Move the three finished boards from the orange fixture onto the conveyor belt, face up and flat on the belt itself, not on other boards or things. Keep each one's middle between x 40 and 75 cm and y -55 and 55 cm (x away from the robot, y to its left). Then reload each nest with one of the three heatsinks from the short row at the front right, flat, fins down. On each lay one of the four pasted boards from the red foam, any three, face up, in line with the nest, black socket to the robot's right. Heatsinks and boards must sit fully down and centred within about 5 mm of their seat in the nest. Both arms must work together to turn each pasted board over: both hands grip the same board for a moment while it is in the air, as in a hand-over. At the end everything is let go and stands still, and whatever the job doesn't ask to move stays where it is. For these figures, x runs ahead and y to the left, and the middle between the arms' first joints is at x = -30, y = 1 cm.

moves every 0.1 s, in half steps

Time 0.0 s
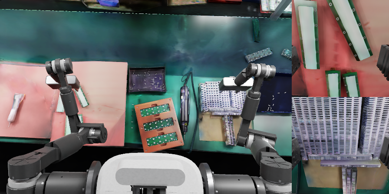C572 R606812360498600502600502500080e614794292 L391812362499600502600501502080e419790298

R488500498501492502470
R469504494502484504470 L503494501
R444504487505468507487 L503494503
R419502483507452510500 L503496501
R399504478508440514500
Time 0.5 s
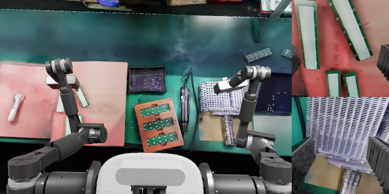C572 R597812359493600505598505521052e614795291 L391812362499600502600501502080e419790297

R385504475511432515500e497508484
R380504473511430515500e500504489
R382502472510428513500
R383502471510430513500
R380502473511430515500
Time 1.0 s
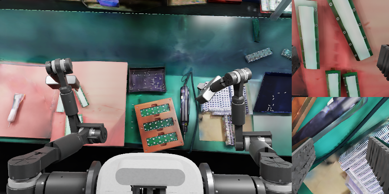C572 R564812353474596506557510582052e611796289 L391812362499600502600501502080e419790297

R382500472511430515500
R381500470511430515500e486490517
R381500470511432515500e483486522
R386502472510434513500
R391508473509446511500
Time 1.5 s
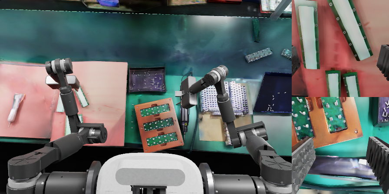C572 R534812348461592497497503600052e606793293 L391812362499600502600501502080e419790297

R398512474506458508500
R408520474502472506500
R415528475500486504500
R429528476499492503500
R439524478
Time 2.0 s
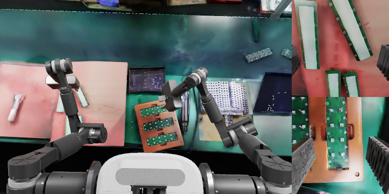C572 R514818344459591493481499598052e595792294 L391812362499600502600501502080e419790297

R456518484
R471510484
R484504487
R490502491
R492502492
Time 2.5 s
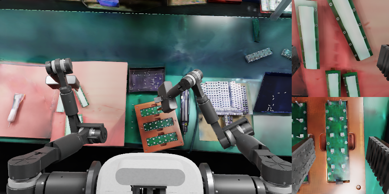C572 R510820343459591492480499598052e592793293 L391812362499600502600501502080e419790297

R493502490
R493500490
R492500492
R496500495
R497500497
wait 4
R499504498
R497508497
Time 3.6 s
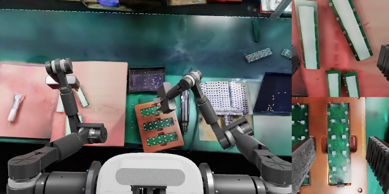C572 R509820342459591492479500598052e592793293 L391812362499600502600501502080e419790297

R494520496
R491530493500496500500
R490538491
R492540492
R495538493
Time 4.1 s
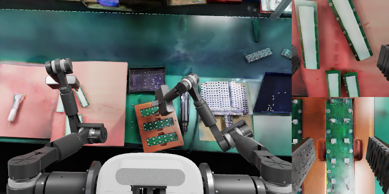C572 R507829341459591491478499597052e592795290 L391812362499600502600501502080e419790297

R498538496497498499500
R501522497
R502506499
hold
hold
R500516500
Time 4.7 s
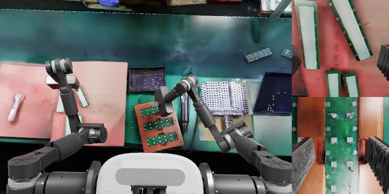C572 R507833341459591490477500597052e592795289 L391812362499600502600501502080e419790297

R501534497
R503538497
R503536497
R502528499
R500520500
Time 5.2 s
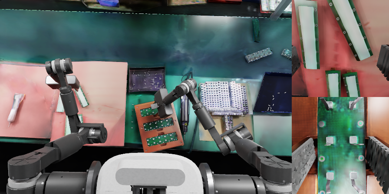C572 R506841341459591490477500597052e592797286 L391812362499600502600501502080e419790297

R500510500500500500481
R501504497501500502481
R500500500502500499490
R502500499500500500490
R500500500500500500490
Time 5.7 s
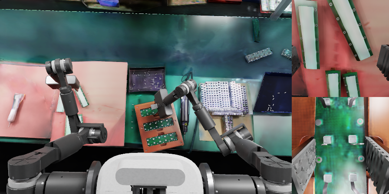C572 R506842341459591491477499597044e592797286 L391812362499600502600501502080e419790297

hold
hold
R500494500
R500486500
R501470502
R502456504
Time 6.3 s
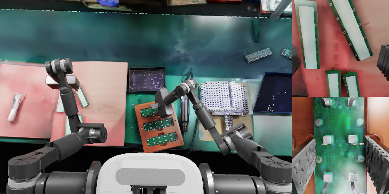C572 R507839340460591490477500597044e592796287 L391812362499600502600501502080e419790297

R506438519
R511426537
R520430561503516501490
R528438577503528501490
R534462590500544500490
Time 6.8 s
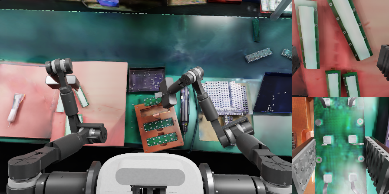C572 R511824351459591494486500599044e592792295 L391812362499600502600501502080e419790297

R538482604500560500490
R541494606501568502490
R545500611501572502490
R544502609500570500490
R542502608500570500490
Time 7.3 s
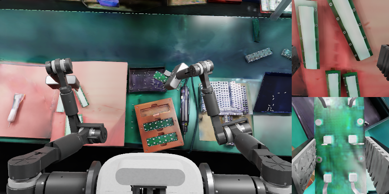C572 R524822381464591521550499587044e589790297 L391812362499600502600501502080e419790297

R540500609501572502490
R540500609501572502490
R538502605501566502490
R535502602501564502490
R531520589498550501490
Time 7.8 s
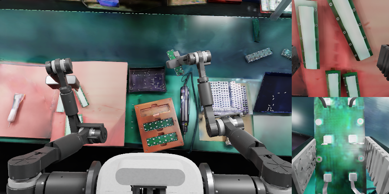C572 R538825412487591541595499532044e577781305 L391812362499600502600501502080e419790297

R525534579498534501490
R520552563500518500490e505458543
R515564550500506500490e516462539
R519562535
R515554524
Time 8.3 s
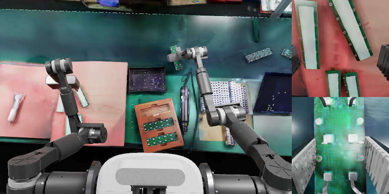C572 R542841426492591542598500519044e576771314 L391812362499600502600501502080e419790297

R506540515
R502526506
R501516502
R500508500
R498502501501500502514
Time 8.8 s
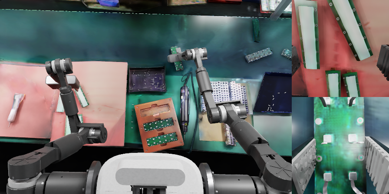C572 R543846428492591542598500519048e576768317 L391812362499600502600501502080e419790297

R498502501500500500507
Re510498504
Re512500502
R503498501
hold
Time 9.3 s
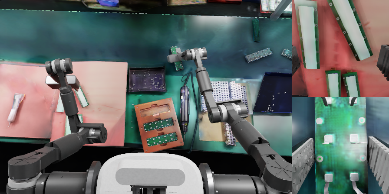C572 R542846428492591542598500520051e577768317 L391812362499600502600501502080e419790297

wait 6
R500498500
R500496500
R501466497
R499436494
R495422478
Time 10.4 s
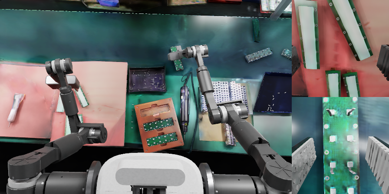C572 R542839427492591541598500519051e578769316 L391812362499600502600501502080e419790297

R492416460
R484430433503488501500
R478440414503478501500e539558455
R476470393500464500500e551558450
R473486385502450499500
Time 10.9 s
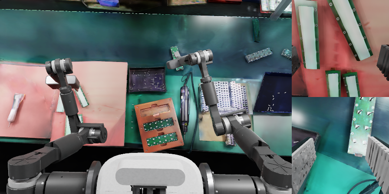C572 R536820404482590539592501540051e586783305 L391812362499600502600501502080e419790297

R470498378502442499500
R467504373499438498500
R468506370499438498500
R467506373502438499500
R467504373500438500500
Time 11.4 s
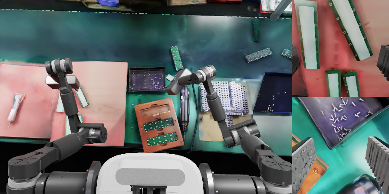C572 R526820370464590522552500585051e599793293 L391812362499600502600501502080e419790297

R467504371500438500500
R466502373500438500500
R467502371499438498500
R467504377500442500500
R467506381500444500500
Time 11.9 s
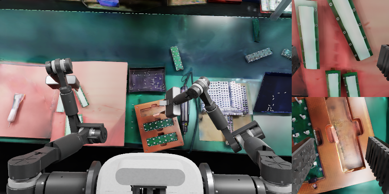C572 R516821336458591498496500600051e605795289 L391812362499600502600501502080e419790297

R474514403500456500500
R478520422500470500500
R486530447500484500500
R491538469
R497542484
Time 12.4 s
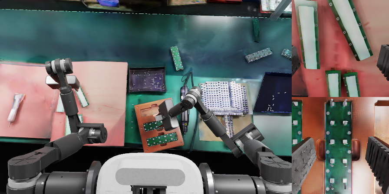C572 R511828321458590491477499597051e606798284 L391812362499600502600501502080e419790297

R499542492e515502494
R500524496e512498502
R504506498
hold
hold
R503518501
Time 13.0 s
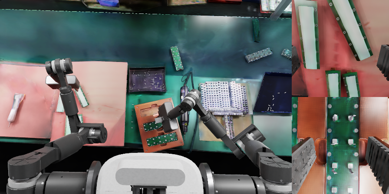C572 R511833320459591490476500597051e608798283 L391812362499600502600501502080e419790297

R504534500501498497500
R504538498
R501536497
R501528497
R501520497
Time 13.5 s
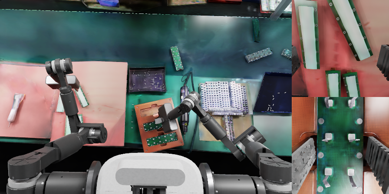C572 R512841321459591490476500597051e609799280 L391812362499600502600501502080e419790297

R501510497500500500482
R499504498500500500482
R500502500500500500490
R500500500500500500490e509496507
R500500500500500500490e508496508
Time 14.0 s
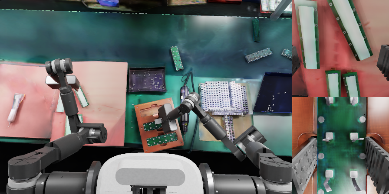C572 R511842320459591490476500597044e610799280 L391812362499600502600501502080e419790297

hold
hold
hold
R500494500
R500486500
R501468502
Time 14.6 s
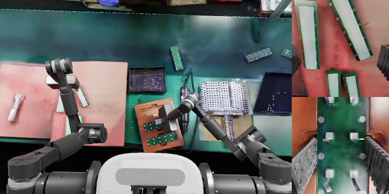C572 R512842320460591490476500597044e610799281 L391812362499600502600501502080e419790297

R502454506
R508436523
R512424538501502502490
R524430566501516502490
R532442584500526500490
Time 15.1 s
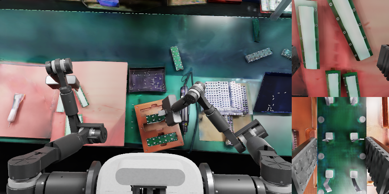C572 R516825330459591492483501599044e610794289 L391812362499600502600501502080e419790297

R541466602502540499490e521478530
R547484615503552501490e523486518
R553496619500556500490
R554500621500560500490
R551500620501560502490
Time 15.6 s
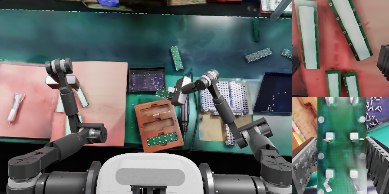C572 R528821357460591512528500596044e612792293 L391812362499600502600501502080e419790297

R551500620501560502490
R549500620500560500490
R547498621500558500490
R547498619501558502490
R547498621501560502490
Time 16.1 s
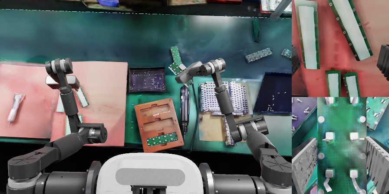C572 R546823393476591534580499559044e605788300 L391812362499600502600501502080e419790297

R545498620501558502490
R541498617501554502490
R535512602501544502490
R530528591501532502490
R524548572501518502490
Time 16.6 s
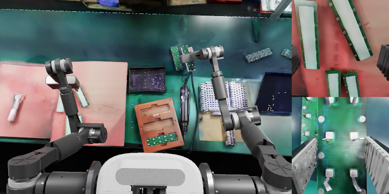C572 R558830421491591541598499522044e595778311 L391812362499600502600501502080e419790297

R518562558501508502490e477470527
R513562540
R507554527
R503540516
R501526508
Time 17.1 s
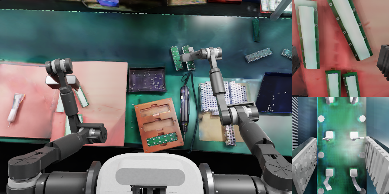C572 R561845428492591541598500519044e591773316 L391812362499600502600501502080e419790297

R500514504
R500506504
R498502505500500500514
R500498504500500500507
R500494504
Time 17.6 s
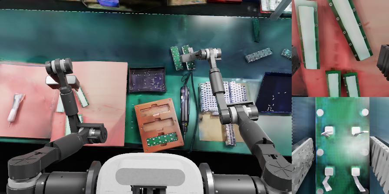C572 R561847428492591541598500520052e590772316 L391812362499600502600501502080e419790297

R500494504
R500494504
R500496504
R500496504
hold
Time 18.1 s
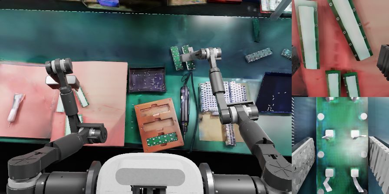C572 R561846429492591541598500520051e590772316 L391812362499600502600501502080e419790297

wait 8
R499498498
R498468496
R499440494
R496424480
R491418465
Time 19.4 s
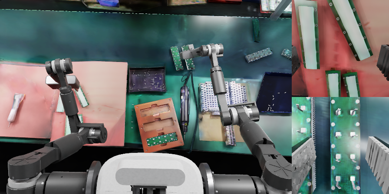C572 R559832426492591541598500520051e592775314 L391812362499600502600501502080e419790297

R482430438502492499500
R476440419502486499500
R473464401502474499500
R466482390503462501500
R466496380500456500500
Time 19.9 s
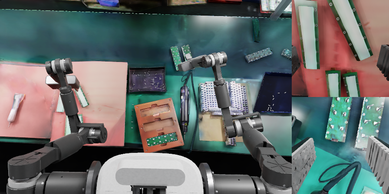C572 R551820401481590539591501543051e601786302 L391812362499600502600501502080e419790297

R465502376499454498500
R464504374502452499500
R464506374500450500500e536534446
R466508373499452498500e532526452
R461504373500452500500
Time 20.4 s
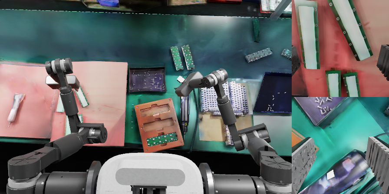C572 R541820371467590528565500576051e610795290 L391812362499600502600501502080e419790297

R461504373500450500500
R462502375499452498500
R462502375499452498500
R460502376500450500500
R461502373500450500500e526498489
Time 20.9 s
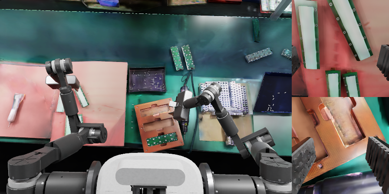C572 R528821334458590507518500598051e617797283 L391812362499600502600501502080e419790297

R461502373500450500500e520496496
R466504380502452499500
R464504385500456500500
R470514404499468498500
R479522426501478497500e513488514
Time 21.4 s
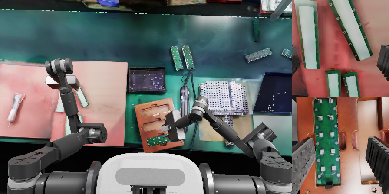C572 R518823305458590491480500598051e621795284 L391812362499600502600501502080e419790297

R488530451502486499500e513494501
R495538472
R500542485
R501542491
R502524495e512496502
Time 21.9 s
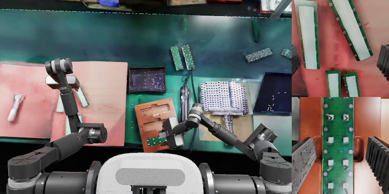C572 R516832300458590491476499597051e623796281 L391812362499600502600501502080e419790297

R503506497e509492511
hold
hold
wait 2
R498516496
R498532494
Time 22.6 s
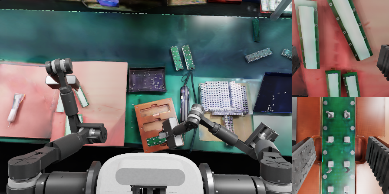C572 R516835300458591491477499597051e625795282 L391812362499600502600501502080e419790297

R499538494
R501536497e512496502
R501526497e512492508
R504518500
R502510499497500499482
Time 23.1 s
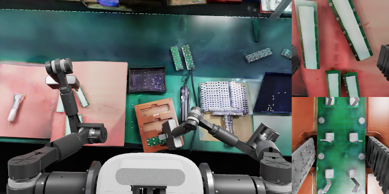C572 R516842299459591491476499597051e626795281 L391812362499600502600501502080e419790297

R502504499498500501482
R500500500500500500490e507492510
R500502500502500499490e503492512
R501500502502500499490
hold
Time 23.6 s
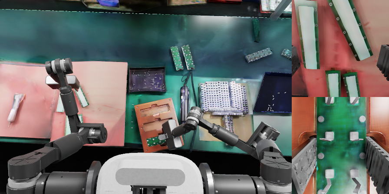C572 R516842299459591490477500597044e627794282 L391812362499600502600501502080e419790297

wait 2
R500494500
R500488500
R502470504
R501454506e504480535
R507438521e508468549
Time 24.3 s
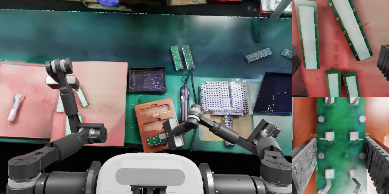C572 R517837299459591490477501597044e627792286 L391812362499600502600501502080e419790297

R516426537
R524432561503510501490
R532442580503520501490
R546466598502530499490e539462529
R552484611502540499490e545466518
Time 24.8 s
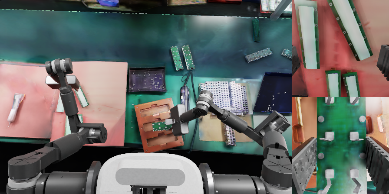C572 R525821318457590497494500600044e633783295 L391812362499600502600501502080e419790297

R557496617499546498490
R557502619500548500490
R559504618502548499490
R558502616499548498490
R557502617500548500490
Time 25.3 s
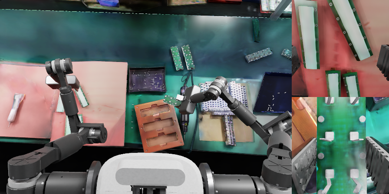C572 R540821350461591516538500592044e639780296 L391812362499600502600501502080e419790297

R555502618500548500490
R556502615500548500490
R554500616500548500490
R554500616500548500490
R550498618501546502490
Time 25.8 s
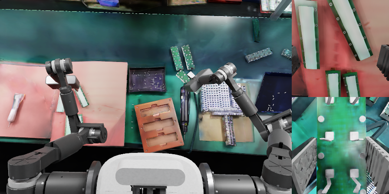C572 R557822381473591532576500565044e636778301 L391812362499600502600501502080e419790297

R552498617501546502490
R552500617500548500490
R548502612500546500490
R545502611501544502490
R539520596501534502490e441488534
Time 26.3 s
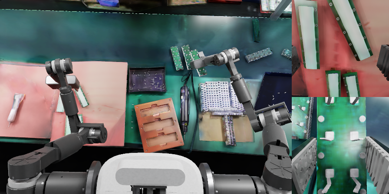C572 R572824412489590541596499528044e625774310 L391812362499600502600501502080e419790297

R531536583500524500490e443490529
R520556563498512501490
R517568549499504503490
R512564534
R509556522
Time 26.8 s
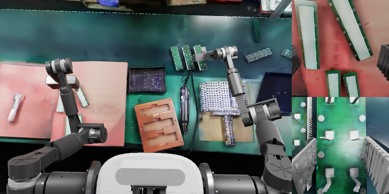C572 R578841426492591542598500519044e615772315 L391812362499600502600501502080e419790297

R503540512
R499530503
R498518501
R498510501
R498504501500500500514
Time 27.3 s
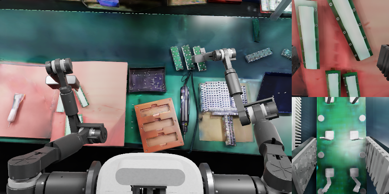C572 R578846427491590542598500519048e612771316 L391812362499600502600501502080e419790297

R498500501500500500507
hold
hold
hold
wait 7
R500496500
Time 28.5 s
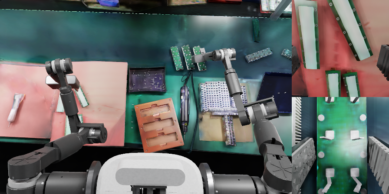C572 R578846427491590542598500519051e612771316 L391812362499600502600501502080e419790297

R498466496
R498438494
R496422480
R491416463
R495426441501500497500
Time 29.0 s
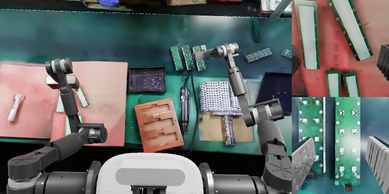C572 R575828421492591541598501519051e618772313 L391812362499600502600501502080e419790297

R500440419498502494500
R514462400492504492500
R526478389490504491500e540530457
R536490380489504489500e541532452
R538498375486508488500
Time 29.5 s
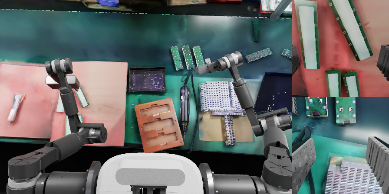C572 R580820392501594533599494514051e630778304 L391812362499600502600501502080e419790297

R540500374486508488500
R537498373486506488500
R539500372486506487500
R540500374486506488500
R540498374486506488500
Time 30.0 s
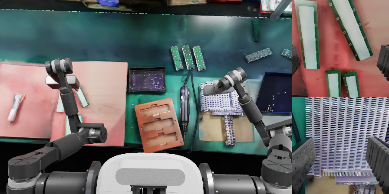C572 R590819357513597519599485508051e642778295 L391812362499600502600501502080e419790297

R540498374486506488500
R538498375486506488500
R548494377485506485500
R565494392489504474500
R556502407493504468500e513366571
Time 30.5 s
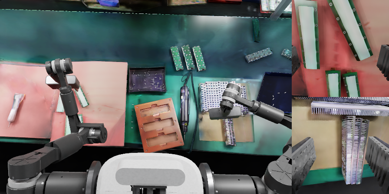C572 R600820323527596504596473502051e662751302 L391812362499600502600501502080e419790297

R538520427496500456500
R524538444500498444500
R501556456497498453500
R495562472498496464500
R494552485500498480500
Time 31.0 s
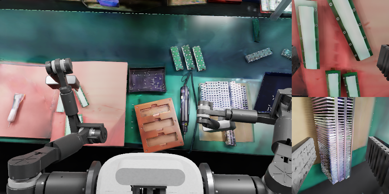C572 R605831312563578504578437502051e644756313 L391812362499600502600501502080e419790297

R492544492
R498522494
R500504496e495496504
hold
hold
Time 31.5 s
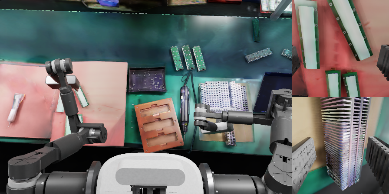C572 R605835311564577504577436502051e641759313 L391812362499600502600501502080e419790297

hold
hold
R501514502
R503526503499500498500
R503524501499500498495
R500522500498500501495
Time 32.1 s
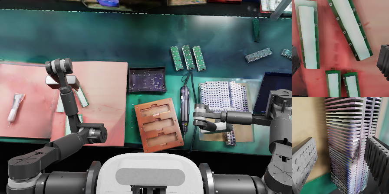C572 R605840312564577503577436502048e640760313 L391812362499600502600501502080e419790297

R499512498498500501492
R501502497499500498492
R499500498500500500492
R497502499500500500492
R498500501500500500492
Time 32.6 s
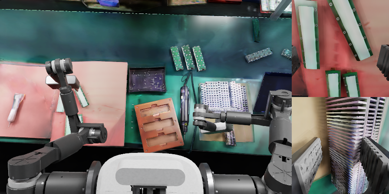C572 R605840312565576503576435503038e640760313 L391812362499600502600501502080e419790297

R496500500500500500492e493492509
R485500496500500500492e485496511
R474498496501500502492
R458500494501500502493
R432500488501500502495e443526509
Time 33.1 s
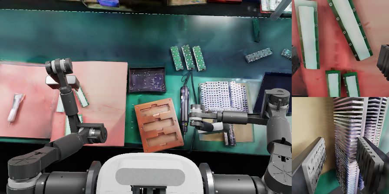C572 R602839311566575503575434502031e636761314 L391812362499600502600501502080e419790297

R453488492500498511521
R500500500500500500523
R500500500500500500509
R486498493
R486500497
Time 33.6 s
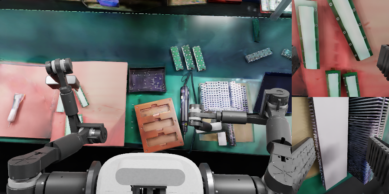C572 R599838311563577504577437502052e635761314 L391812362499600502600501502080e419790297

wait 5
R500498500
R500496500
R500492500
R500488500
R501488502500500515500
R503488501498500531500
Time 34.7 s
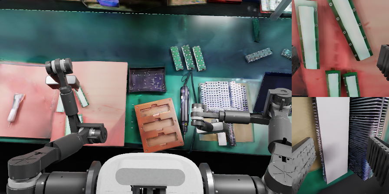C572 R598837310556583503583444502052e641758313 L391812362499600502600501502080e419790297

R512486503497500545500
R515486504498500555500e643420443
R523484503499502555500e647412422
R525486507499504553500
R524496505499504538500
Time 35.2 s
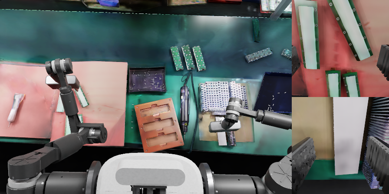C572 R597834311511599501599489506052e671741298 L391812362499600502600501502080e419790297

R526504504499504524500e558446447
R513508499499502513500e527468477
R512510502
R503506501
hold
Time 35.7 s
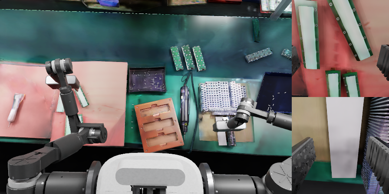C572 R600836311499600501600500504052e679734291 L391812362499600502600501502080e419790297

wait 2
R500504500
R503510501
R504520500
R504528498e492500512
R503530497e491500515
R504528500
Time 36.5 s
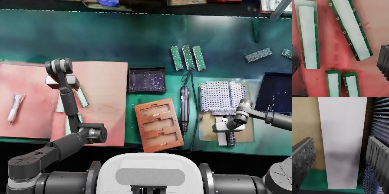C572 R601842312499600501600501504052e678734293 L391812362499600502600501502080e419790297

R503526501
R501526497
R501518497
R499512498e492496512
R499506498499500498481e492490517
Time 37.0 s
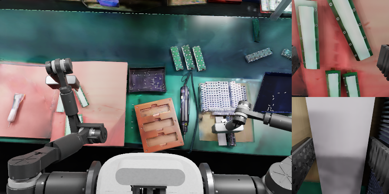C572 R601847311500600501600500504048e677736294 L391812362499600502600501502080e419790297

R500500500499498498481
R498500501500500500490
R500500500500500500490
R500500500500500500490
hold
R498498501
R498494501
R496486500
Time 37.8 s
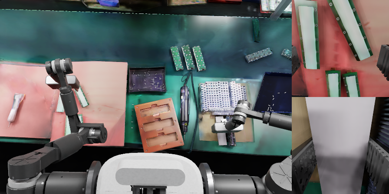C572 R601846311500600500600500504044e676735295 L391812362499600502600501502080e419790297

R496480500
R480462500
R468444496e487472530
R446432501503494501490e473470544
R434426504503490501490
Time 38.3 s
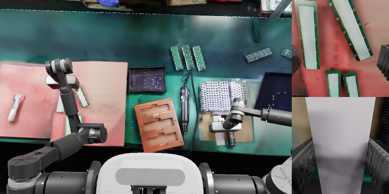C572 R595836310501600500600499504044e673730300 L391812362499600502600501502080e419790297

R415440515501482502490
R403454526501472502490
R389466536501460502490
R382476544501452502490
R382484544499446503490
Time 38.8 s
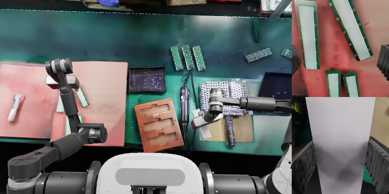C572 R570824317500600500594500534044e653731318 L391812362499600502600501502080e419790297

R387488542494442502490
R395492540491438504490
R400496541489434505490
R404500541488432503490
R405500538486432504490
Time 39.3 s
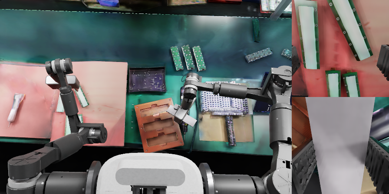C572 R541823329501599489549509586044e623733331 L391812362499600502600501502080e419790297

R405500538484432504490e393528515
R405500538485430506490e387530509
R405502532485436506490
R409504530486440504490
R419514519490452502490
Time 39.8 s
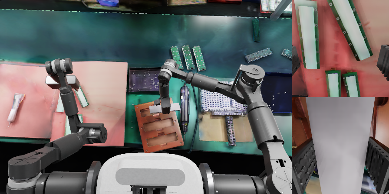C572 R519824340508597478489523597044e595737333 L391812362499600502600501502080e419790297

R430522510494466502490
R450530500496482502490e436530482
R465538493e457538481
R478542490
R488540492
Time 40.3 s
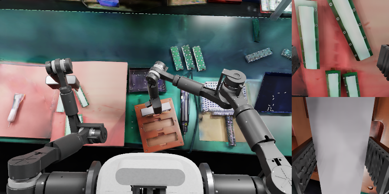C572 R509833340510597477478525594044e581743329 L391812362499600502600501502080e419790297

R494522496
R498506496
hold
hold
R502510504
R505522507499500503490
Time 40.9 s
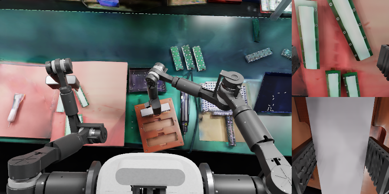C572 R508836340509597477477525594044e579745328 L391812362499600502600501502080e419790297

R499518503
R495512498
R493510505500500504490
R496510510501502506490
R501512506509502507490
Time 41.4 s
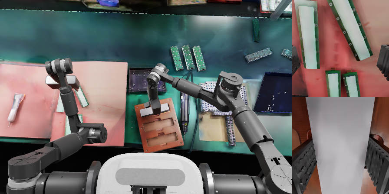C572 R507839341506597476477524594044e579747328 L391812362499600502600501502080e419790297

R502512499518500507490e540522498
R506512498525500507490e547522497
R504514494527498508490
R505512496519498505490
R505510496512498503490
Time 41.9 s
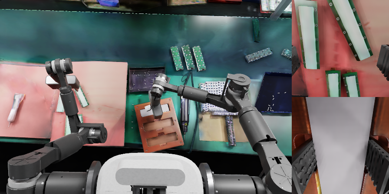C572 R507843341499600498476502597044e589750328 L391812362499600502600501502080e419790297

R503506497507500501514
R504502498502500499507
hold
hold
hold
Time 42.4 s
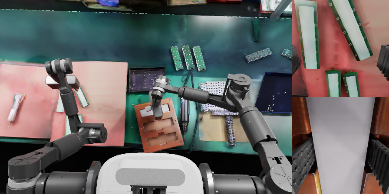C572 R508843341499600500476499597051e591750328 L391812362499600502600501502080e419790297

hold
R500498500
R501498502
R499492503
R500488504
R503474503
R508458499
R526440495
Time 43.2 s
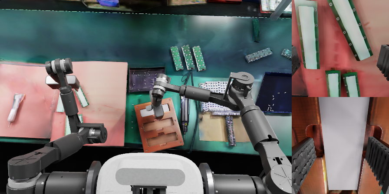C572 R509837340500600500476500597051e593747329 L391812362499600502600501502080e419790297

R544430490e555476511
R567434484507514497500e569480508
R585442479510528493500
R603460476517540488500
R615476473522554484500
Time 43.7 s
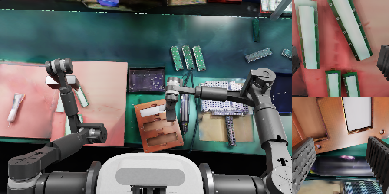C572 R530822334508599509503490599051e609741331 L391812362499600502600501502080e419790297

R619486467523560482500e554514488
R620492466524564481500e545526483
R617496459523564482500
R618494461524564481500
R618494461524564481500
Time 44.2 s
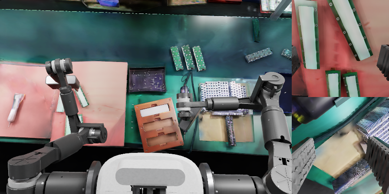C572 R563819325535592519557463573051e621746327 L391812362499600502600501502080e419790297

R621494462523564482500
R621494462523566482500
R620494460524566481500
R612504461521560482500
R607510465517554484500
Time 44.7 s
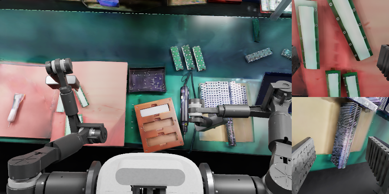C572 R594818315560580509578440518051e635752320 L391812362499600502600501502080e419790297

R588530471512538488500
R570546476508524492500
R549554481503512497500
R529560487
R517552493
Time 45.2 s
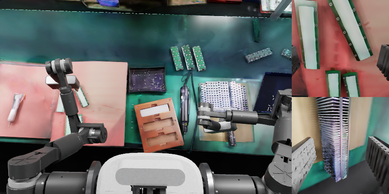C572 R607830311563577504577437502051e645757312 L391812362499600502600501502080e419790297

R507540495
R501520497
R501506497
hold
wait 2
R500512500
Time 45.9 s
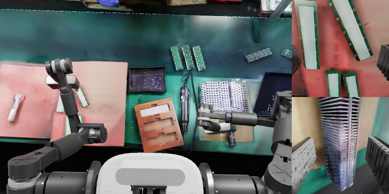C572 R608836310564577504577436502051e645759311 L391812362499600502600501502080e419790297

R499526498
R501526497497500499495
R501524497497500499495
R499514498500500500492
R499504498500500500492
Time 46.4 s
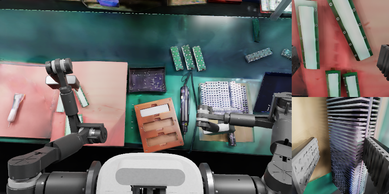C572 R609841310564576503576436503044e644761310 L391812362499600502600501502080e419790297

R497500499500500500492
R497500499500500500492e496490510
R496500500501500502492e494488511
R494500502501500502492
R483502490499500503492
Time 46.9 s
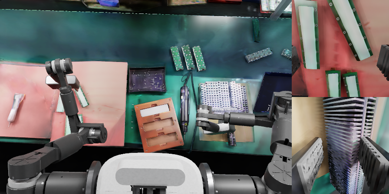C572 R609840311565576503576435503035e643760311 L391812362499600502600501502080e419790297

R475498493500500500495e477502512
R452500490501500502493e457510516
R500500500500500500494
R500500500500500500500
R497500497
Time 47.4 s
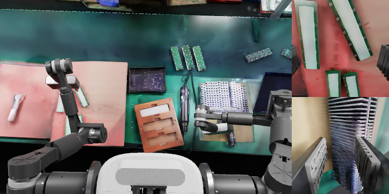C572 R606840310565576503576435501028e641760312 L391812362499600502600501502080e419790297

R490502498
hold
hold
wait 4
R475500498
R451500497
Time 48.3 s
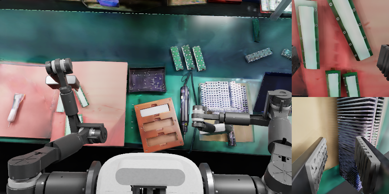C572 R604840310565576503576435501028e639761313 L391812362499600502600501502080e419790297

R462490499499500509524
R485480500499498518524
R509480501499500539509
R520484502499500559500
R535480507498502562500
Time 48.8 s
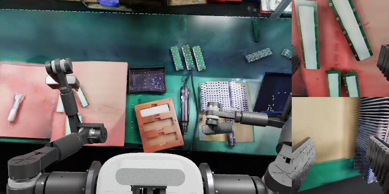C572 R598837309533594502594467505052e656751306 L391812362499600502600501502080e419790297

R539480505497502560500
R539490505500504546500
R541496509502504530500
R523506503500502515500
R516512497
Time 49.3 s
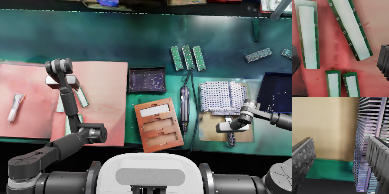C572 R604835310500600501600500504052e681731289 L391812362499600502600501502080e419790297

R502508499
Re497490508
Re499490507
hold
hold
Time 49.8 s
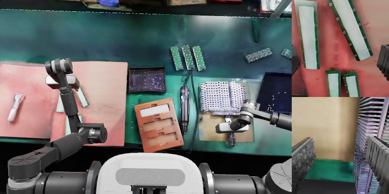C572 R604836310500600501600500504052e680731291 L391812362499600502600501502080e419790297

hold
R502498499499500494500
R503498501501500487500
R501496502502500473500
R503494501501500461500
R494490502502498449500e382536611
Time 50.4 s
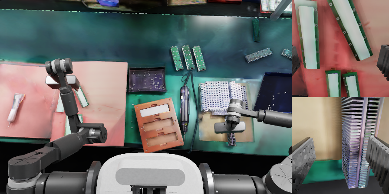C572 R607835309527596500596473501052e668736302 L391812362499600502600501502080e419790297

R496490502502498438500e351548614
R492494506503494446500
R488502503503494455500
R495510498499498472500
R496516500500498489500
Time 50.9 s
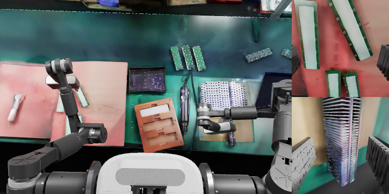C572 R607835310563578503578437502052e641747320 L391812362499600502600501502080e419790297

R502510499
R499504498
hold
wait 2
R501512502
R503524501
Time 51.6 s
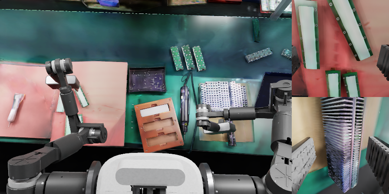C572 R608836310564577503577436501052e640748319 L391812362499600502600501502080e419790297

R502524499497502499495
R502520499497500499495
R500512500500500500492
R500502500500500500492
R500500500500500500492
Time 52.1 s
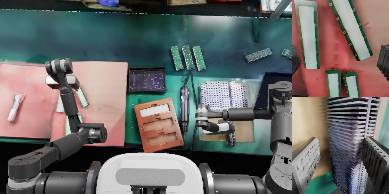C572 R609840310564577502577436501041e639750319 L391812362499600502600501502080e419790297

R500500500500500500492
R498500501500500500492
R496500500500500500492
R484498498500500500492
R474498496500500500493
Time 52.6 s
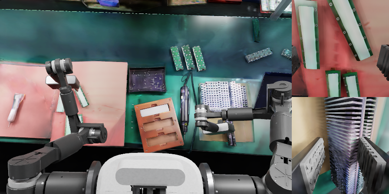C572 R607840310565576502576435502033e638751319 L391812362499600502600501502080e419790297

R457500492501500502494
R444502491501500502495e453516511
R460490493498498510522
R485478500499498518524
R509478507501500539509
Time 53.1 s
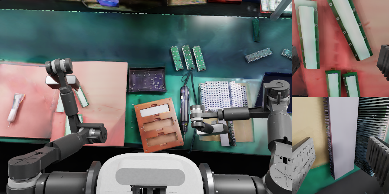C572 R598838308555584502584445503052e638749319 L391812362499600502600501502080e419790297

R520482507498500557500
R534478509498504562500
R537478510498504562500
R538488508500506546500
R536498504500508530500
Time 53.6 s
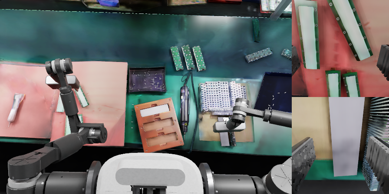C572 R602835310504600501600495504052e675730297 L391812362499600502600501502080e419790297

R520506500500504515500
R515512500
R502508499e497488508
Re498486510
hold
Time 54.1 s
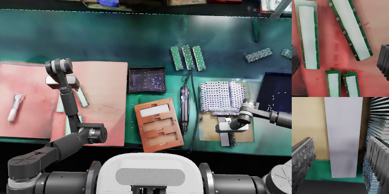C572 R604836310501600501600499503052e679727293 L391812362499600502600501502080e419790297

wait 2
R500504500
R501510502
R503520501499498503500
R505528502
R507530501e492500512
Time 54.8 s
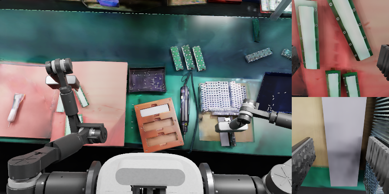C572 R604841311499600500600501503052e679729293 L391812362499600502600501502080e419790297

R504528500e489498515
R504524500
R502524499
R499518498
R499512498
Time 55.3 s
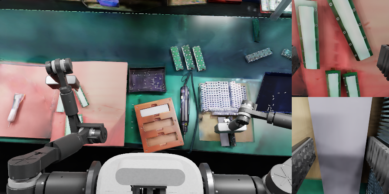C572 R605846311499600501600501504052e678730295 L391812362499600502600501502080e419790297

R499506498500498500481
R500502500500498500481e495488513
R500500500500500500490e495488513
R501498502502500499490
R500500500500500500490
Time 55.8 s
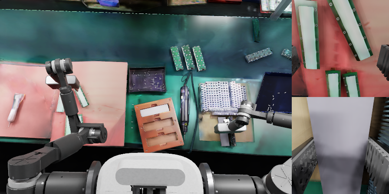C572 R605847311499600501600501504044e677729296 L391812362499600502600501502080e419790297

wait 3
R500498500
R498494501
R497486499
R496482500
R480464500
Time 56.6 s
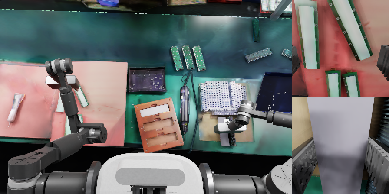C572 R604844310500600500600500504044e676728297 L391812362499600502600501502080e419790297

R468446496e485472526
R447434499502496499490e472470542
R433428500502492499490
R412440507501480502490
R401452514501470502490
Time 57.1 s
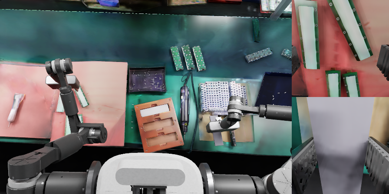C572 R587828310500600499599500513044e666724309 L391812362499600502600501502080e419790297

R388466517501458502490
R379478521501450502490
R380486521499446503490
R389488519495440504490
R400492516491436504490
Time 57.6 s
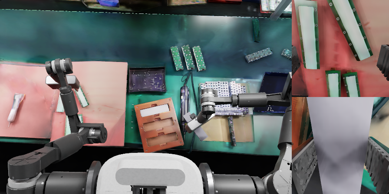C572 R558823314499600495579504561044e640726326 L391812362499600502600501502080e419790297

R409496515489434505490
R410500514487432505490
R412500513486430504490
R412500513486432504490e403534517
R411500512486432504490e400538510
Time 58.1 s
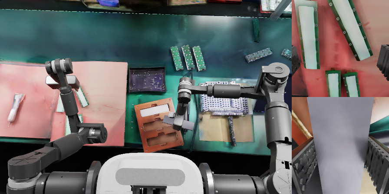C572 R536823319503598483523516596044e617730333 L391812362499600502600501502080e419790297

R414504508486436504490
R416506507486440504490
R427514503491454504490
R436522499494468502490
R455530495496482500490e444536487
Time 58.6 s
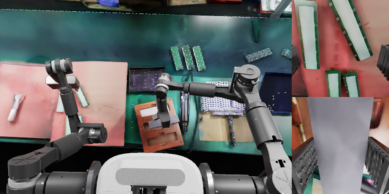C572 R518827321510597476479526594044e594736333 L391812362499600502600501502080e419790297

R467538494e465542484
R479542492
R491540495
R497522497
R499506498
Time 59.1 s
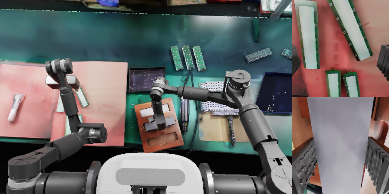C572 R514835320510596475478527594044e589744330 L391812362499600502600501502080e419790297

hold
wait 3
R498508501501500502490
R496518502502500504490
R495516498500502504490
R492512497
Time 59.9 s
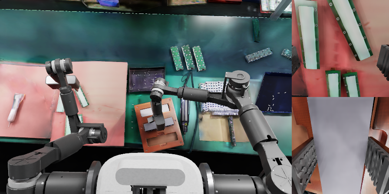C572 R512837320508597476478526594044e589745330 L391812362499600502600501502080e419790297

R496512506499500503490
R498512512500500504490
R501512506511502506490
R503512501520502507490e530512498
R506512498523500508490e529512496
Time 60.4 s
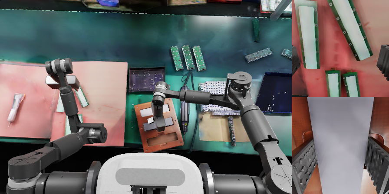C572 R512840321503598483477517596044e592747329 L391812362499600502600501502080e419790297

R504514494525500509490
R507512495521498504490
R505508496514498503490
R500504496505500502514
R501502497500500500507
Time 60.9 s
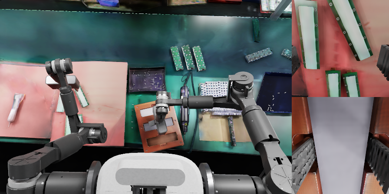C572 R512843320499600499477500597052e595747330 L391812362499600502600501502080e419790297

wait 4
R500500500
R501498502
R499492503
R499488503
R505472502
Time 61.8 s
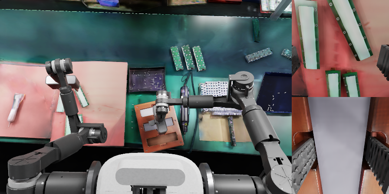C572 R513841321499600499477500597051e596746330 L391812362499600502600501502080e419790297

R510458502
R529442501
R545430498502502499500
R568434497507514497500e561472506
R585440496512526493500e566478502
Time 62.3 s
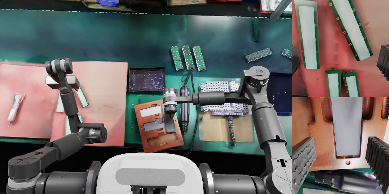C572 R525825319501600502485498599051e606738333 L391812362499600502600501502080e419790297

R599462493517542488500
R610478492522554484500
R616488487523560482500
R617492489524564481500
R616494487524564479500
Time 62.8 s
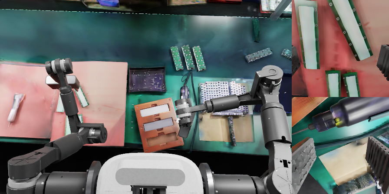C572 R551820317520597516534477591051e616735332 L391812362499600502600501502080e419790297

R618494487524566479500e539528484
R617494485524566481500e545532479
R618496482523566482500
R619496484522566480500
R619496484524566479500
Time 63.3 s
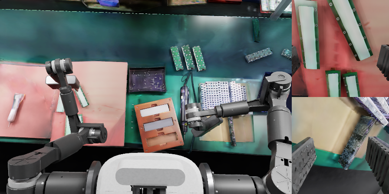C572 R587818313552584514575447540051e630742326 L391812362499600502600501502080e419790297

R611504485521560482500
R605510486517554484500
R589528488512540488500
R571546489508524492500
R548556490502512495500
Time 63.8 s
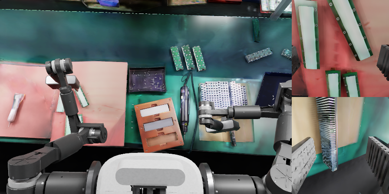C572 R609825310564577503577436503051e644746318 L391812362499600502600501502080e419790297

R530560494
R516550496
R507540495
R501522497
R501506497
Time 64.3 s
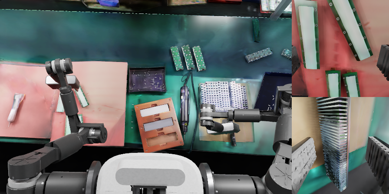C572 R613835309564576502576436502051e646750315 L391812362499600502600501502080e419790297

hold
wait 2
R498510501501498502500
R497522499503496501500
R499524498500496500495
R498522496500496500495
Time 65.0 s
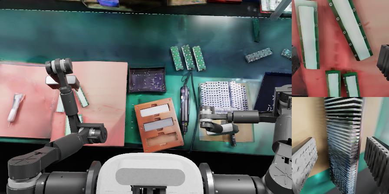C572 R612839309564577504577436503048e645751315 L391812362499600502600501502080e419790297

R499510498500498500492
R499502498498500501492
R500500500500500500492
R500500500500500500492e491492510
R496500500500500500492e489490511
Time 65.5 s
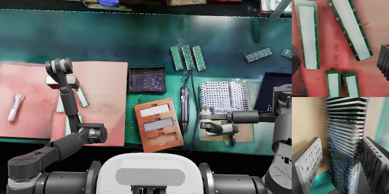C572 R613840309564577504577436504037e644751316 L391812362499600502600501502080e419790297

R494498502502500499492
R484498498500500500492
R476498495500500500493
R457500492501500502495
R443502489
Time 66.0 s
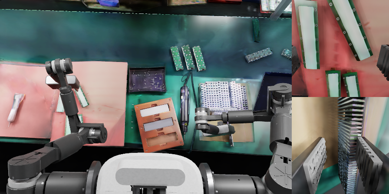C572 R606840308564576505576436504029e641752317 L391812362499600502600501502080e419790297

R463490494499500509522
R485478500498500516524
R509478505499500538509
R518482507497500560500
R534478509498504562500
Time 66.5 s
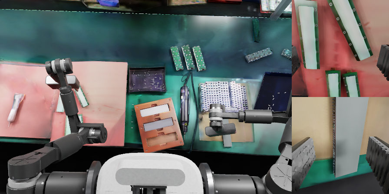C572 R602837308533595503594467508052e658742310 L391812362499600502600501502080e419790297

R539476510497506560500
R538488508498506546500
R536498508500506530500
R520508502500504515500e532466463
R515512500e504482500
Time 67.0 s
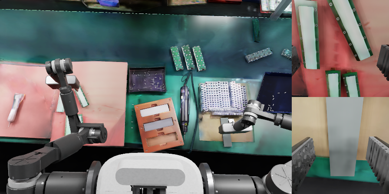C572 R607835309500600501600500506052e683726288 L391812362499600502600501502080e419790297

R503506501
hold
hold
hold
R501504502
R502508504
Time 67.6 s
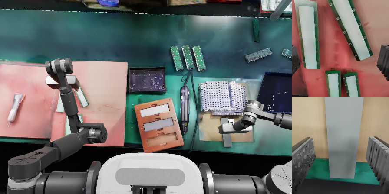C572 R608836309500600502600500506052e682726289 L391812362499600502600501502080e419790297

R503520503498502501500
R504528505498504501500
R503530503e491502515
R503528501e490500517
R503524501
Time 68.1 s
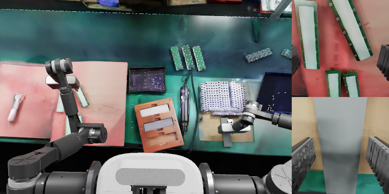C572 R608843310499600501600501504052e681727291 L391812362499600502600501502080e419790297

R500524500
R499518498
R499512498
R500506500500502500481
R502502499500502500481e494490511
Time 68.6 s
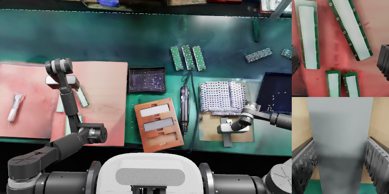C572 R608846311500600501600500504044e680729292 L391812362499600502600501502080e419790297

R500500500500500500490e494488511
R500500500500500500490
R500502500500500500490
hold
R500498500 L501500502500498500473
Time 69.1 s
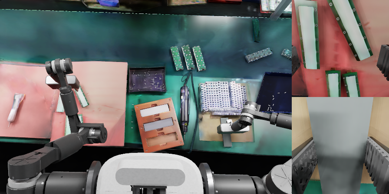C572 R608846311500600501600500504044e679727293 L391812362499600502600501502080e419790297

R497494499 L502500504500498500473
R496486500 L500504504500496500488
R496482500 L501504508500492500500e474506500
R482464499 L502506510500490500500e468508501
R468446496e489474524 L494508511498490501500
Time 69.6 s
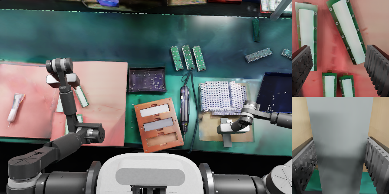C572 R606841309500600500600500503044e678725295 L391812364499600502600501508053e415791298

R446434497500496500490e475472539 L499508509498488501500
R434428498502490499490 L502504510500488500500
R414440497503480501490 L503506512499488498500e477502503
R400452499501470502490 L503506512499488498500e471504504
R388466502501456502490 L494506511499490503500
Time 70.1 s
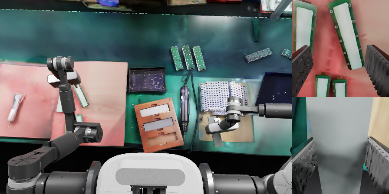C572 R585826308500600500598500520044e663718312 L392814367499600501598500519053e412791299

R381476501501448502490e381496592 L498506512500488500500
R382484494496444502490e381504577 L502508510500488500500
R388488493494438502490 L503506512500488500500e482502503
R398494489492434506490 L503506512499490498500e474502505
R408498487489432505490 L496508510498490501500
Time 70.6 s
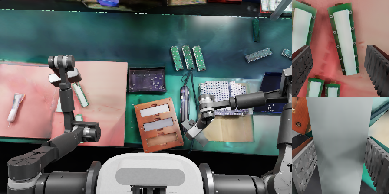C572 R557823306499600493571505571044e636720329 L392816370500600501595500530053e410790300

R414500487486432504490 L500506511498488501500
R413500485484430504490 L503506512500488500500
R413500485486430504490 L503506512500488500500e482500503
R413500485487430505490e407538511 L502506510499488498500e475502502
R416502486487434505490e411546505 L496508510500490500500
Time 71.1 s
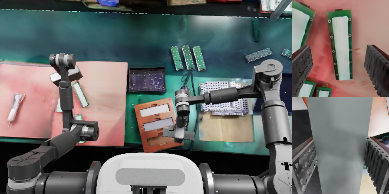C572 R536823303505598481510518598044e612725335 L393818373500600500591500540053e408790301

R419506483484440504490 L500508511500490500500
R429516482488454503490 L501516508500490500500
R439524485494468502490 L501526508500492500500e480508493
R455532487496482502490 L501538502e470514487
R467538490e470546487 L495546498
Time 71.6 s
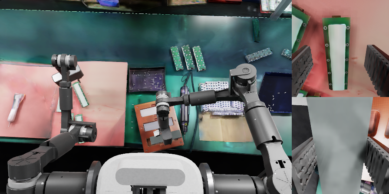C572 R520828300510597476478525594044e594734334 L393824375500600501589499546053e405791300

R482540493e485548485 L497550497
R490540491 L499550498
R495522493 L499528498
R498506496 L499506498e486502497
L500500500e487502499
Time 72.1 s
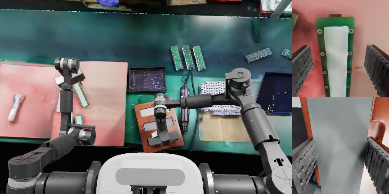C572 R518835299510597476478526594044e592740332 L393832375500600501589499546053e404793297

hold
hold
hold
R497510499
R497520497
R494516496
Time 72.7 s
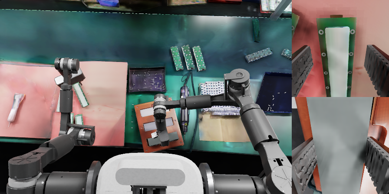C572 R518837299510597476478526594044e592742331 L393832375500600501589500546053e403793297

R492510497499500503490
R493510503500500504490e510520493 Le478502499
R498512512500500504490e518522492 Le474502500
R500512504508502508490 L492516497
R502514499518502507490 L498532496
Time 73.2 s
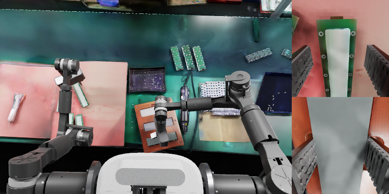C572 R516840300504598480477520595044e593745330 L393833375500600501589499547053e400794296

R505514496525498507490 L500536496
R504512494527498506490 L500534496
R503510497519498505490 L501524497
R500506496514498503490e502516495 L501516497
R501504497507500501514e506518493 L502508499500498500480e478502499
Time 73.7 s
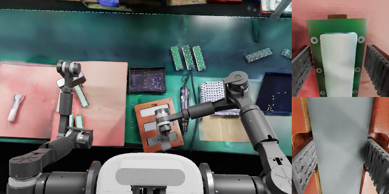C572 R517843300500600499477501597048e593745330 L392840375500600501588500547048e400795294

R500502496501500502507 L502504499498498501480e476500499
L500502500498500501490
L502500499499500498490
L502500499499500498490
hold
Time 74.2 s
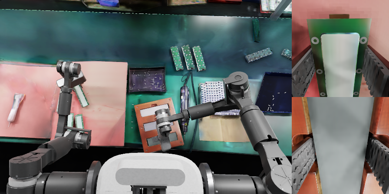C572 R517843300500600500476500597051e593746330 L392840375500600500588500547043e397795294

hold
hold
hold
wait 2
L500494500
R500498500 L501488502
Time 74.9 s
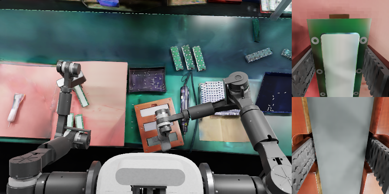C572 R517843300500600500476500597051e593746330 L392840375500600500588500547043e397795294

R499492503 L502474504
R499486503 L502462506
R502460504 L514444513
R506436504 L525430518
R512422512501498502507e528472510 L548428515499496492490
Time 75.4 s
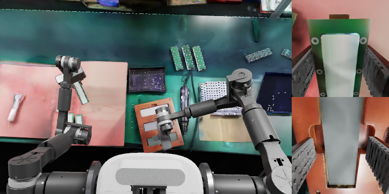C572 R518833300500600500476500597053e597741332 L396828376501600498588500548043e400791299

R518416516500498504507e541470511 L565430509496490484490
R511422530496502517500 L584442497490482472490e542470532
R509426551495502528500 L599452486485474459490e547474523
R502432571489502546500 L599460477482470453490
R492438588486502558500 L606466472481468450490
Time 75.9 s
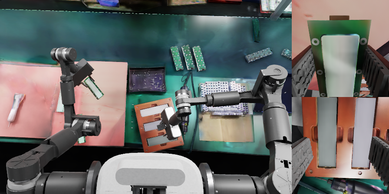C572 R518814308477597493473500596057e618734332 L416815373530595490574483565043e411785306

R496444597485506561500 L609468471480466448490
R494446598484506564500 L609466471480466448490e563498480
R494448598482506564500 L609466471478468448490e557504469
R493450596479506563500e554602423 L602468469479468450490
R490452593479506563500e513616429 L605470466479466450490
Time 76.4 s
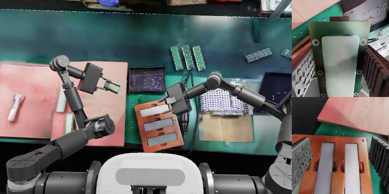C572 R513795335421558479473498596057e646752314 L448804365578563492532472591043e430785298

R486452591480506565500 L608468467480466448490
R482452586480504565500 L599478462479468450490e488574390
R479450583481502562500 L598482458477470451490e485574374
R468462562485502548500 L595484457478470453490
R456472540489502535500e411552495 L593484458479470455490
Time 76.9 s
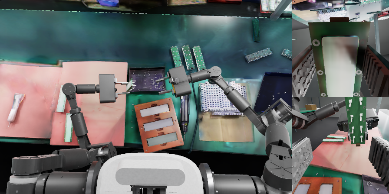C572 R509784355404511476476499597058e633773306 L473796359597524511493483598043e431799273

R454482515493500520500e431534497 L580488464481476460490e489538377
R452492499497500508500 L566494465482482468490e484528396
R466496493 L543500473488488481490
R481498495 L524502481493494490490
R490498498 L512498493498496494490e487506479
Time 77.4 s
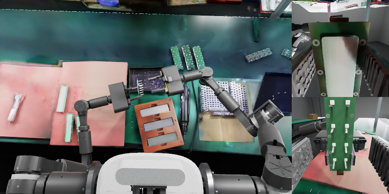C572 R500781356403500475475499597058e622778306 L488793353597501526474500597043e431805250

R497498499 L505500496e482508493
L500504496
hold
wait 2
R493500499
R487500495
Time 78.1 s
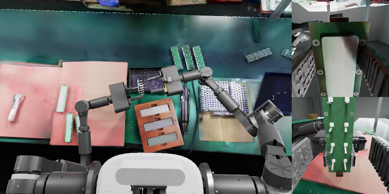C572 R499781356403500475475499597058e622778306 L488792353596500527473500596043e429806249

R474498489
R462498488
R460498487498498501500
R461498486
R465498489
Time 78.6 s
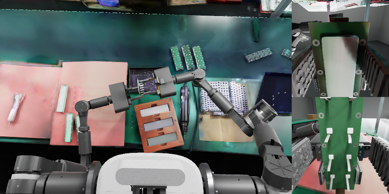C572 R490781353403500475475499597058e616779307 L488792353596500527473500596043e429806249

R468498492
R478498494e478510494
R487498495e484510494
R493498499499500503475
R497500499500500500475
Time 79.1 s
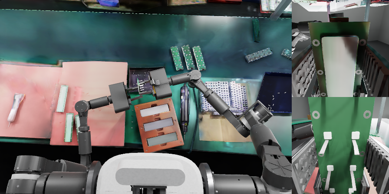C572 R485781352403500474474500597044e612781306 L488792353596500527473500596043e429806249

R500500500500500500490
R500500500500500500490
R500500500500500500490
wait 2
L500500500500500500517
L501500502500500500517
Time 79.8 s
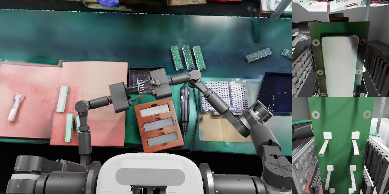C572 R485781352403500474474500597044e612781306 L488792353596500527473500596056e429806249

L501500502500500500507
hold
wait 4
L485500496
R503500501 L471500493
R525504502500500496490 L442506492505506507500e406522510
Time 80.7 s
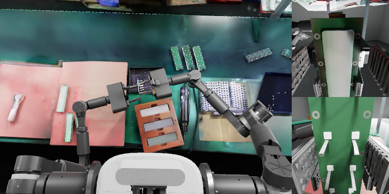C572 R486781352403500474474500597044e614780306 L484792352597499526474499597060e424806251

R545508503501500493490 L418510491509512511500e364526523
R550526485506502478490 L395528499519526529493
R548540464509502466490 L384530514530536539493
R549550447513500455490 L371530529537542545500
R545556437514500446490 L366532533538546549500
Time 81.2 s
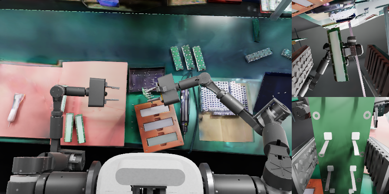C572 R497791343408530477476501597044e630773308 L456799352597526498509473596054e387804271

R543556434516498445490e561440522 L363530537539546551500
R543554434517498447490e540440527 L364528534538548549500
R540550435517498447490 L366528533538548549500e423422596
R540552435516498445490 L367526535541548550500e439428576
R538548436517498447490 L371524533540548548500
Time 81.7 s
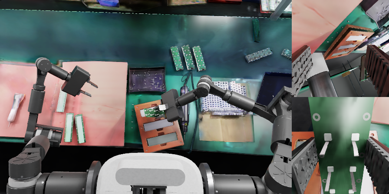C572 R508806327433572483478502597044e639757315 L425807358571566477561458567053e364787295

R536548432517496447490 L370526532538546549500
R534548431515496448490e430468545 L369526530537546547500
R534550431515496448490e410484538 L367528529537548547500
R527548432514498451490 L371530524536546548500e450474491
R523548432514496451490 L375530523535544546500e452486475
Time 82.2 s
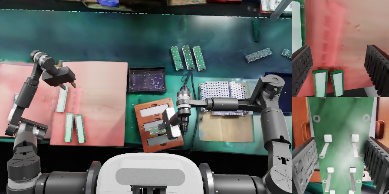C572 R519821310477597495479500598044e620748327 L390815367523596486596480517053e348774300

R508548442510496463490 L406534518528534536500
R494546455508496473490 L428542509520524526500
R485546470504498485490 L460546502509514516500
R474544481 L481550495503504507500
R485544489 L495548498
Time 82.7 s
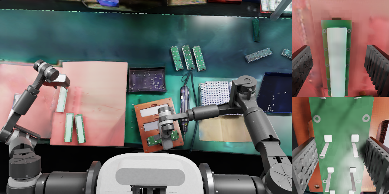C572 R518834300499600501477498597044e599753327 L374827370500600501600500494053e341774293

R493544494 L498548496
R498524494 L498528496
R500506496 L500508496e510510498
Le509508501
hold
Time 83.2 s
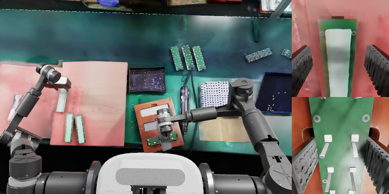C572 R517839300500600501477499597044e598756325 L373832370500600501600500494053e342777291

hold
hold
L499516498
L498530496497502499500
R501506502 L498532496
R501512502498500501490 L499530498
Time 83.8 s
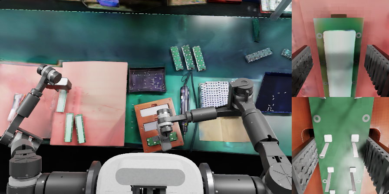C572 R517839300499600501477499597044e599756325 L373837370500600500600500493053e342778290

R500510500 L501522497
R502508499 L501516497
R500506500 L500508500500500500479
L500504500500500500479
L500500500500500500490
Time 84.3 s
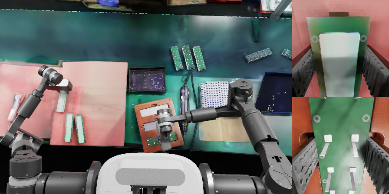C572 R517841299499600500477500597044e599757325 L373840369500600500600500494043e343779290

L500500500500500500490
L500500500500500500490
hold
R500502500500500500514 L500494500
R500504500500500500508 L501488502
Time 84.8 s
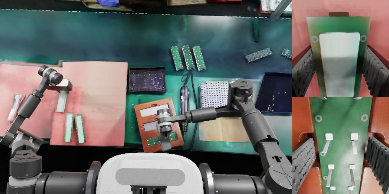C572 R517841299499600500477499597051e599757325 L373840369500600500600500494043e343779290

R500504500 L502476504
R502504499 L501462506
R500504500500500500481 L513444514
R499502498498502501481 L524430520
R500500500500500500508 L543428519498496494490
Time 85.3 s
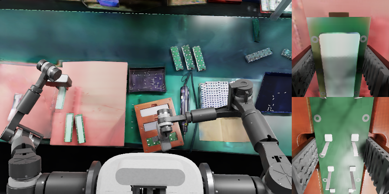C572 R517842299499600500477500597046e599758325 L377827371501600498600499494043e345776295

R500500500500500500507 L559432516494490492490e546496546
R500498500 L573446508488482483490e558506540
R501496502 L584462499485476474490
R499492503 L586472492479472472490
R500486504 L588476487477470471490
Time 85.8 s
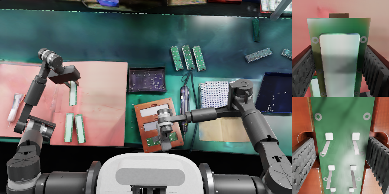C572 R517841299499600500477500597051e599757325 L397816370522596485597481517043e358777304

R502460506 L588478487478470468490
R506436504 L587478485478470468490
R511420511501500502507 L586480483476470469490e571532498
R518414516502500504507 L588480482476470469490e576534494
R512418534498500516500e566468511 L592480482476470469490
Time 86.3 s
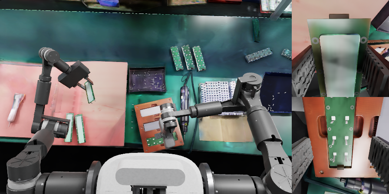C572 R520825300498600499477500597057e602749329 L417810367551583477580464548043e373783305

R508424549493500529500e600474501 L588480482476470469490
R502434571488504544500 L586480483476470469490
R495440589488504557500 L586480483476470469490
R494444598485506561500 L588480482478468468490
R496450597481506562500 L587480480476468469490e590540451
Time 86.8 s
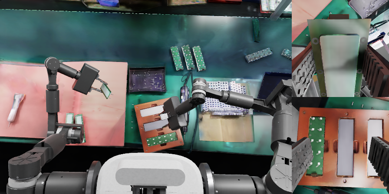C572 R515804320448584486473499596057e636750321 L442804362580557481546461579043e391793296

R494452598482506564500 L586480478476470469490e591536448
R493454596481506562500 L590478481477470466490
R489454592481504562500 L586482478475470467490
R485450593480504565500e465600448 L586482478476470469490
R481454588479504563500e433600459 L586480478476470469490e566528415
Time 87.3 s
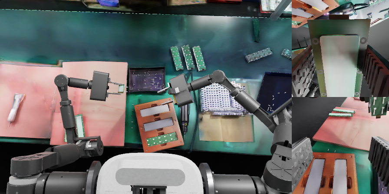C572 R512789345410536476474499597057e641768306 L465798358596527499509472596043e415801279

R476452582479504563500 L586480478475470467490e558524406
R467462560484502548500 L580486474475472472490
R459474541489500535500 L579484477475472472490
R454484515495500519500 L570484481480476474490e547506412
R452492501496502506500 L558486482484480478490e502516419
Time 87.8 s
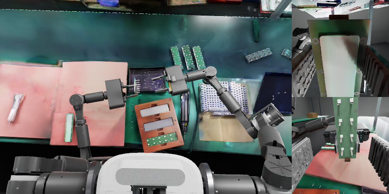C572 R503782357403501476476500597057e623780304 L484792355597504522478494597043e430804257

R469496494 L536500482489488489490
R480498493 L521502487492494492490
R490498498e486508497 L509498496496498495490e483508486
Re490506498 Le478508494
L498504496
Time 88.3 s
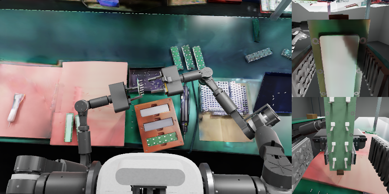C572 R499782356403501476476500597057e619782304 L488792353597500526474500597043e429806249

hold
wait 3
R495500498
R488500497
R473498492501498502500
R460498489499498503500
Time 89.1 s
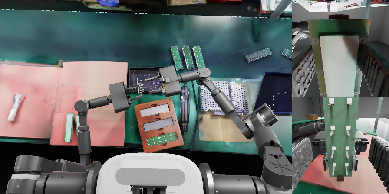C572 R497781355403500475475500597057e617782304 L488792353597500526474500597043e429806249

R458498488
R460498487
R465498489
R467498490
R478498494e477506497
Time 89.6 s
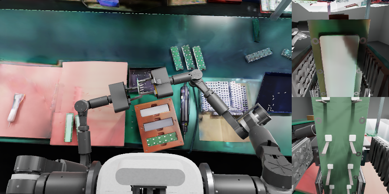C572 R486780352403500475475500597057e610783304 L488792353597500526474500597043e429806249

R488498497e481506497
R493498499498500501476
R497500499498500501476
R500500500500500500490
R500500500500500500490
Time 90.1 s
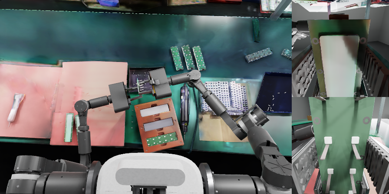C572 R485781352403499475475500597044e608784303 L488792353597500526474500597043e429806249

R500500500500500500490
hold
L500500500500500500517
L500500500500500500517
L500500500500500500507
hold
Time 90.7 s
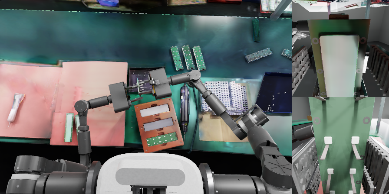C572 R485781352403499475475500597044e609784303 L488792353597500526474500597060e427806250

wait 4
L483500496
R503500501 L466500491
R525506502500500496490 L436508482505508507500e399524504
R545510505503500492490 L412514472510518513500e354526519
R549530492507500475490 L388534463519536529493
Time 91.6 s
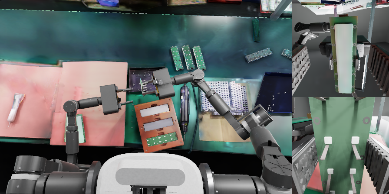C572 R490783352403505475475501597044e614782304 L474794346599505515485494599058e408809252

R544546477511500459490 L379540460526548537493
R545556463517498447490 L370542464531554541500
R544564455518498440490e568446527 L368542465531558543500
R541564454519500438490e548442532 L368540465531558543500
R539560453520498439490 L367536463531558543500e408448574
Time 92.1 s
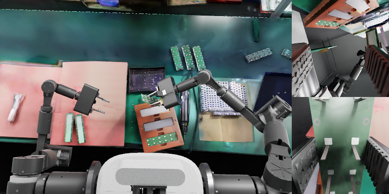C572 R500798342417552478476502597044e630771309 L444804335588539473539472588054e373802273

R539560453520496439490 L369536462531558543500e425450558
R537558454517498438490 L373536463531558541500
R535558455519498438490 L370538460531558543500
R532558454519496438490e427464544 L372536459531560543500
R529556451516496441490e407482533 L375536457529558542500
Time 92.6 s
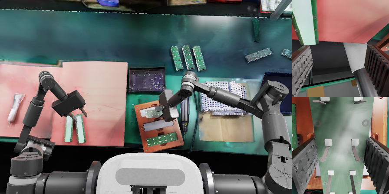C572 R513818329469595492478501598044e621756323 L406816322536581453591480535053e353789283

R520554450516496445490 L376538459523556538500e432468483
R507530471509496470490 L430522478511532521500e457478490
R491502489502496495490 L483506492501506506500
R498500501
hold
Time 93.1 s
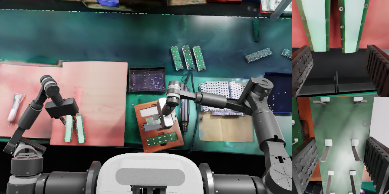C572 R514823324487599497476500597043e609754326 L394819318515588454598492515053e344785281

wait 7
R499504498 L497502497500502500500
R498506496501500497490 L493506494501504502500
R497514493501500493490 L485514489500508504500
R493522490501500493490 L478520485499512507500
R493528488502500490490 L474528479498512510500
R492532486503500488490 L472532475498514510500
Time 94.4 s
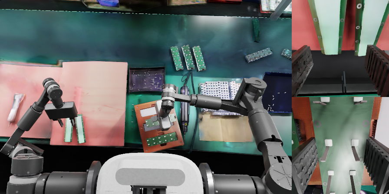C572 R514829322495600499476500597043e604756325 L389824315505588453600497506053e340782280

R489534485502500490490 L481530471498510505500
R489534485503500492490 L489530470499506503500
R492538491 L490528467e362312563
R492540492 L489524468e372304572
R498524494 L453506477498500512500e436388534
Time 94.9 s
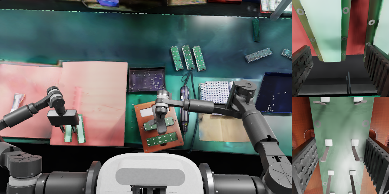C572 R512838320499600501477499597043e598759324 L388832307503588452600498502053e322759287

R500506496e497512493 L476498495
Re498510494
hold
hold
hold
L499514494
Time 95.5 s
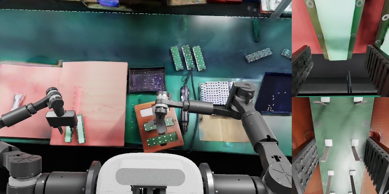C572 R512839320500600501477499597043e598761323 L387832307502588452600499502053e321757287

L498528486
R501506502 L499530487
R501510502499502503490 L499530492e508530479
R500510500 L498522496e509532481
R503510501 L505516496
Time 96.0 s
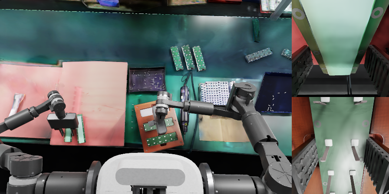C572 R512840320498600500477499597043e598762322 L386839305502588452600499502053e322761284

R500506500 L502508499500500500479
L500504500500500500479
L500502500500500500490
L500500500500500500490
L500500500500500500490
hold
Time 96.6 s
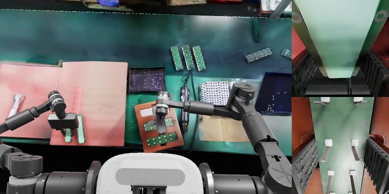C572 R512841320498600500477499597043e598762322 L386840305501588452600500502043e322762284

R500502500500500500514 L501494502
R500506500500500500508 L500490504
R500506500 L499476513
R500506500 L497464519
R500506500500500500481 L502456540
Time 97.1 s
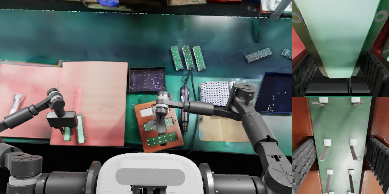C572 R511842320498600500477499597048e598763322 L386835307501587451600500502043e323761286

R500504500500500500481 L509450557e520498533
R502500499500500500507 L522444582e536504550
R500500500500500500507 L533444597501498497490
R500498500 L547446589498492490490
L557446573493486483490
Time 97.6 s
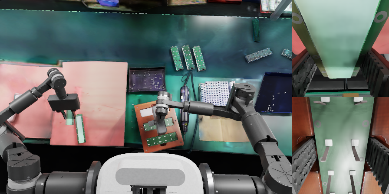C572 R512842320498600500477499597050e598762322 L393821327507586449600496507043e332760299

R501492502 L567452550485478476490
R500486504 L578456534481472471490
R502460506 L580458525479470470490
R504434505 L582460519477468466490
R511420511501500502508 L582460519475468467490e533538495
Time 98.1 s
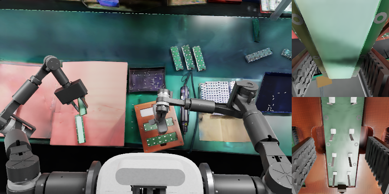C572 R513832320499600500477500597053e600759324 L414808335544567441589473536043e340764303

R517412514502500504508 L580460518475468467490e535544490
R518416527498500516500e555482507 L583460517477468466490
R511422537495500528500e579496497 L581462516475468467490
R507434547488502544500 L579462516475468467490
R500442556486502558500 L579462516475468467490
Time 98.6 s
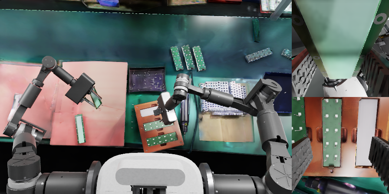C572 R513812326476597494475499597058e615755325 L434798340576538447565461565043e347774300

R503448562483504562500 L580462514475468467490
R503450562483504562500 L579464512475470467490e544566451
R501452565482506564500 L577462513477470466490e553570445
R500454561482504564500e531574430 L581460516476468465490
R499454559481504562500e499580435 L579462512474468465490
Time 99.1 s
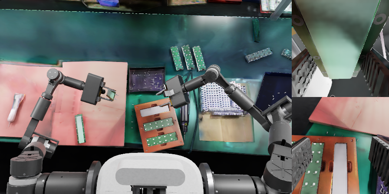C572 R511795344421558480475498597058e635770308 L457786346596497472525466591044e360791285

R495452559480502565500 L578462510475470467490
R491454556479502563500 L579462512475470467490
R485454552480502561500 L579462512474468465490e595560418
R474464537485502548500 L578462510476470465490e605554416
R465472524488502533500 L576460511477470466490
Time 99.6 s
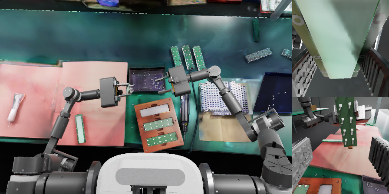C572 R507783356403507476476500597058e622784301 L477775351593464507487486598044e380806266

R459484506494500518500 L564466507479476472490
R455494495499500507500e453514496 L554472503483482477490
R468498492e465512495 L535480505489486485490
R481496495 L522488500493492490490
R490498498 L511494500498498494490
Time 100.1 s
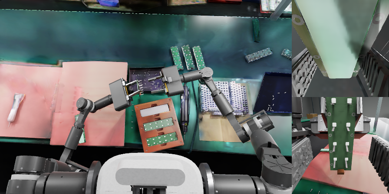C572 R499781356403501475475499597058e613787300 L487770353584452524473500596043e396810255

hold
hold
hold
R495500498
R488500497497498499500
R473500492
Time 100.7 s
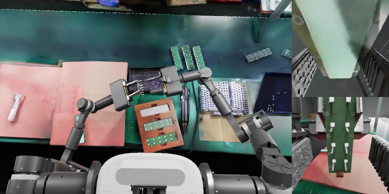C572 R497781355403501475475500597058e611787300 L487770353584452524473500596043e397810255

R459500489498498501500
R458498488
R460498489497498499500
R466498491
R468498492
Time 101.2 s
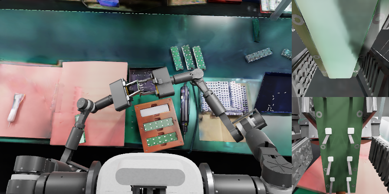C572 R488781353403501474474502597058e606787301 L487770353584452524473500596044e397810255

R477498492e478506494
R485498496e482506494
R493498499501500502475
R497500499501500502475
R500500500500500500490
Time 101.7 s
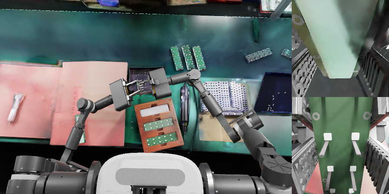C572 R485781352404501473473502596044e602788300 L487770353584452524473500596044e397810255

R500500500500500500490
R500500500500500500490
hold
L500500500500500500517
L500500500500500500517
L500500500500500500507
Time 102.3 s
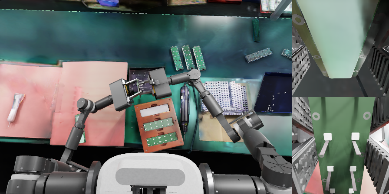C572 R485781352404501474474502596044e602788300 L487770353584452524473500596060e397810255

hold
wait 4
R501500502 L488502497
R503500501 L475500493
R524504505500500496490 L450506491503502507500
R543508510501500493490 L432510488507506512500
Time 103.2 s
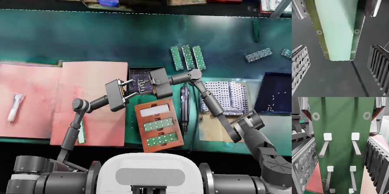C572 R487782352404502473473502596044e605787301 L480771351586453522474498597060e390809256

R545524505507502480490 L425520493520516526520
R540538496509502466490 L424528500530524539520
R535548490513500455490 L420532510537528547505
R532554489515500448490 L419536515540530553500
R529554487516498445490e535458535 L418532517541532554500
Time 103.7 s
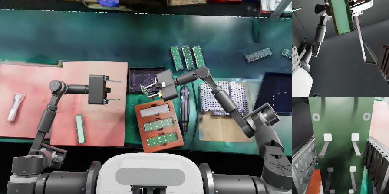C572 R497795350412541477476503597044e618779306 L461779350599489488508465593080e364797277

R529552487516498445490e519458535 L418532516542534554500
R526550489517500447490 L418530517542532552500e443416596
R526552485517498447490 L418528517542532552500e457418583
R526550485517498447490 L420528517542532552500
R525548487517498447490 L420528517542532552500
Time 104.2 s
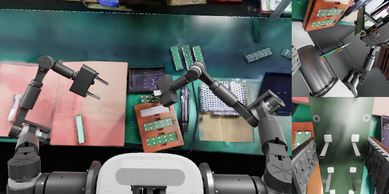C572 R505811347445582486478502598044e618768316 L440790352582546464557449565080e350776300

R522546486515498448490 L420528517542534552500
R520548485515498448490e436470529 L421528514540534553500
R517548484516496450490e425480523 L421528514540532553500
R513546484514498451490 L420528512542534552500e487462521
R502546484510498461490 L422528511538534549500e488474514
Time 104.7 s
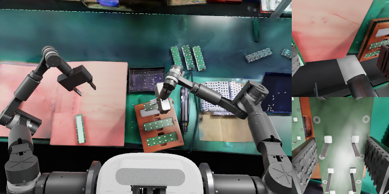C572 R512825343490599497478501598044e602761323 L418799355535589472593471523080e345761309

R488544483508498473490 L430528510537532547500
R484546487504500485490 L440524508531526541500
R474544489 L451520503522520532500
R482542493 L468514501515514520500
R491542493 L480508500509508511500
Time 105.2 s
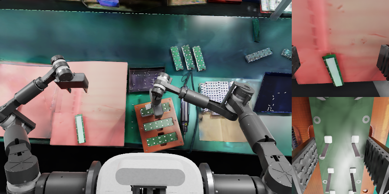C572 R508836341500600500479499598044e592762322 L405804358503600491600497500080e342757310

R497524497 L489504500505504507500
R499506498e494510492
Re496508495
hold
hold
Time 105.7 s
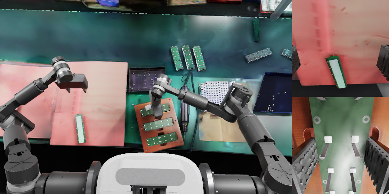C572 R508839341500600500478500598044e591765320 L404804358501600492600499499080e341757310

hold
R499506498
R499512498501498502490
R499512498
R500510500
R500506500
hold
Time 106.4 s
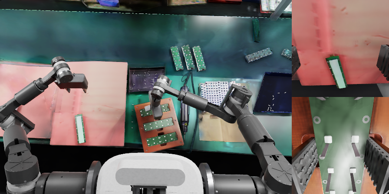C572 R507840341499600500477499597044e591765319 L404804358501600492600499499080e341757310

hold
hold
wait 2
R499502498500500500514
R500504500500500500508
R500506500
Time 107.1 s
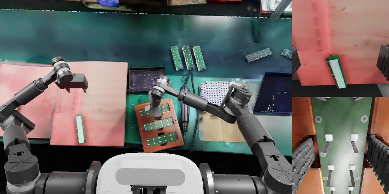C572 R507841341499600500477499597053e591766319 L404804358501600492600499499080e341757310

R500506500
R502504499500500500481
R500502500500500500481
R500502500500500500507
R499500498500500500507
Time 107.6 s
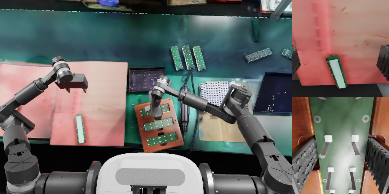C572 R507842341499600501477499597047e591766319 L404804358501600492600499499080e341757310

R500498500
R500496500
R499492503
R500486504
R501464497499500503500
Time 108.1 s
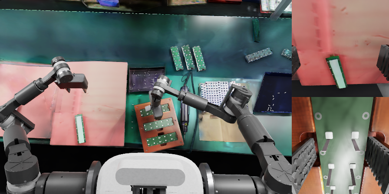C572 R507840340499600500477500597050e592765319 L404804358501600492600499499080e341757310

R502444490499500507500
R506432473496500517520
R512424456494500527520
R518422446494502531505
R520422439492502536500e593532469
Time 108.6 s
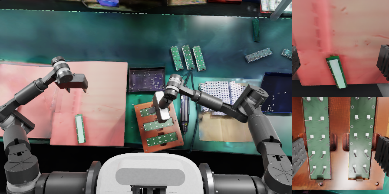C572 R508822331481598496477500597070e605765320 L404804358501600492600499499080e341757310

R520434446492500532500e579532466
R519448453494500527500
R512464471496500517500
R510480483498502510500
R505490491
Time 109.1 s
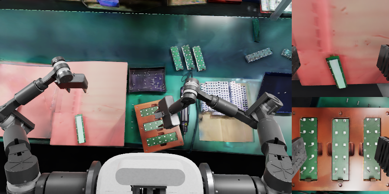C572 R511809320459591491477499597070e620770314 L404804358501600492600499499080e341757310

hold
hold
hold
hold
hold
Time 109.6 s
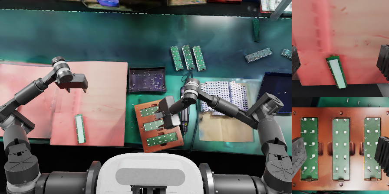C572 R511808320459591491477499597070e621770313 L404804358501600492600499499080e341757310

hold
hold
hold
hold
hold
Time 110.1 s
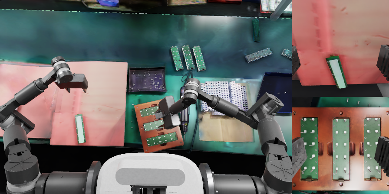C572 R511808320459591491477499597070e621770313 L404804358501600492600499499080e341757310

hold
hold
hold
hold
hold
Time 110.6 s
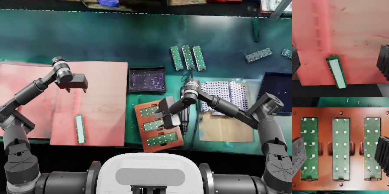C572 R511808320459591491477499597070e621770313 L404804358501600492600499499080e341757310

done
